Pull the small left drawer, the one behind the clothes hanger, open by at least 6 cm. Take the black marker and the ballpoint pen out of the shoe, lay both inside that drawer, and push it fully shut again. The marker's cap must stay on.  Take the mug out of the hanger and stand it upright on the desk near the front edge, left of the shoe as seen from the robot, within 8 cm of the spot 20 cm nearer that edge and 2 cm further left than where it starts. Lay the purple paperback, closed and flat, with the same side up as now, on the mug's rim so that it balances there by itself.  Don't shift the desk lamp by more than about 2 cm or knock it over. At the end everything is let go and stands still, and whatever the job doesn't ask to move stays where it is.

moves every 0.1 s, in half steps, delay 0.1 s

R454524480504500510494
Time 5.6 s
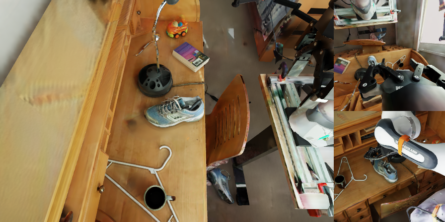C563 R564576298497597478485477404088e683518324

R408550459509500518494
R369572439512498523490
R352588428513498525495
R345592428513500525490
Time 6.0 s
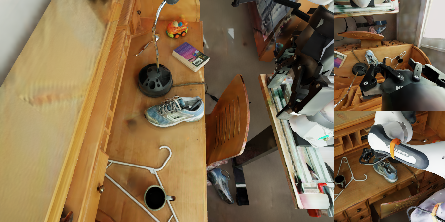C563 R549583292486597482488480403076e676514323

R342590430514500526494
R341586433514500526490
R339582434516500528495
R334578433516502528490
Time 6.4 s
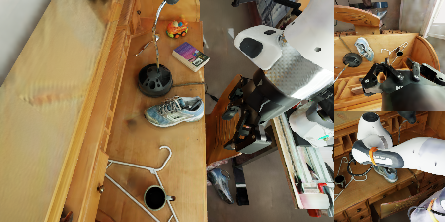C563 R527597281472595488492486401065e657509318

R331576433514502526495
R327578430513500527490
R325578427510500527495
R322580426510500527489
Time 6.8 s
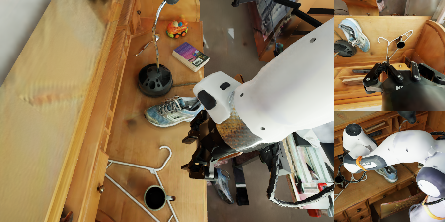C563 R505608272459591498494495400056e633509315

R321580425508500528493
R326576424506500527490
R329574426505500526500
R355562441502502518500
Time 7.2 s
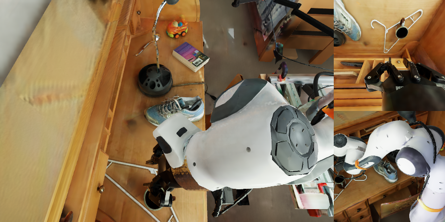C563 R483620263447585503495501400044e609516314

R378550454500502512500
R416528473500502507500
R446508487
R469494496
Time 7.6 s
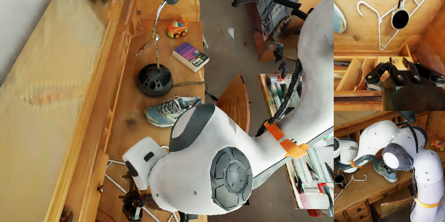C563 R470628257444583502495500400044e595524311

R483486499
R488486500
R490488504
R493492504
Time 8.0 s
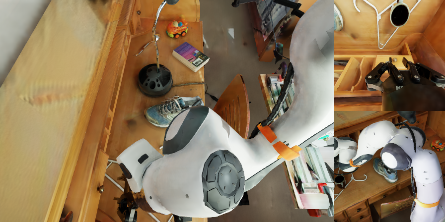C563 R468627257443582503495500400044e593526311

R495496503
hold
hold
hold
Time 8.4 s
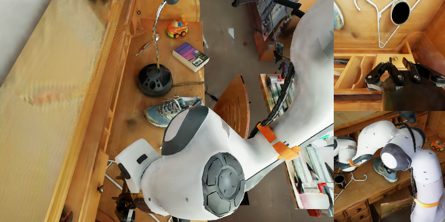C563 R468627257443582504494501400044e592526311

hold
R481520500
R466534498
R458540498
R454542494
R457538492
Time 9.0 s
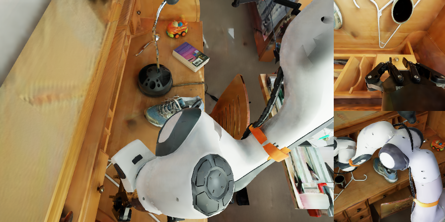C563 R464631258443582505494501400044e589529310

R461530492
R466524491
R471518492
R477514493
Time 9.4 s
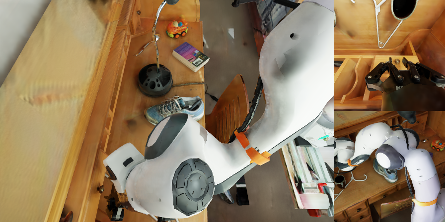C563 R459635257443582505493501400044e585533309

R480512494
R481512496
R481512496
R481512496
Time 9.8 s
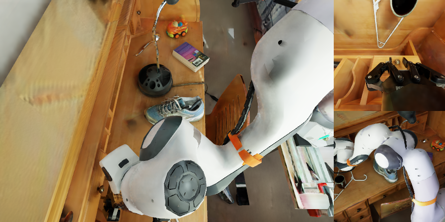C563 R457637257443582505493501400044e583535309

R485508495
R489506498
R493502497500496500460
R494502499500496500460
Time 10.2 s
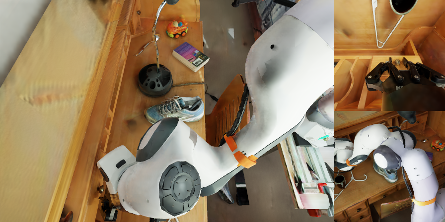C563 R456638257443582504493500400042e582537309

R496500498500496500460
R496500498500496500467
R498502501500496500475
R497502502500496500477
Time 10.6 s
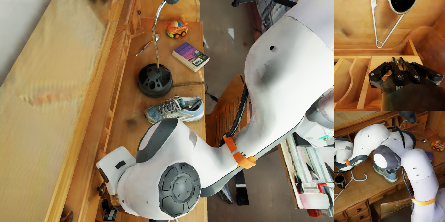C563 R456638256443582504493500400022e582537308

R497502502500496500477
R497502502500496500477
R497502502
hold
R497502502
R497502502
R497502502
hold
R497502502
hold
R497502502
R497502502
R497502502
R497502502
R526502500
R558502498
R563502498
R590502497
R606500494
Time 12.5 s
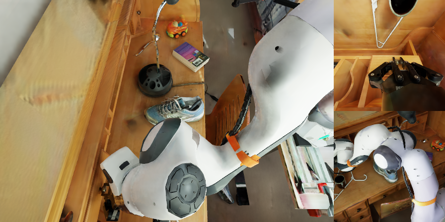C563 R459638256442581504493501400022e584535308

R604500495
R603500494
R596500493
R587500494
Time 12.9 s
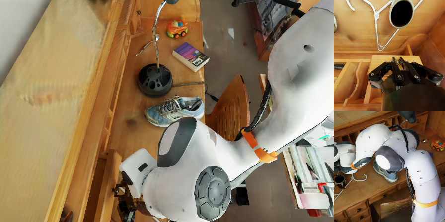C563 R468638256442581505494501400022e589530308

R578500495
R571500495
R562500496
R554500496
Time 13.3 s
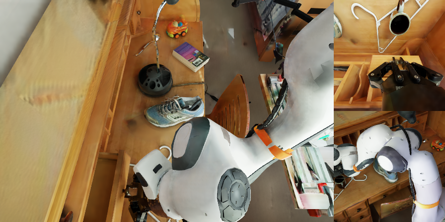C563 R475638255442581505494501400022e593527307

R553500497
R552500495
R552500495
R547500496
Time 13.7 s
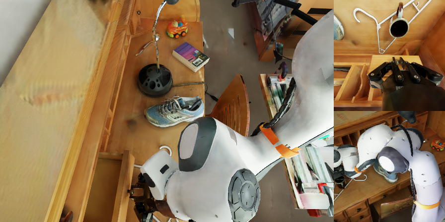C563 R478638255442581505494501400022e594525307

R541500497
R536500496
R532500498
R531500497
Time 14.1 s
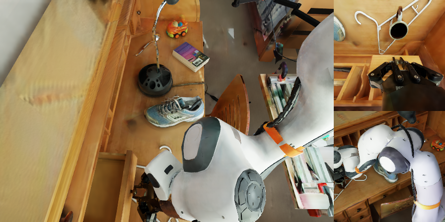C563 R479638255442581505494501400022e596524307

R527500497
R519500497
R511500498
hold
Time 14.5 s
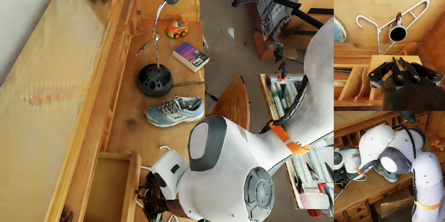C563 R482638255442582503495501400022e597523308

hold
hold
hold
R502500499499500498521
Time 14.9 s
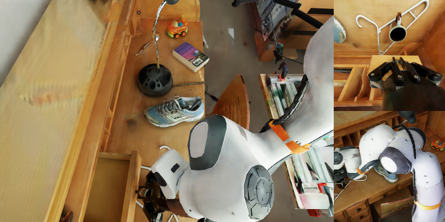C563 R482638255442582503495500400022e597523308

R502498499499500498521
R502498499499500498521
R498496501500502500515
R518478505500502500506
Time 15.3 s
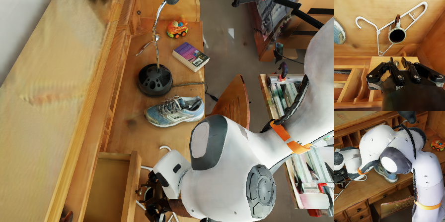C563 R484638254443582502496500400044e598522308

R542464506
R565464532503498493500
R578468559505492490500
R580486606507482481500
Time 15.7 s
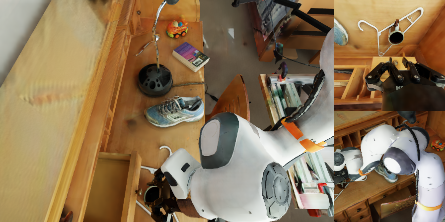C563 R491635256445583502496500400043e603519310

R557494596506484484500
R552502614506480480500
R537504583506482484500
R541506590507476481500
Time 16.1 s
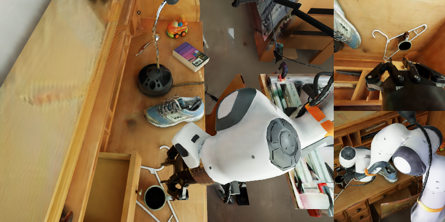C563 R499635271453588500504502400043e612514314

R534504576506478484500
R539506591505476482500
R532502577505480485500
R541506597507476481500
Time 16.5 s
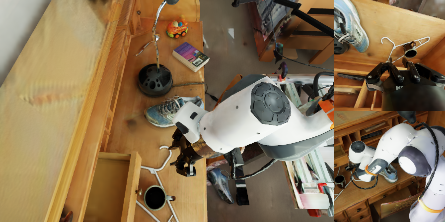C563 R505637284462592498513503401043e617512317

R533502574506478484500
R545506600508474479500
R555508619509468473500
R566512643508464469500
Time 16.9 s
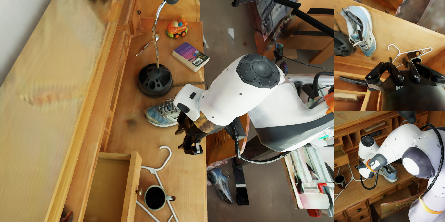C563 R512640298472596497524504403043e621510319

R568510658509462466500
R569510663508460464500
R566512655506462465500
R561512646506464468500
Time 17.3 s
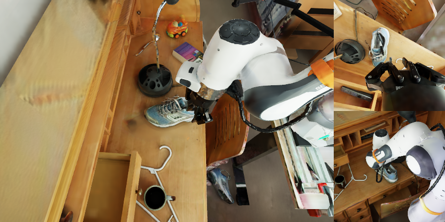C563 R524643323490600500540504409043e625509321

R541514616502472477500
R523514592501480487500
R505508556500486493500
R495506529501490494500
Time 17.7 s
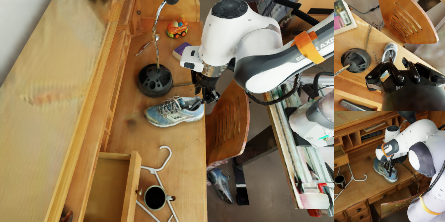C563 R531645339498600499548500412043e625509324

R491504513501490494500
R488502508501492497500
R487502509501492497500
R485502507501494497500
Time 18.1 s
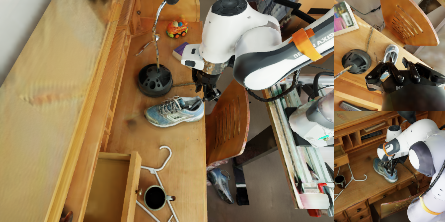C563 R532645340499600500550500413043e625509324

R485502507501494497500
R487502506
R490502506
R493500504
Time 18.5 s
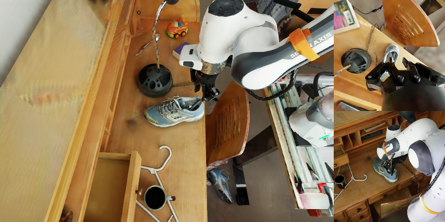C563 R530646340500600500552500414043e624510325

hold
hold
hold
hold
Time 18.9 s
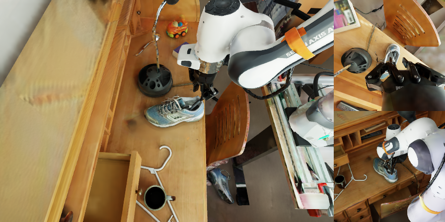C563 R529646341500600500552500415043e623510325

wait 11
R514518507498500504488
R525532513494500509488
R523534514495500510490
R523536514494502513490
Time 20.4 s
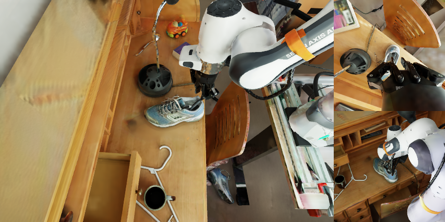C563 R532649342499600499552499415031e623510325

R518534513494502513491
R514532510493502512493
R508524509495500510500
R502522506495500508500
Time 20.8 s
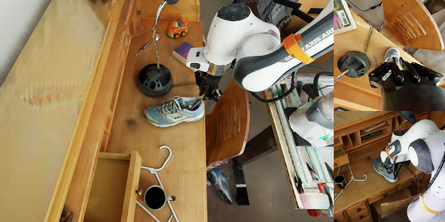C563 R535653343496600497552499415022e623510326

R496524505497502507500
R493524504497502507500
R493528504497502507500
R490532504
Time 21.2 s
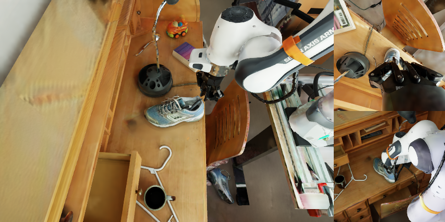C563 R536654343494600496552500415022e622510326

R490534504
R490528504
R490522504
R490516504
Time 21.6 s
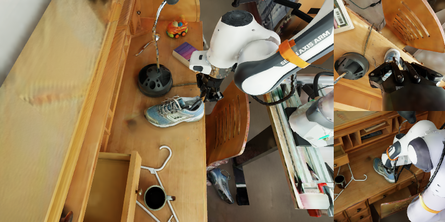C563 R536657343494600496552500415022e620511327

R489512505
R489512505
R492512503
R494510502
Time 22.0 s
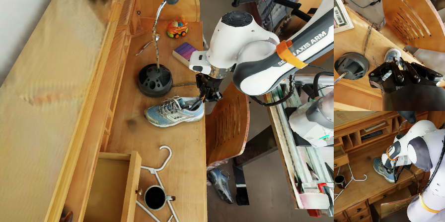C563 R535658343493600496552500414022e619511327

R496506500
R496502498
R496502498
R496502498500500500477
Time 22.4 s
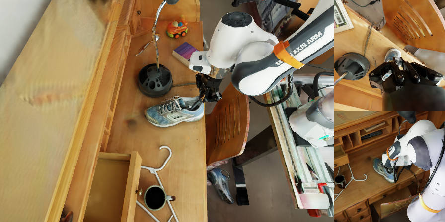C563 R535658344492600495552500414022e619511327

R496502498500500500477
R498502497499500498480
R500502496501500497489
R500502496501498497493
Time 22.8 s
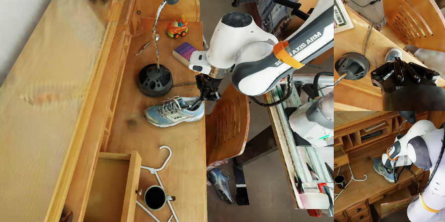C563 R535658344492600495552500414007e619511327

R500502496501500497493
R501500497501500497493
hold
hold
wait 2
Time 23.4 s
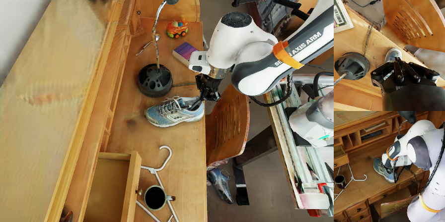C563 R535658344492600496552500415007e618511327

hold
hold
hold
hold
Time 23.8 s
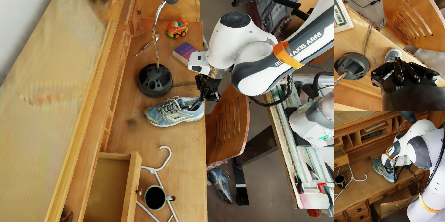C563 R535658344493600496552500414007e618511327

hold
R502498496
R504494495501504497493
R505490492502506496493
R505486492503506493493
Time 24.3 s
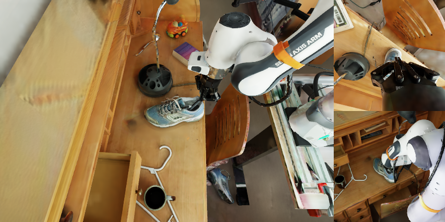C563 R535658343494600496551500414007e618511327

R506482491503506493493
R509480492503508493493
R524464504502506496493
R537450514
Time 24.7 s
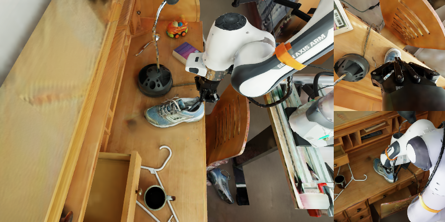C563 R535657342497600498548499412007e619511327

R551434524
R561424532
R566418536
R571418537502498506493
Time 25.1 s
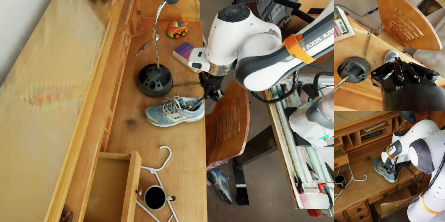C563 R540651344500600497546498411007e626509325

R564400533502496506493
R557384530503496508493
R541360519503494508493
R529346512504494510493
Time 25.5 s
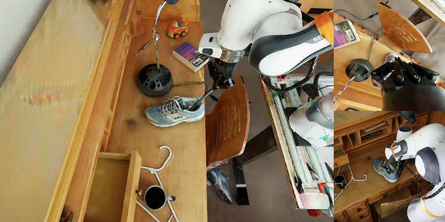C563 R546638347501600497546497411007e640508321

R504356488506486513493
R480372468506480517493
R462408448509474518493
R452438436509472518493
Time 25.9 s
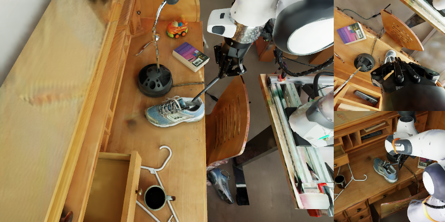C563 R544620343495600500551503414007e653508318

R447456432509472518493
R459470455507478515493
R454472458508480516493
R446470456509478518493
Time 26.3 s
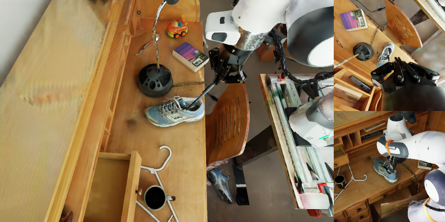C563 R538616333490599503560508421007e655508316

R435468447510474520493
R447474458508480516493
R443474456507480515493
R439472453508478516493
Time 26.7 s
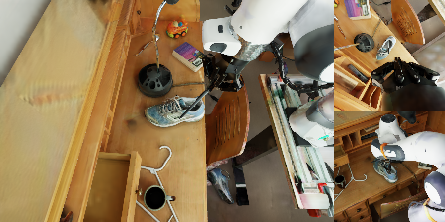C563 R531612325484599505568515428007e653508316

R429470445509476518493
R441474457507480515493
R440474455505480516493
R435472451506480517493
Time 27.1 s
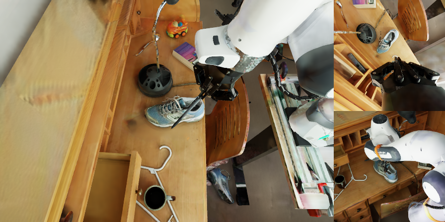C563 R524610316478597507574521436007e650508316

R428470444507476519493
R443474456508482516493
R441474452508480516493
R437470450506480517493
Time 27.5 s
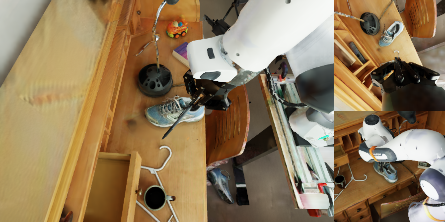C563 R516607308472596508579528445007e646508316

R428466439507478519493
R442472454505484516493
R440474451505482516493
R435474447506480517493
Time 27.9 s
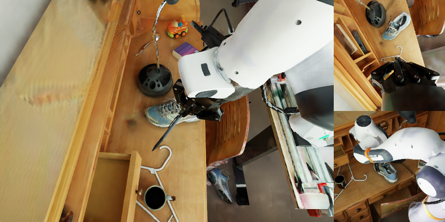C563 R509604299465593508582534454007e642508315

R427470438507478519493
R441474452505484516493
R439480449505482516493
R433482448509480518493
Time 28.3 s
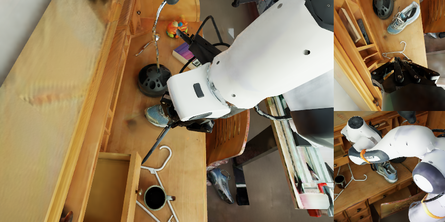C563 R501602291459591508584541464007e636508315

R429484441510478520493
R423492435513478520493
R419498433514476522493
R423502440514478522493
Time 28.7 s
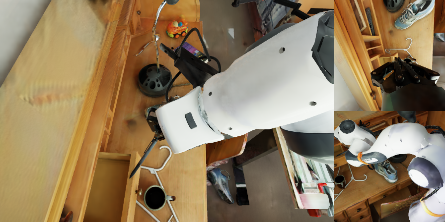C563 R493602282451586511583550477007e628509315

R421510439514478522493
R419514440514478522493
R427514445513480520493
R427526449511482517493
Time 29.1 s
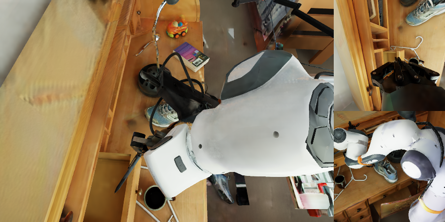C563 R483606274441580514580560492007e617512315

R427538456507484515493
R441528471504490510493
R443538485500494507493
R446540494498496504493
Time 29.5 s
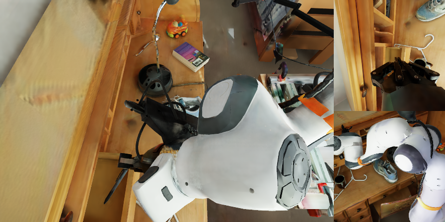C563 R475613269437576514577564499007e606517315

R451536498
R457534499
R462526496496498505493
R466520495496498505493
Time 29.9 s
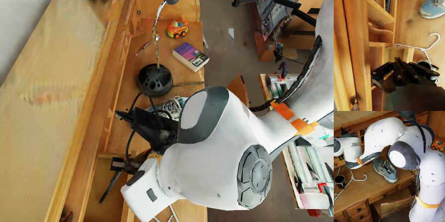C563 R470621269437576515577564500007e599521315

R471512495496498505493
R476506496495496503493
R481506496495496503493
R482506497
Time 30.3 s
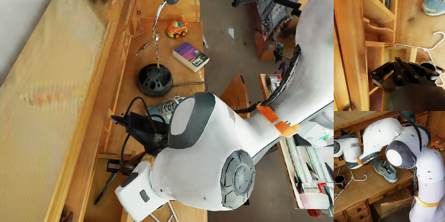C563 R467624269436576514577564499007e595523315

R485508498
R485508498
R486508497
R489504498
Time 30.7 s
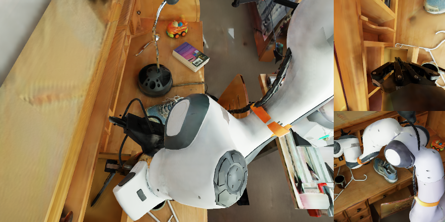C563 R465626269436576514576565499007e593525315

R492500498
R493496497
R496492498
R496492498
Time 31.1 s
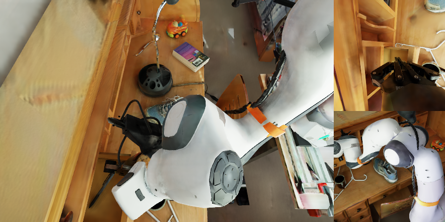C563 R465627269436576513576565499007e592525315

R497490499
R498490501
R500492500
R501492502
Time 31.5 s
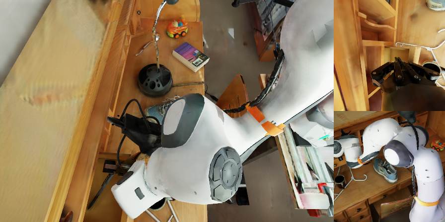C563 R464627269435576512576565499007e592526315

R501494502
R502496503
R502496503
R504496502
R504496502
R504496502
R504498502
R504500502
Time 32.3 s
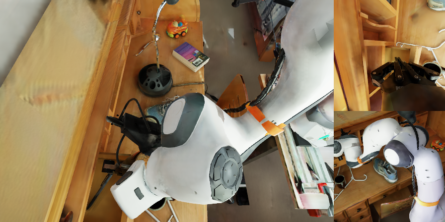C563 R464626269435575512576565499007e593525315

R504502502
R504502502
R504502502
R504502502
R504502502
R504500502
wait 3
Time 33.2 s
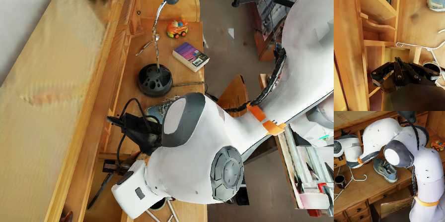C563 R464626269435575512576565500007e593525315

hold
R500502500500502500514
R500502500500502500514
R500500500500502500514
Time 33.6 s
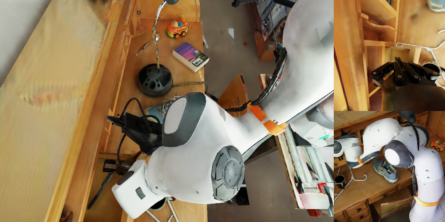C563 R464626269435575512576565500014e593525315

R500500500500502500506
hold
hold
R518468498
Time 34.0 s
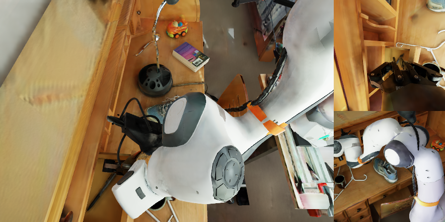C563 R464626269435575512576565500021e594524315

R537438498
R556412498
R570398502501500497500
R584420539492508488500
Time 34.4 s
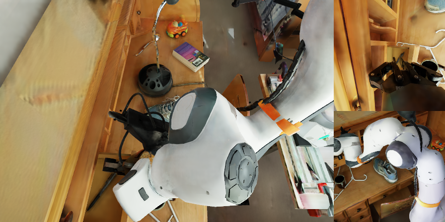C563 R468616268435575512575566498021e600520315

R592448574482516479500
R597484614472524471509
R600506633464528466509
R598528634462530467510
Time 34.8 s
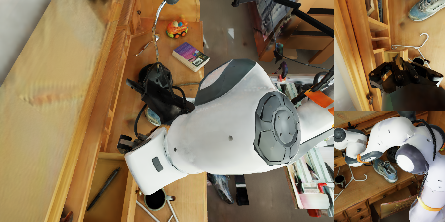C563 R481611281448585509583552480030e614513317

R597542630462530467500
R595560619468528468500
R595574615470528467500
R592584614473526465500
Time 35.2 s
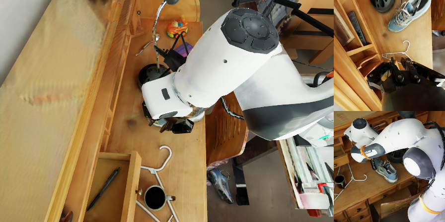C563 R496619301467594500585530456032e622510319

R591590613473526465500
R583590611474526467500
R578588607475524468500
R548574586482516479500
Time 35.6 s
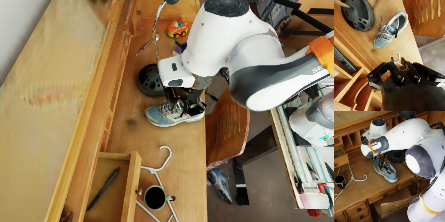C563 R512633319485598491580507440032e622510322

R520564565488508489500
R498542534492500495500
R489524512
R481510500
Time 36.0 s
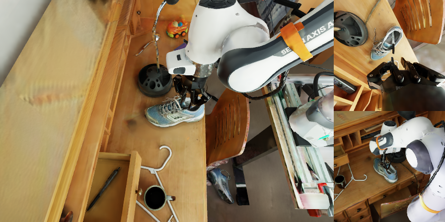C563 R517641327491599487577499436032e620511324

R477504498
R477502498
R477502498
R478502500
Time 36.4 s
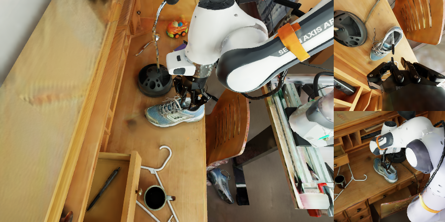C563 R517641327491599487578499437032e619511325

R481502500
R487504501
R491504501
hold
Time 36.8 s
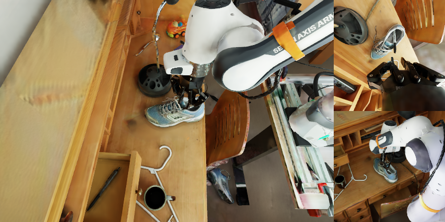C563 R514642327490598486578499438032e618511325

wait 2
R503496501
R503496501
R503496501
R503496501
R503496501
R503498501
R503496501
R503498501
R503498501
R504498500
R504498500
R504498500
R504500500
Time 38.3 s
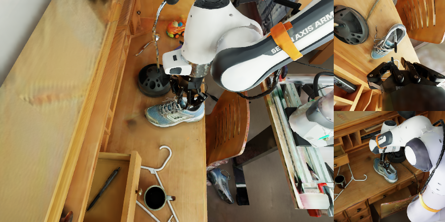C563 R514641327489598486578500438032e617512325

R504502500
R504502500
R504502500
R504500500
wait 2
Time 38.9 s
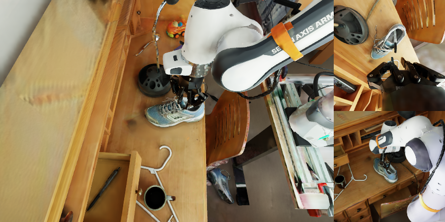C563 R514642327490598486578499438032e618511325

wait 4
R508520509498502501500
R515536519
R513536520
R509542525499500503500
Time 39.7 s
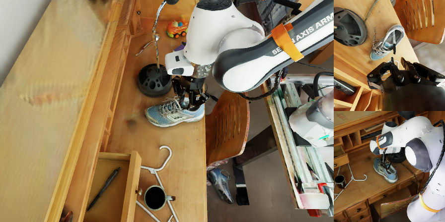C563 R517644328490598486577499437032e618511325

R502544522
R497542518498500504500
R493542512
R488540508
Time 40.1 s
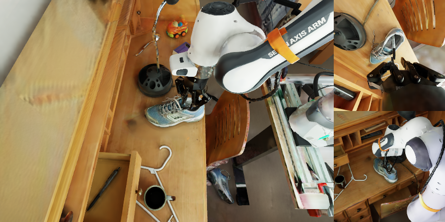C563 R519648330489598485576499435032e617512326

R486536504
R485534502
R485534502
R484534501
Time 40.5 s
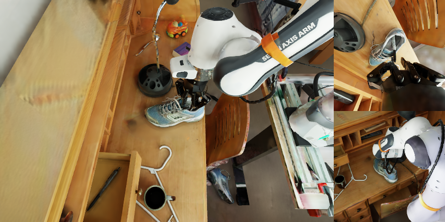C563 R519651330489598485576499435032e614513327

R484530501
R486524500
R486520500
R485516498
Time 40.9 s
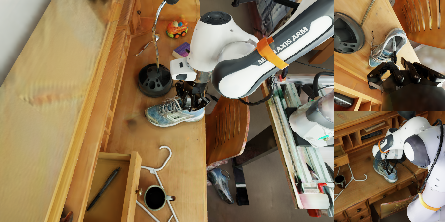C563 R519653331489598485576499435032e613513328

R485514498
R485512498499496503467
R485512498499496503467
R486512500499496503470
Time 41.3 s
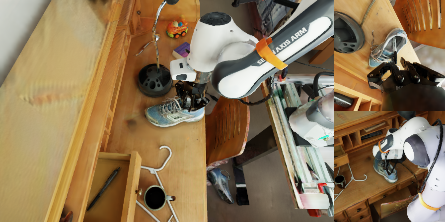C563 R518654331489598485577499436021e612514328

R487510499501498502479
R490504499500498500487
R491504501500500500488
R491504501500500500489
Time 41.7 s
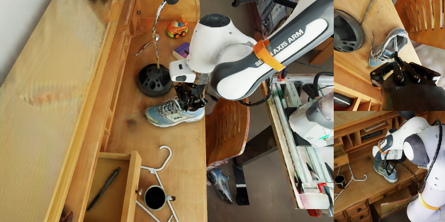C563 R518655330488598485577499436011e611514328

R494504502
R495504503
R497504502
R498504504
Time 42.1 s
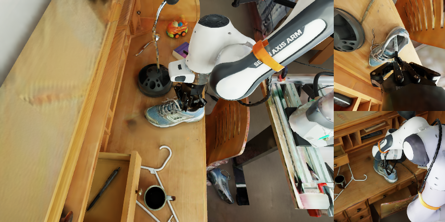C563 R517655330488598485577500437011e611514328

R498504504
R498504504
R498504504
R498504504
R498504504
R498504504
R498504504
R498504504
R499496503
R501490502
R500484500
R502476499
R491452487
R481428474
R481396467
R486372466
R496352467504502500490
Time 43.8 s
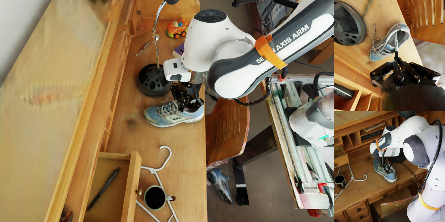C563 R511646325487598483578500438011e614513326

R507342470
R502352456510498505490
R496366441515494509490
R483388421521488518490
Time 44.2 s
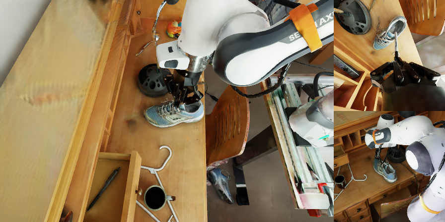C563 R506625318482597484580505440011e623510322

R472404409523484521490
R465412404525484524490
R456414405524484527490
R458426415523486525490
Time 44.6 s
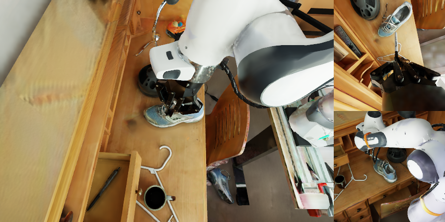C563 R499612301471595491585521451011e628509318

R461436428520488523490
R465448437518490521490
R463460438516492521490
R462470434515492519490
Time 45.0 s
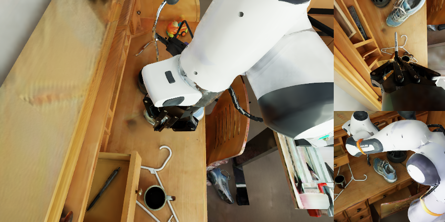C563 R493603289460592495586535462011e628509316

R462480429512492519490
R461490425512492519490
R460498423511494517490
R459502422509494518490
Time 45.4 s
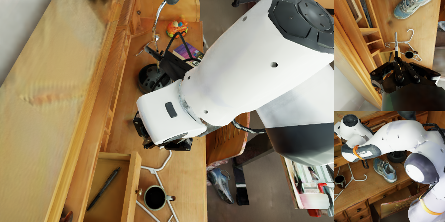C563 R488601276452588497584545470011e624510315

R460506419508494516490
R460508419506492517490
R460510419506492517490
R469506444506496513490
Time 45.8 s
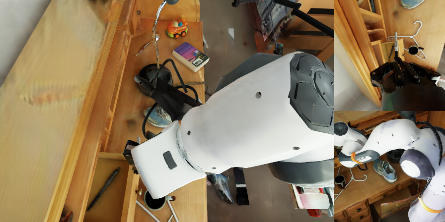C563 R483603262445584496582553478011e616512315

R466508443506498513490
R461508442505498516490
R458508439506496517490
R450526444505496516490
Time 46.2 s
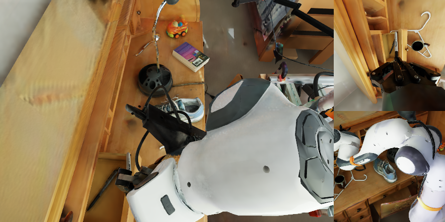C563 R479606252441580496580558484011e608516314

R442542454504498514490
R437556476502502511490
R438562492501504509490
R443552503500504507490
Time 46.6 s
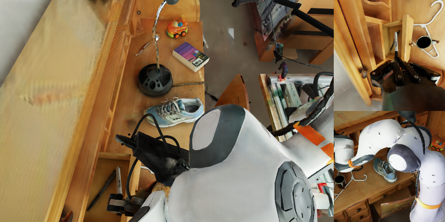C563 R473614245438578495578561487011e599521312

R450540508500504507490
R458526508499506506490
R465516508500506507490
R471508507500506507490
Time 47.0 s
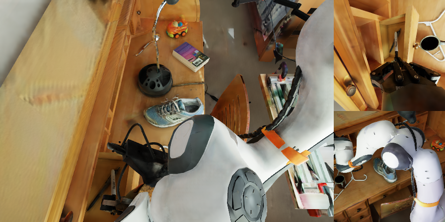C563 R468623245438578495578561487011e592526311

R475504506502506506490
R478500510502506506490
R478500510502506506490
R479500511502506506490
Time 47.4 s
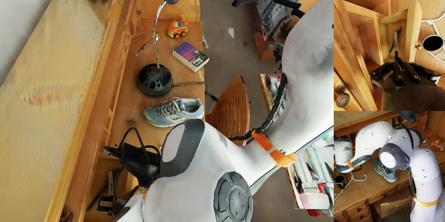C563 R466626245438578495578561487011e590529310

R480500513502506506490
R481498512500506507490
R486494511500506507490
R489494512500506504490
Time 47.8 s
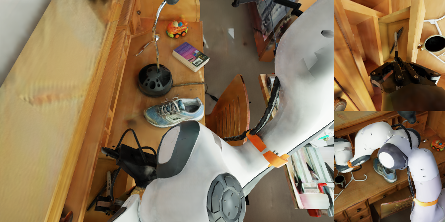C563 R464627245437578495578562487011e588530310

R491494513500506504490
R491494513500506504490
R494494513500504504490
R494494513500504504490
R495494510
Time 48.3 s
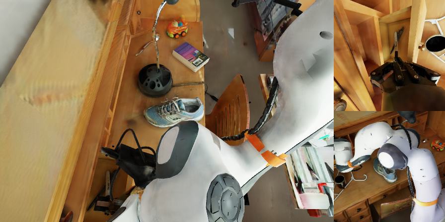C563 R464627245437577496577562487011e588530310

R495494508
R498492504
R500492500
R500494500
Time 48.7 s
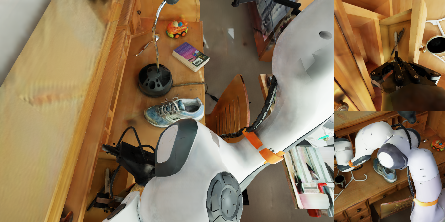C563 R463627246436577496576563486011e588530310

R502494499
R503496501
R501496502
R502496503
R502496503
R502496503
R504496502
R503498501
hold
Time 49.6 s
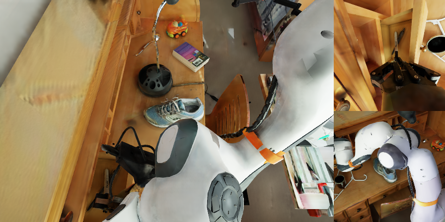C563 R463626246436576496576563486011e588530310

hold
R504502502
R504502502
R504502502
R504502502
R504500502500500500514
R503500501500500500514
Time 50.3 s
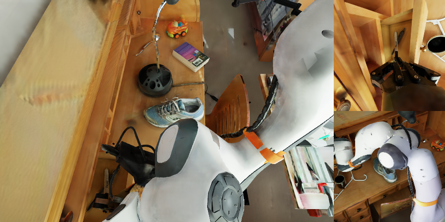C563 R463626246436576496576563486011e588530310

R503498501500500500514
R502498499500500500506
hold
hold
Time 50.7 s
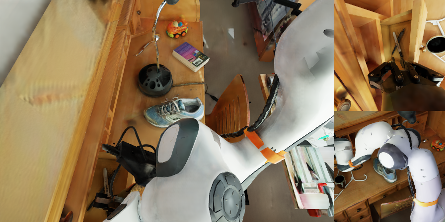C563 R463626246436576496576563486025e589529310

R518470498
R535442499
R553414497
R565400498
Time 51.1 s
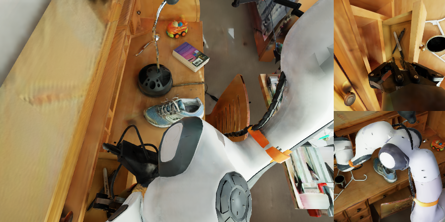C563 R465620245434575496575564485025e592526310

R555428505
R539462513504502495500
R523492514505500492500
R512510511505500492500
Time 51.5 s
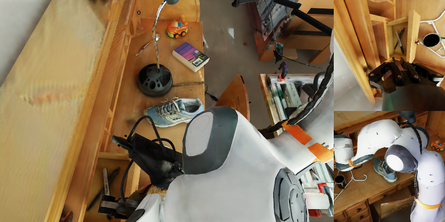C563 R471609245433574496574565485025e600521311

R504512507503500493500
R503510505503500493500
R501504502
hold
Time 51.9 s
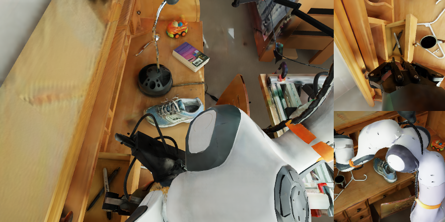C563 R472611246435576497576564485025e601520311

R498500497
R495500496
R495500496
R493500497
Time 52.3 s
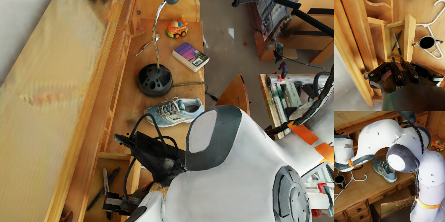C563 R473611246436577497576563486025e601520312

R493500497
R493500497
R493500497
R496500498
R496502498
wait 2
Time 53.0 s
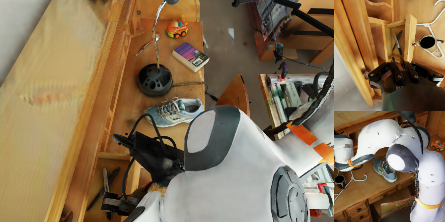C563 R472611246436577497576563485025e600520312

hold
hold
hold
R529506505493514500500
R556514509486528497500
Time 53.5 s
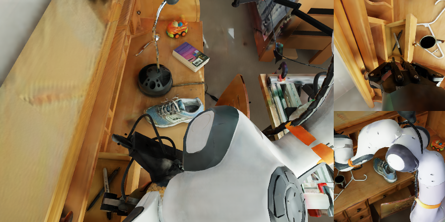C563 R472611246436577497576563485025e600520311

R579524516478540495500
R596526524476548496500
R592530532475550497500
R582536535474552500500
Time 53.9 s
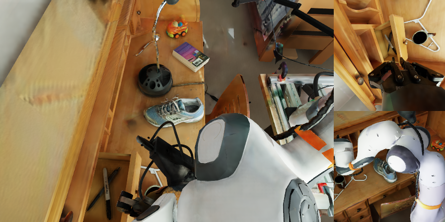C563 R481617245439579499574556463025e603519310

R563548536473550503500
R547562532472550504500
R526566526470546505500
R509566518470542505500
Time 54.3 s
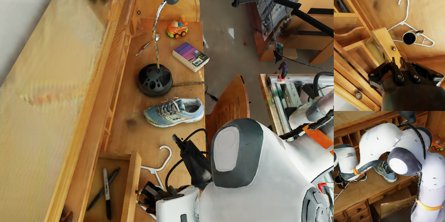C563 R488625249440580504562550439025e604519310

R476552511476528503500
R448538507481518503500
R418520502488510503500
R402510499492504505500
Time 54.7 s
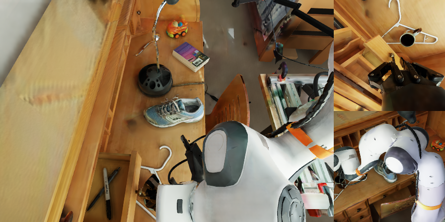C563 R484632251440580505553545428025e599522309

R423506495493502504500
R420506497
R416506499
R429504500
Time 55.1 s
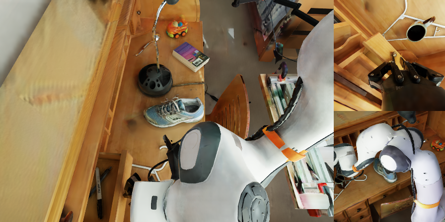C563 R473632251439579504552544427025e593526308

R430504502
R435506502
R440504503
R447504503
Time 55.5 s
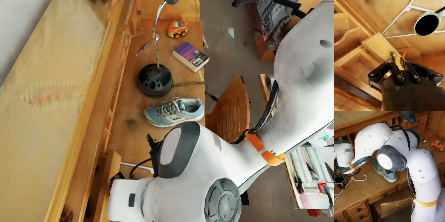C563 R464632251439579504552544427025e588531308

R454504503
R462504503
R468504502
R477502501
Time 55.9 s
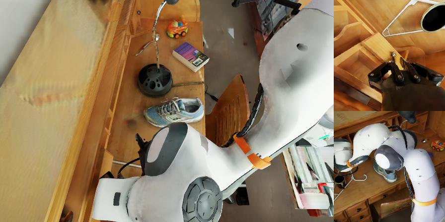C563 R458633251439579504552544427025e585534308

R478502502
R478502502
R478502502
R478502502
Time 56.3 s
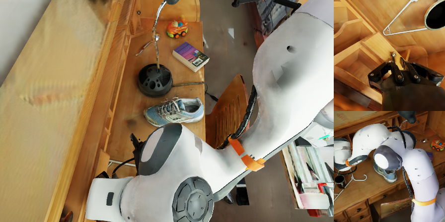C563 R456633251439579504552544427025e583536308

R485502502
R486500504
R486500504
R486500504
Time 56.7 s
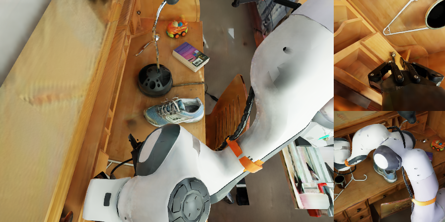C563 R455633251439579504552544427025e583536308

R486500504
R486500504
R486500504
R486500504
R528508503497504495513
R571516504492508488513
R613524506489510483524
R647524510489514479515
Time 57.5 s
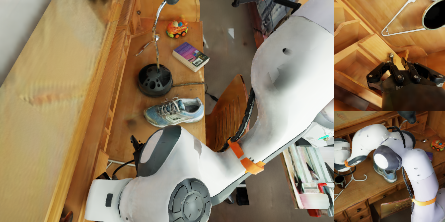C563 R460636250442582503553540425038e584535308

R660520516488516477525
R662516520485518476519
R642528525482524471522
R621542529479528464513
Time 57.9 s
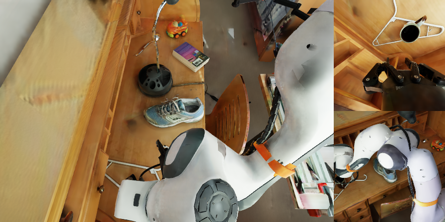C563 R479641249454589501552527419064e589530310

R596556531476532458521
R577566531475532454514
R552566526481526462513
R534568516484518472508
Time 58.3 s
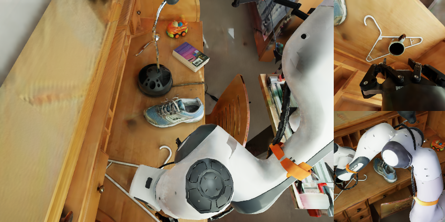C563 R491650252474596495541506409086e589528313

R519550507492510484500
R511530502495506492500
R504510500
hold
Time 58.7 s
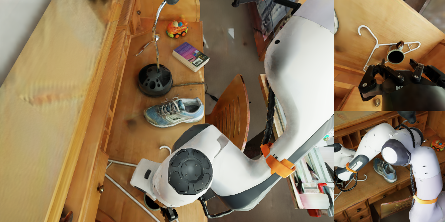C563 R493657253481598493538501407088e586531315

R501494502
R499496503
R500496504
R500498504
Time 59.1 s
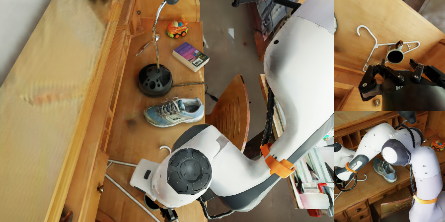C563 R493656253481598492537500407088e586531315

hold
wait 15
R499516498
R495536496
R490552495
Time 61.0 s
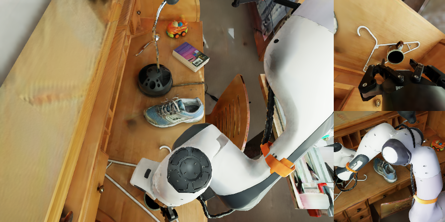C563 R494657253481598492537500407088e586531316

R486562493
R482562490
R481550489
R476542489
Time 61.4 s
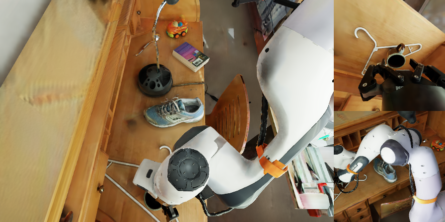C563 R495663254482598492537499407088e584533315

R474536488
R471536488
R471536488
R472538489
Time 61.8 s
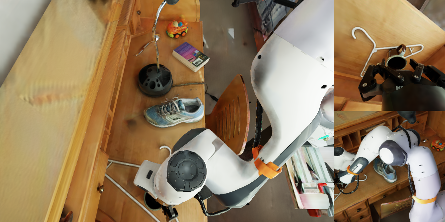C563 R494666253482598491537499407088e582535314

R472538489
R474536488
R475530490
R476524489
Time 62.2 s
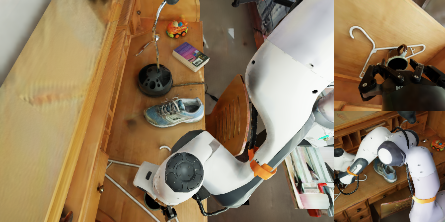C563 R493669253482598491537499407088e581537314

R477520491
R479518492
R479518492502500503460
R481518493501500502460
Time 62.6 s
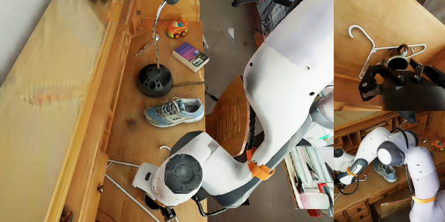C563 R492670253481598492537499407086e580538313

R487514494501500502460
R492510495500500500460
R499508498502500499460
R503508501501500497460
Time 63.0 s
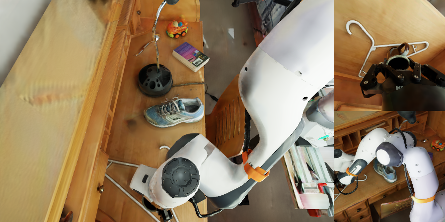C563 R490670252480598492537500407077e579539313

R506508501
R507508503
R507508503
R507508503
R507508503
R507508503
R507508503
R507508503
R507508503
R507508503
R507508503
R507508503
R512478504
R518446503
R529424501501504497490
R539402501501508497490
R559404500502520499490
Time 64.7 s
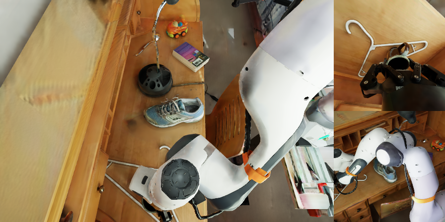C563 R490667250480598492536499407077e581538312

R581418505502532499490
R603440505502542499490
R612456504503550498490
R613462506502552499490
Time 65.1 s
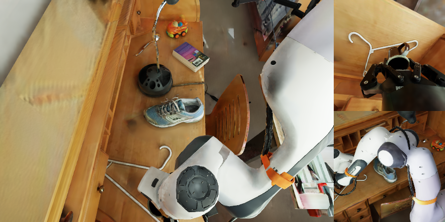C563 R500662248480598495519499402077e587532310

R609462506501554502490
R602462508501554502490
R601460509500554504490
R594464509500550504490
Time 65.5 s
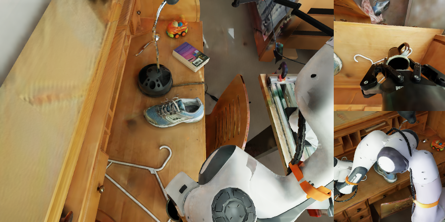C563 R513663245482598501492500400077e593527305

R589468512500548504490
R569482515502536506490
R551494520502526506490
R530504521500514504490
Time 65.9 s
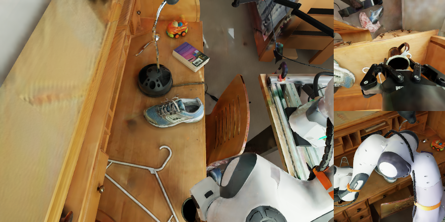C563 R524665244482598506472501404077e598524302

R517506520500508504490
R507506515
R504502510
R506500506
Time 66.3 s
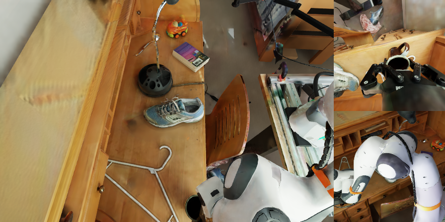C563 R526668246481598508469501405077e598525300

R504498502
R502498503
R501498502
R502502503
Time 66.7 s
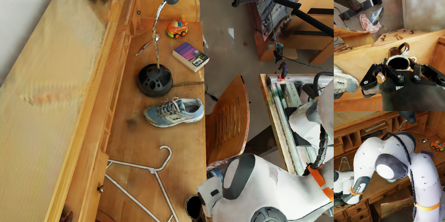C563 R526670246481598508469501405077e597526299

R504504502
R505504504
R505504504
R505504504
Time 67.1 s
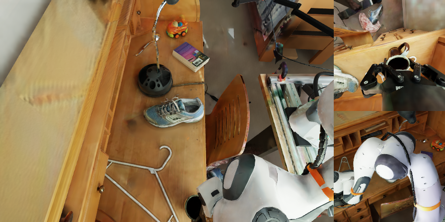C563 R525670246480598508469501405077e597526299

R505504504
R505504504
R506504506
R508504505
R508504505
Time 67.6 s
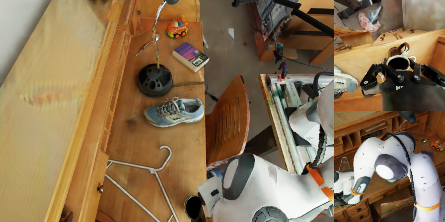C563 R525670246479598507469500405077e597526299

R508502505499500498514
R508502505499500498511
R508502505499500498511
R508500505499500498507
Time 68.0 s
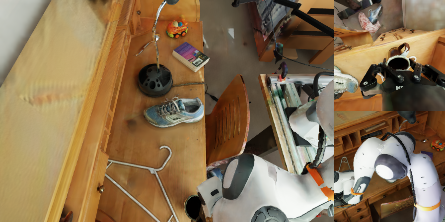C563 R526671246480598507469500405088e597526299

R511454502
R516412499
R520388523500494500500
R526376552502488499500
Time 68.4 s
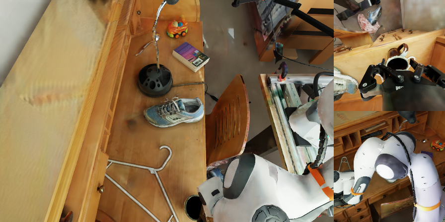C563 R526667244480598505469498405088e599524301

R525396617503476498500
R523420666505466497500
R520440698505460497500
R519450704503458498500
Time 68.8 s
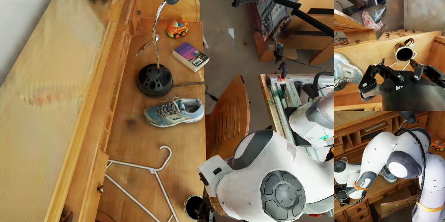C563 R526655263481598503481499402088e609516309

R520454701502456499500
R520456694500454500500
R515460690501454502500
R512464689501454502500
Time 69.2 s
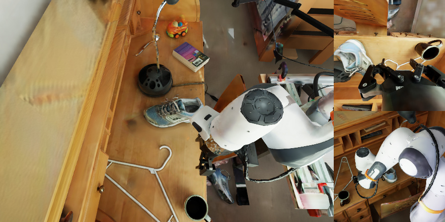C563 R526652293482598499501500400088e618511317

R507470688499454503500
R503476686499454503500
R499480681499454503500
R499484676498454501500
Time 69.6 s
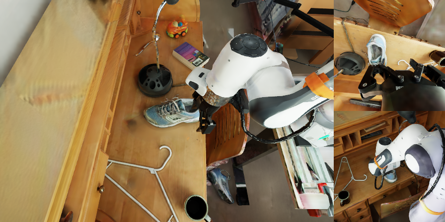C563 R525650324481598497521501402088e622510322

R497484673497454499500
R489484671497454499500
R479492670496454498500
R474502671496456498500
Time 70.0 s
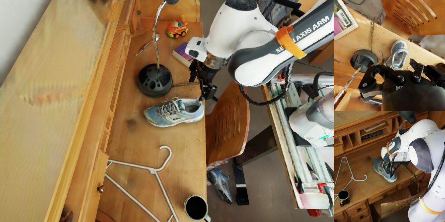C563 R526649353482598494540502408088e620511328

R469522667494456499493
R463540664494458499493
R458562660493460500485
R454576658493460500491
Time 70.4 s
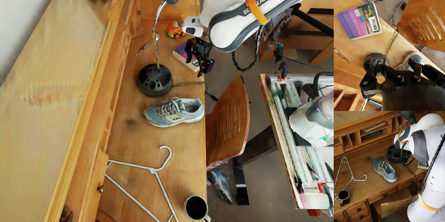C563 R526653380485598492556502417079e611516337

R450586656493462500483
R447590655493464500491
R444578624492472503492
R443564593492480503500
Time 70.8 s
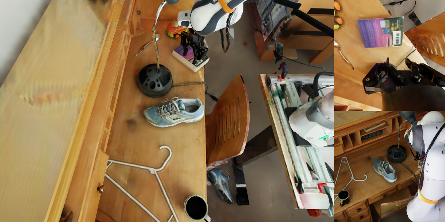C563 R524665405488599490568501427062e599526348

R448536548492486505500
R454512513492490505500
R460494493490492506500
R466484484490492506500
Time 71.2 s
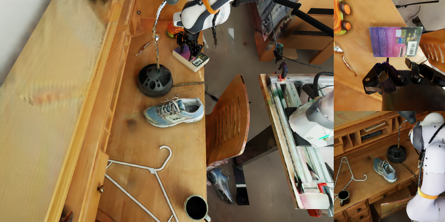C563 R521672413490599490570500429062e592534355

R472482482490494506500
R476484485492494505500
R482488487493496504500
R490492492495498503500
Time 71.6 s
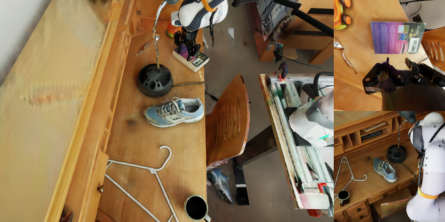C563 R518670412488598487572500430062e592534355

R497496495
hold
hold
hold
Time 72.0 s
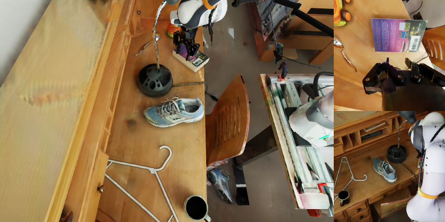C563 R517670411487598485572499431062e592534355

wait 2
R499520498
R498542497
R495558496
R492570498
R488572503
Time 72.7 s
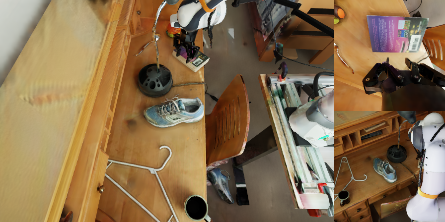C563 R517675409488598484572497431062e591537356

R484572505
R496552524507510503500
R509532540507518503500
R519516552506522501500
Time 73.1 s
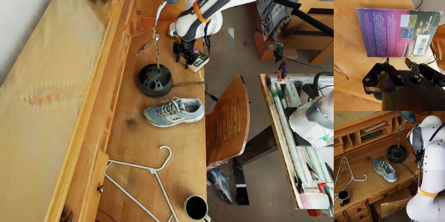C563 R517684409487598485570498429062e588541358

R523506551504522502500
R521502548504522500500
R515504535504518500500
R512504530506516498500
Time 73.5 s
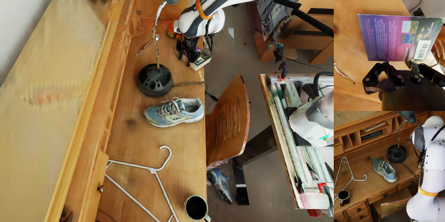C563 R521684415485598485565498424062e589541361

R512504526506514498500
R513506527506514498500
R516506528506516498500
R517506530506516498500
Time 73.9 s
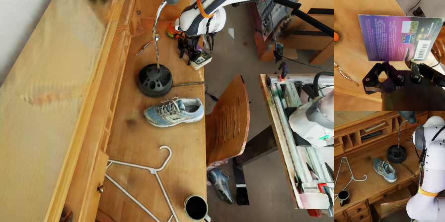C563 R521683417484598486561498421062e590541361

R519506530505516497500
R516506525505512497500
R512508519505510497500
R509508513505508497500
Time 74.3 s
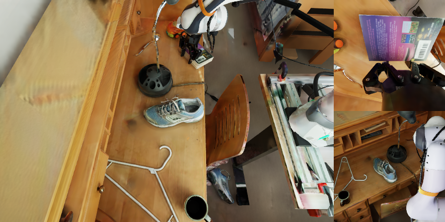C563 R523683419484598486559498419062e590541362

R508508512505508497500
R508508512506506498500
R508508512506506498500
R506508510505506497500
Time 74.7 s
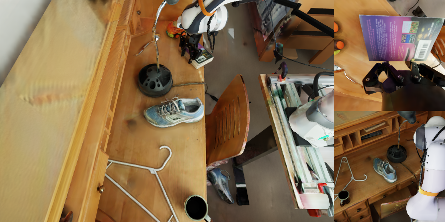C563 R523684419484598487557499418062e590541362

R509506506
R507504503
R504502500
hold
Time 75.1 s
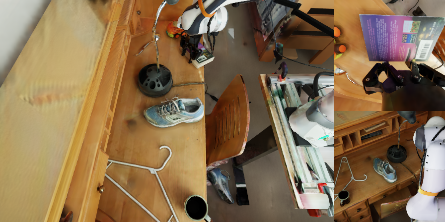C563 R524684421484598489555500417062e589542362

hold
hold
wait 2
R496460498498504501500
R493420493496510500500
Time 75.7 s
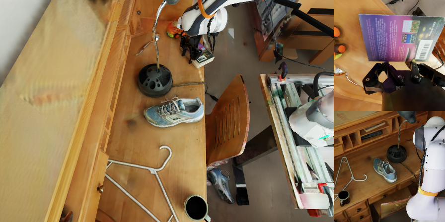C563 R524684420485598489555500416062e590541361

R498398494487532501500
R506386491477548505500
R522406486470562505500
R530430481467568507500
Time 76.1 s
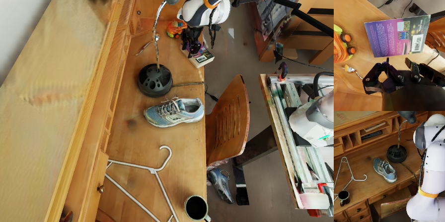C563 R523672422482598488537495407062e593536359

R537452476467570507500
R536466475465570508500
R535468473466572510500
R532468472466572510500
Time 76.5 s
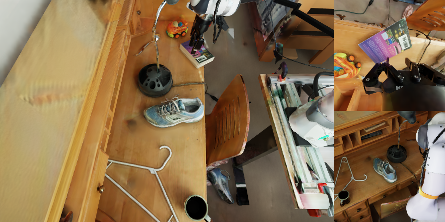C563 R530669422474595482502482402062e598532359

R530464473466572510500
R530462473467572512500
R529460474467572512500
R530458476469572511500
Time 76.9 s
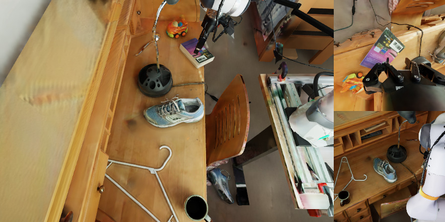C563 R536668420465592480467468411062e602528358

R529458479469572511500
R528458480470572512500
R527460483471572511500
R529460486471574511500
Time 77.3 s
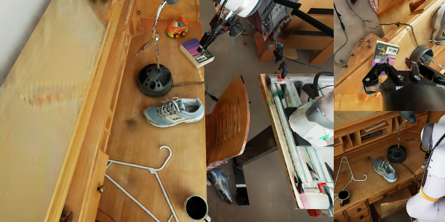C563 R541665418456588481439455435062e606525357

R529460486471572511500
R530460488473572513500
R534460490474564519500
R536460493476556525500
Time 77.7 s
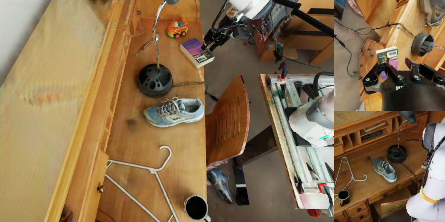C563 R547664417448584487422446467062e611522355

R545458500477544538500
R547456503479534552500
R551452510484520567500
R557452518489510576500
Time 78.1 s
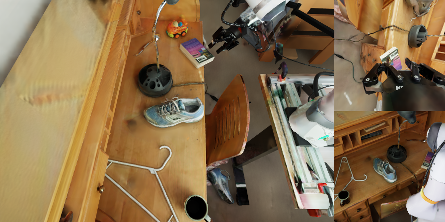C563 R556662416432572489428431491062e617520358

R552464529494504580500
R545484537496500583500
R523532547496492579500
R502576558495486577500
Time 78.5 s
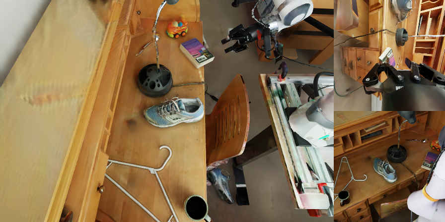C563 R566658416410541485459409498062e622528371

R485616569495478574500
R477640567494472573500
R475628554497476559500
R479606542500482545500
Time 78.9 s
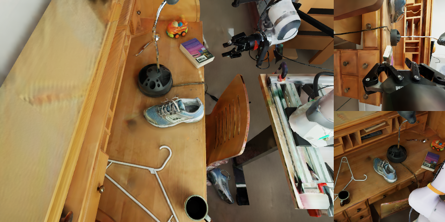C563 R566674422404512475487401503062e623553392

R483558532505488530500
R486512530508492523500
R489482531509496518500
R489470528510498515500
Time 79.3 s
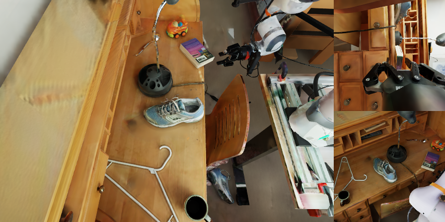C563 R565685423405504471494400504062e623572400

R493470523509500513500
R493472519506500513500
R497478514506500510500
R498488508504502507500
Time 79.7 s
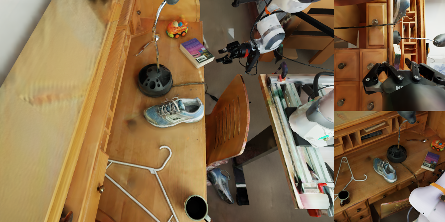C563 R564682426405501470498400501062e624572400

R499496503
hold
hold
R498502497
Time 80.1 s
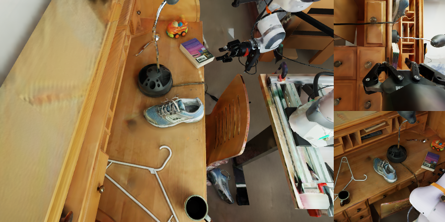C563 R564681427404500471500400500062e625572400

R499502498
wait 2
R481502493
R464500488
R450500482
R446504482
R450506489
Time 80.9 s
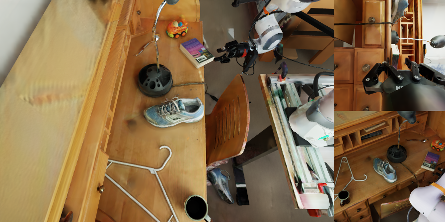C563 R559680424405498469502400501062e624572400

R465506497502504496500
R474504500502506496500
R478504502501506494500
R478504502501506494500
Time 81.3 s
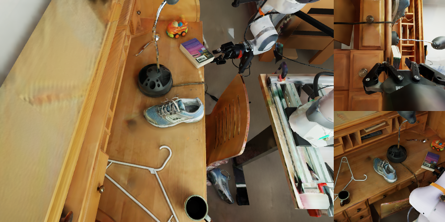C563 R555681422405497468503400501062e621572399

R475504502501506494500
R472504501501506494500
R472504501501506494500
R478504502501506494500
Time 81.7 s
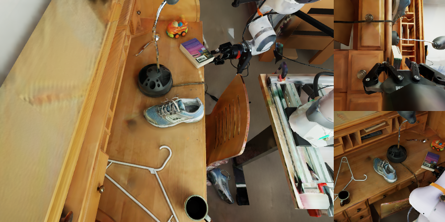C563 R552681421405497468503400501062e621572399

R485504502501506494500
R492504505501506494500
R493504507501506494460
R493504507501506494460
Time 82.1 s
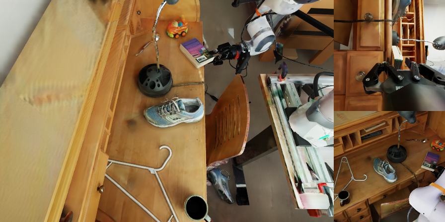C563 R551681421405497468503400501059e620572399

R493504507501506494460
R493502504501506494460
R496498500501504494460
R497498499500502496468
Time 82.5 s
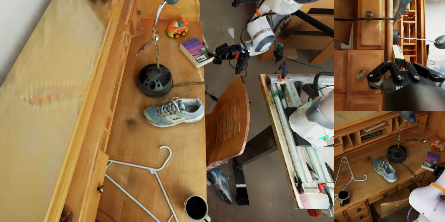C563 R551681422405498470502400500027e620572399

R497502499501502497472
R497502499501500497472
R497502499501500497472
hold
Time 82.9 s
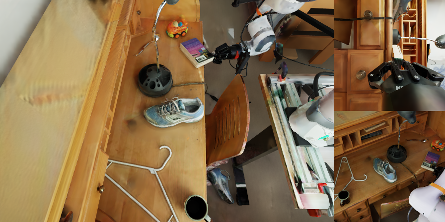C563 R551681422404499471501400500027e619571398

hold
hold
hold
hold
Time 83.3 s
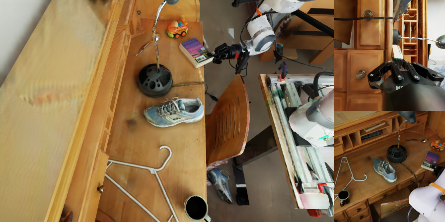C563 R550681422404500471500400500027e619569398

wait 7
R500468500
R498436501
R496402500
R492372503
R487352491498496501490
R483342477498492501490
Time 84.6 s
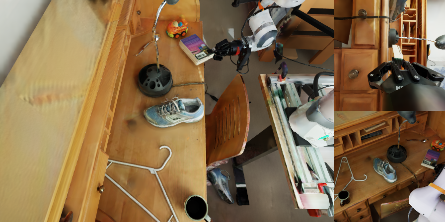C563 R549671422405502470499400499027e618560394

R478336450499486498490
R474334429500478496490
R483374437498482497490
R487390420500478496490
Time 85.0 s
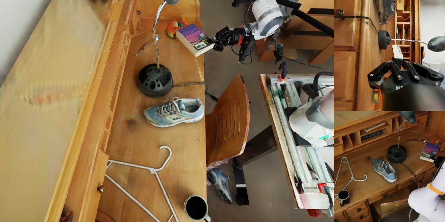C563 R544652416406503465497400498027e618546386

R484400408500474496490
R482414398501472494490
R480426394502472496490
R480438394502472496490
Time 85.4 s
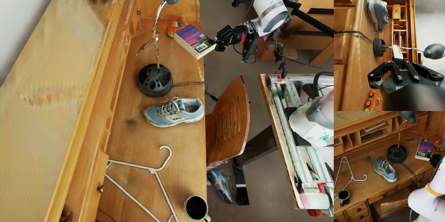C563 R543645403410505457495400498027e617536379

R487450420502478499490
R494460421500480500490
R502468418498482501490
R503470408498480501490
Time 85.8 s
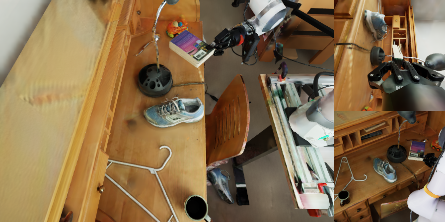C563 R540642391415508448493400496027e615531373

R501470423499482503490
R498470418502482503490
R497468414503480505490
R498468404503478505490
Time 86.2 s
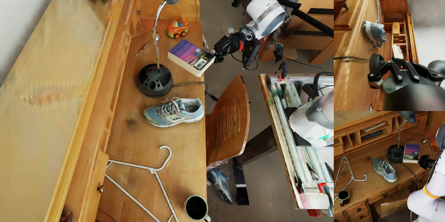C563 R539642379419509442492400497027e614529370

R500468422503482505490
R499468420503480505490
R499468417503480505490
R497468407503478505490
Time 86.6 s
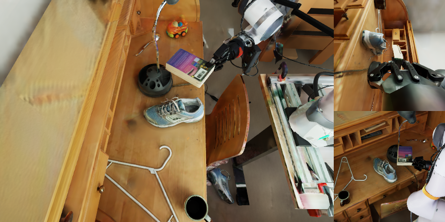C563 R537642366423509436491400496027e613527366

R499470425503482505490
R499468420503480505490
R499468417503480505490
R497468410503478505490
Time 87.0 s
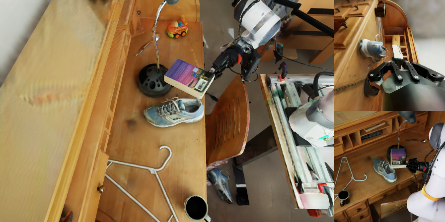C563 R536641354429510431491401495027e611525362

R497468426504482507490
R498468423504482507490
R497468421503484508490
R496468412502484506490
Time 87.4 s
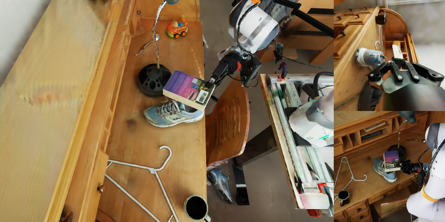C563 R536641341435512425491401493027e610523358

R495470429502486506490
R493470426500490507490
R494470423501492509490
R495470415501492509490
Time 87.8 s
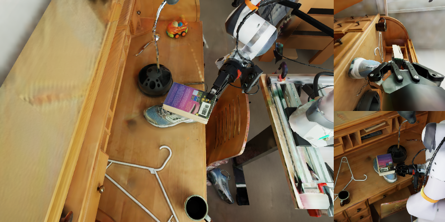C563 R536641329440512421490401492027e609522354

R496470431500494507490
R497470428500494507490
R496470424501494509490
R495470415499494510490
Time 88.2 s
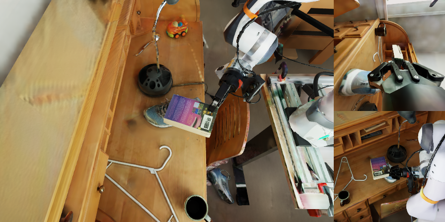C563 R537642317443513419490401491027e608521350

R496470431499496510490
R496470427498494508490
R495470425498496508490
R495470415499494510490
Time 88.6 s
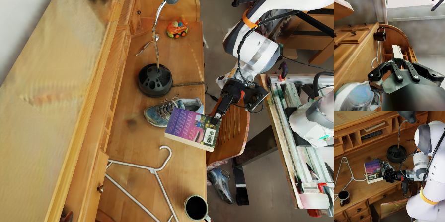C563 R538642305446512417490401491027e607520346

R494470431499496510490
R493470426499494510490
R492468424499494510490
R493468414499494510490
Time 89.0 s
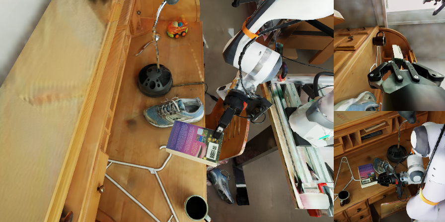C563 R539642293448513416491401491027e606519341

R492468429498494508490
R492468424498494508490
R491468423499494510490
R490468414498494511490
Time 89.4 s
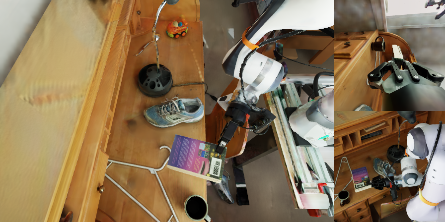C563 R540643281451513414491401490027e605519337

R490468428498496511490
R489468424496494509490
R487470420496494509490
R488470410496494509490
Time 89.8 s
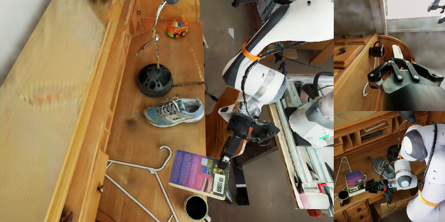C563 R541643270453514413491401489027e603518333

R486470423496496509490
R485478422495494510490
R484486423495496510490
R479492426495496510490
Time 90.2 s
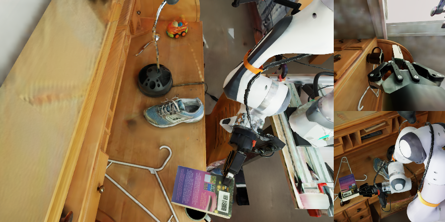C563 R543643259456515412491401488027e602519329

R475506438494498509490
R469516451492498510490
R464518466492500510490
R461518473489502509490
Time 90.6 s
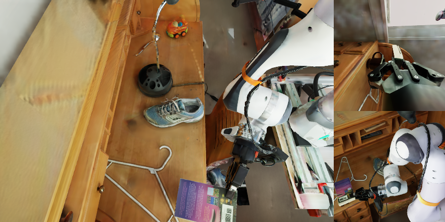C563 R545647252458516411492401486027e598521327

R460514478489502509490
R462504482491502508490
R461498484492502510490
R463496486492502510490
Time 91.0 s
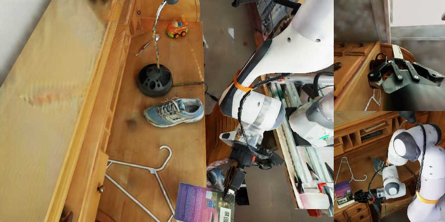C563 R544652250457515411491401487027e592526329

R464496488492502510490
R465496489492502510490
R465496489492502510490
R465490489492502510490
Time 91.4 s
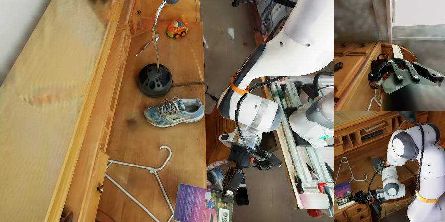C563 R544655250457516411491401487027e590528329

R465484489492502510490
R466480491492502510490
R466478491491502508490
R467478493491502508490
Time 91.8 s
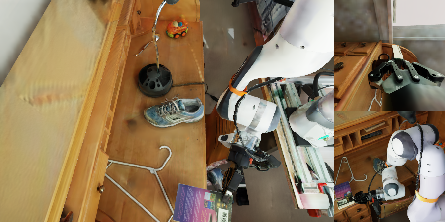C563 R544655250457515411492401487027e588529330

R467478493491502508490
R471480492491502508490
R481482493493500507490
R492488495493500504490
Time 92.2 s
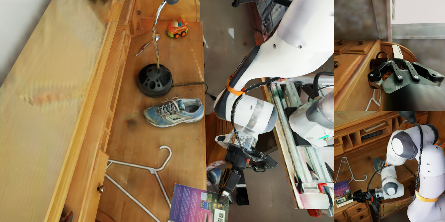C563 R540653249456512411494401489027e588530330

R499494498
R503496501
R504498502
R502498503
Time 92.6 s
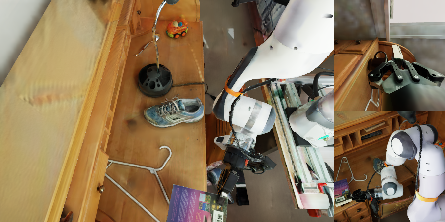C563 R539653248456510411495401491027e587530330

R502498503
R504498502
R504498500
R504498500
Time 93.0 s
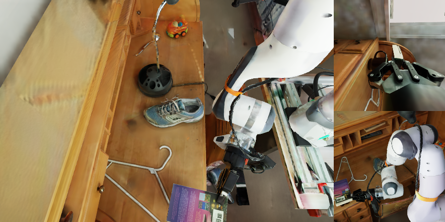C563 R539653249456510411495400491027e587531331

R503498498
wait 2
R502506499
R502512499
R502518499
R500518500
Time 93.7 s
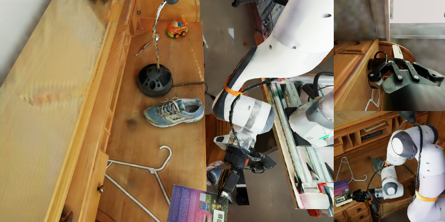C563 R540653248456510411495400491027e586531331

R498520501
R495522503
R493522504
R493520504
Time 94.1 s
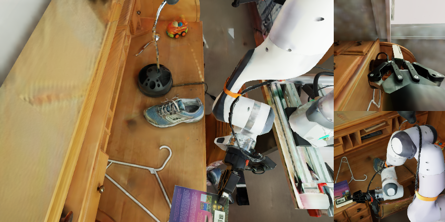C563 R541655248456510411495401491027e585533331

R492514503
R492510503
R492508503
R495508503
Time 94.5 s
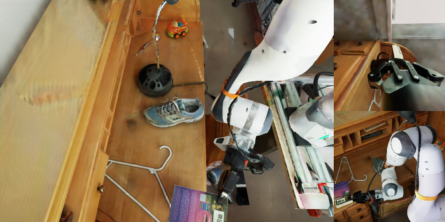C563 R540656248456510411495400492027e584534332

R495508503
R497506502
R498506501
hold
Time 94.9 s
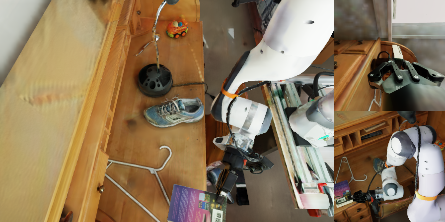C563 R540657249456510411495400491027e583534332

R501502497
R502500496
hold
hold
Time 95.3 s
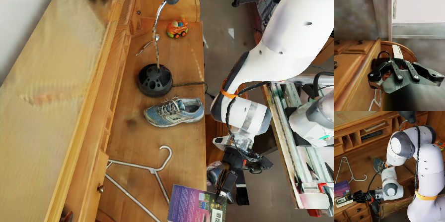C563 R540657249456509411496400492027e583535332

hold
R498500501502500499540
R498500501502500499540
R498500501502500499540
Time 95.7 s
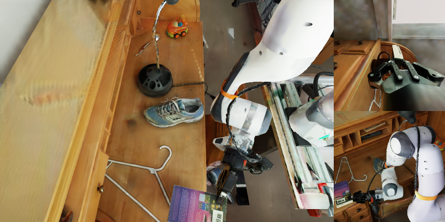C563 R540657248456509411496400492034e583535331

R499500503502500499540
R501500502502500499532
R501500502502500499524
R501500502502500499515
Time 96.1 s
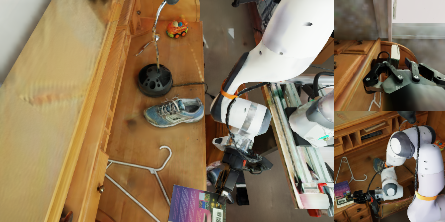C563 R540657248456509411496400492068e583535331

R501498502502500499507
R513500520
R526500538
R539500553
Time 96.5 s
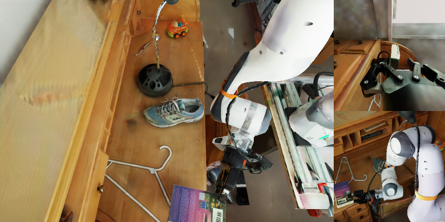C563 R540657250456510411496401491076e584534332

R544494562
R538458552
R529424541
R523396528
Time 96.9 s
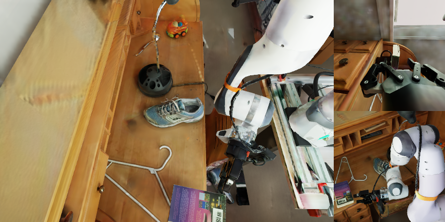C563 R545656257456511411495401490076e588530333

R523378521
R520402513
R520432509
R517462508
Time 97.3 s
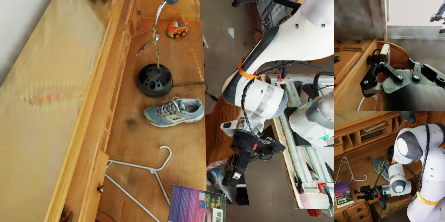C563 R546643259457510410497401490076e599521330

R513484506
R509494504
R507496503
R502496503
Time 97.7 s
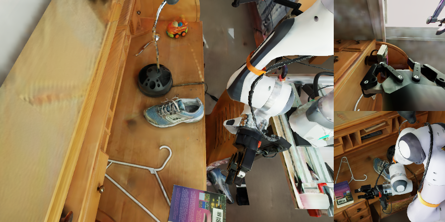C563 R547642259457511410496401490076e603518328

R499494503
R498494501
R499496498
hold
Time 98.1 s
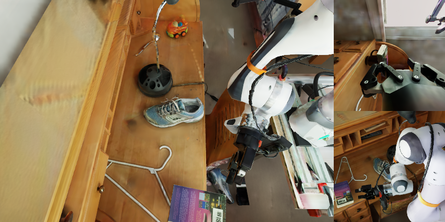C563 R547641260456510411495401491076e603518329

hold
hold
hold
hold
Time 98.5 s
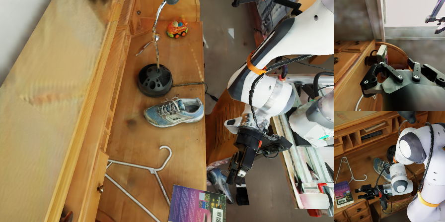C563 R547641260456510411495401491076e603518329

hold
hold
hold
hold
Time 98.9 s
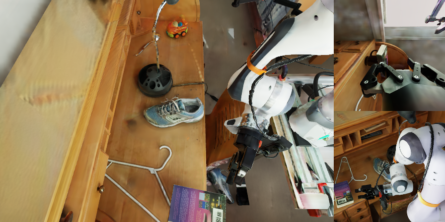C563 R547641260456510411495401491076e603518329

hold
hold
hold
hold
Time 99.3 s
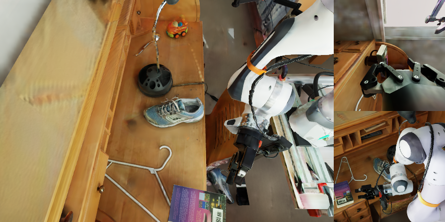C563 R547641260456510411495401491076e603518329

done
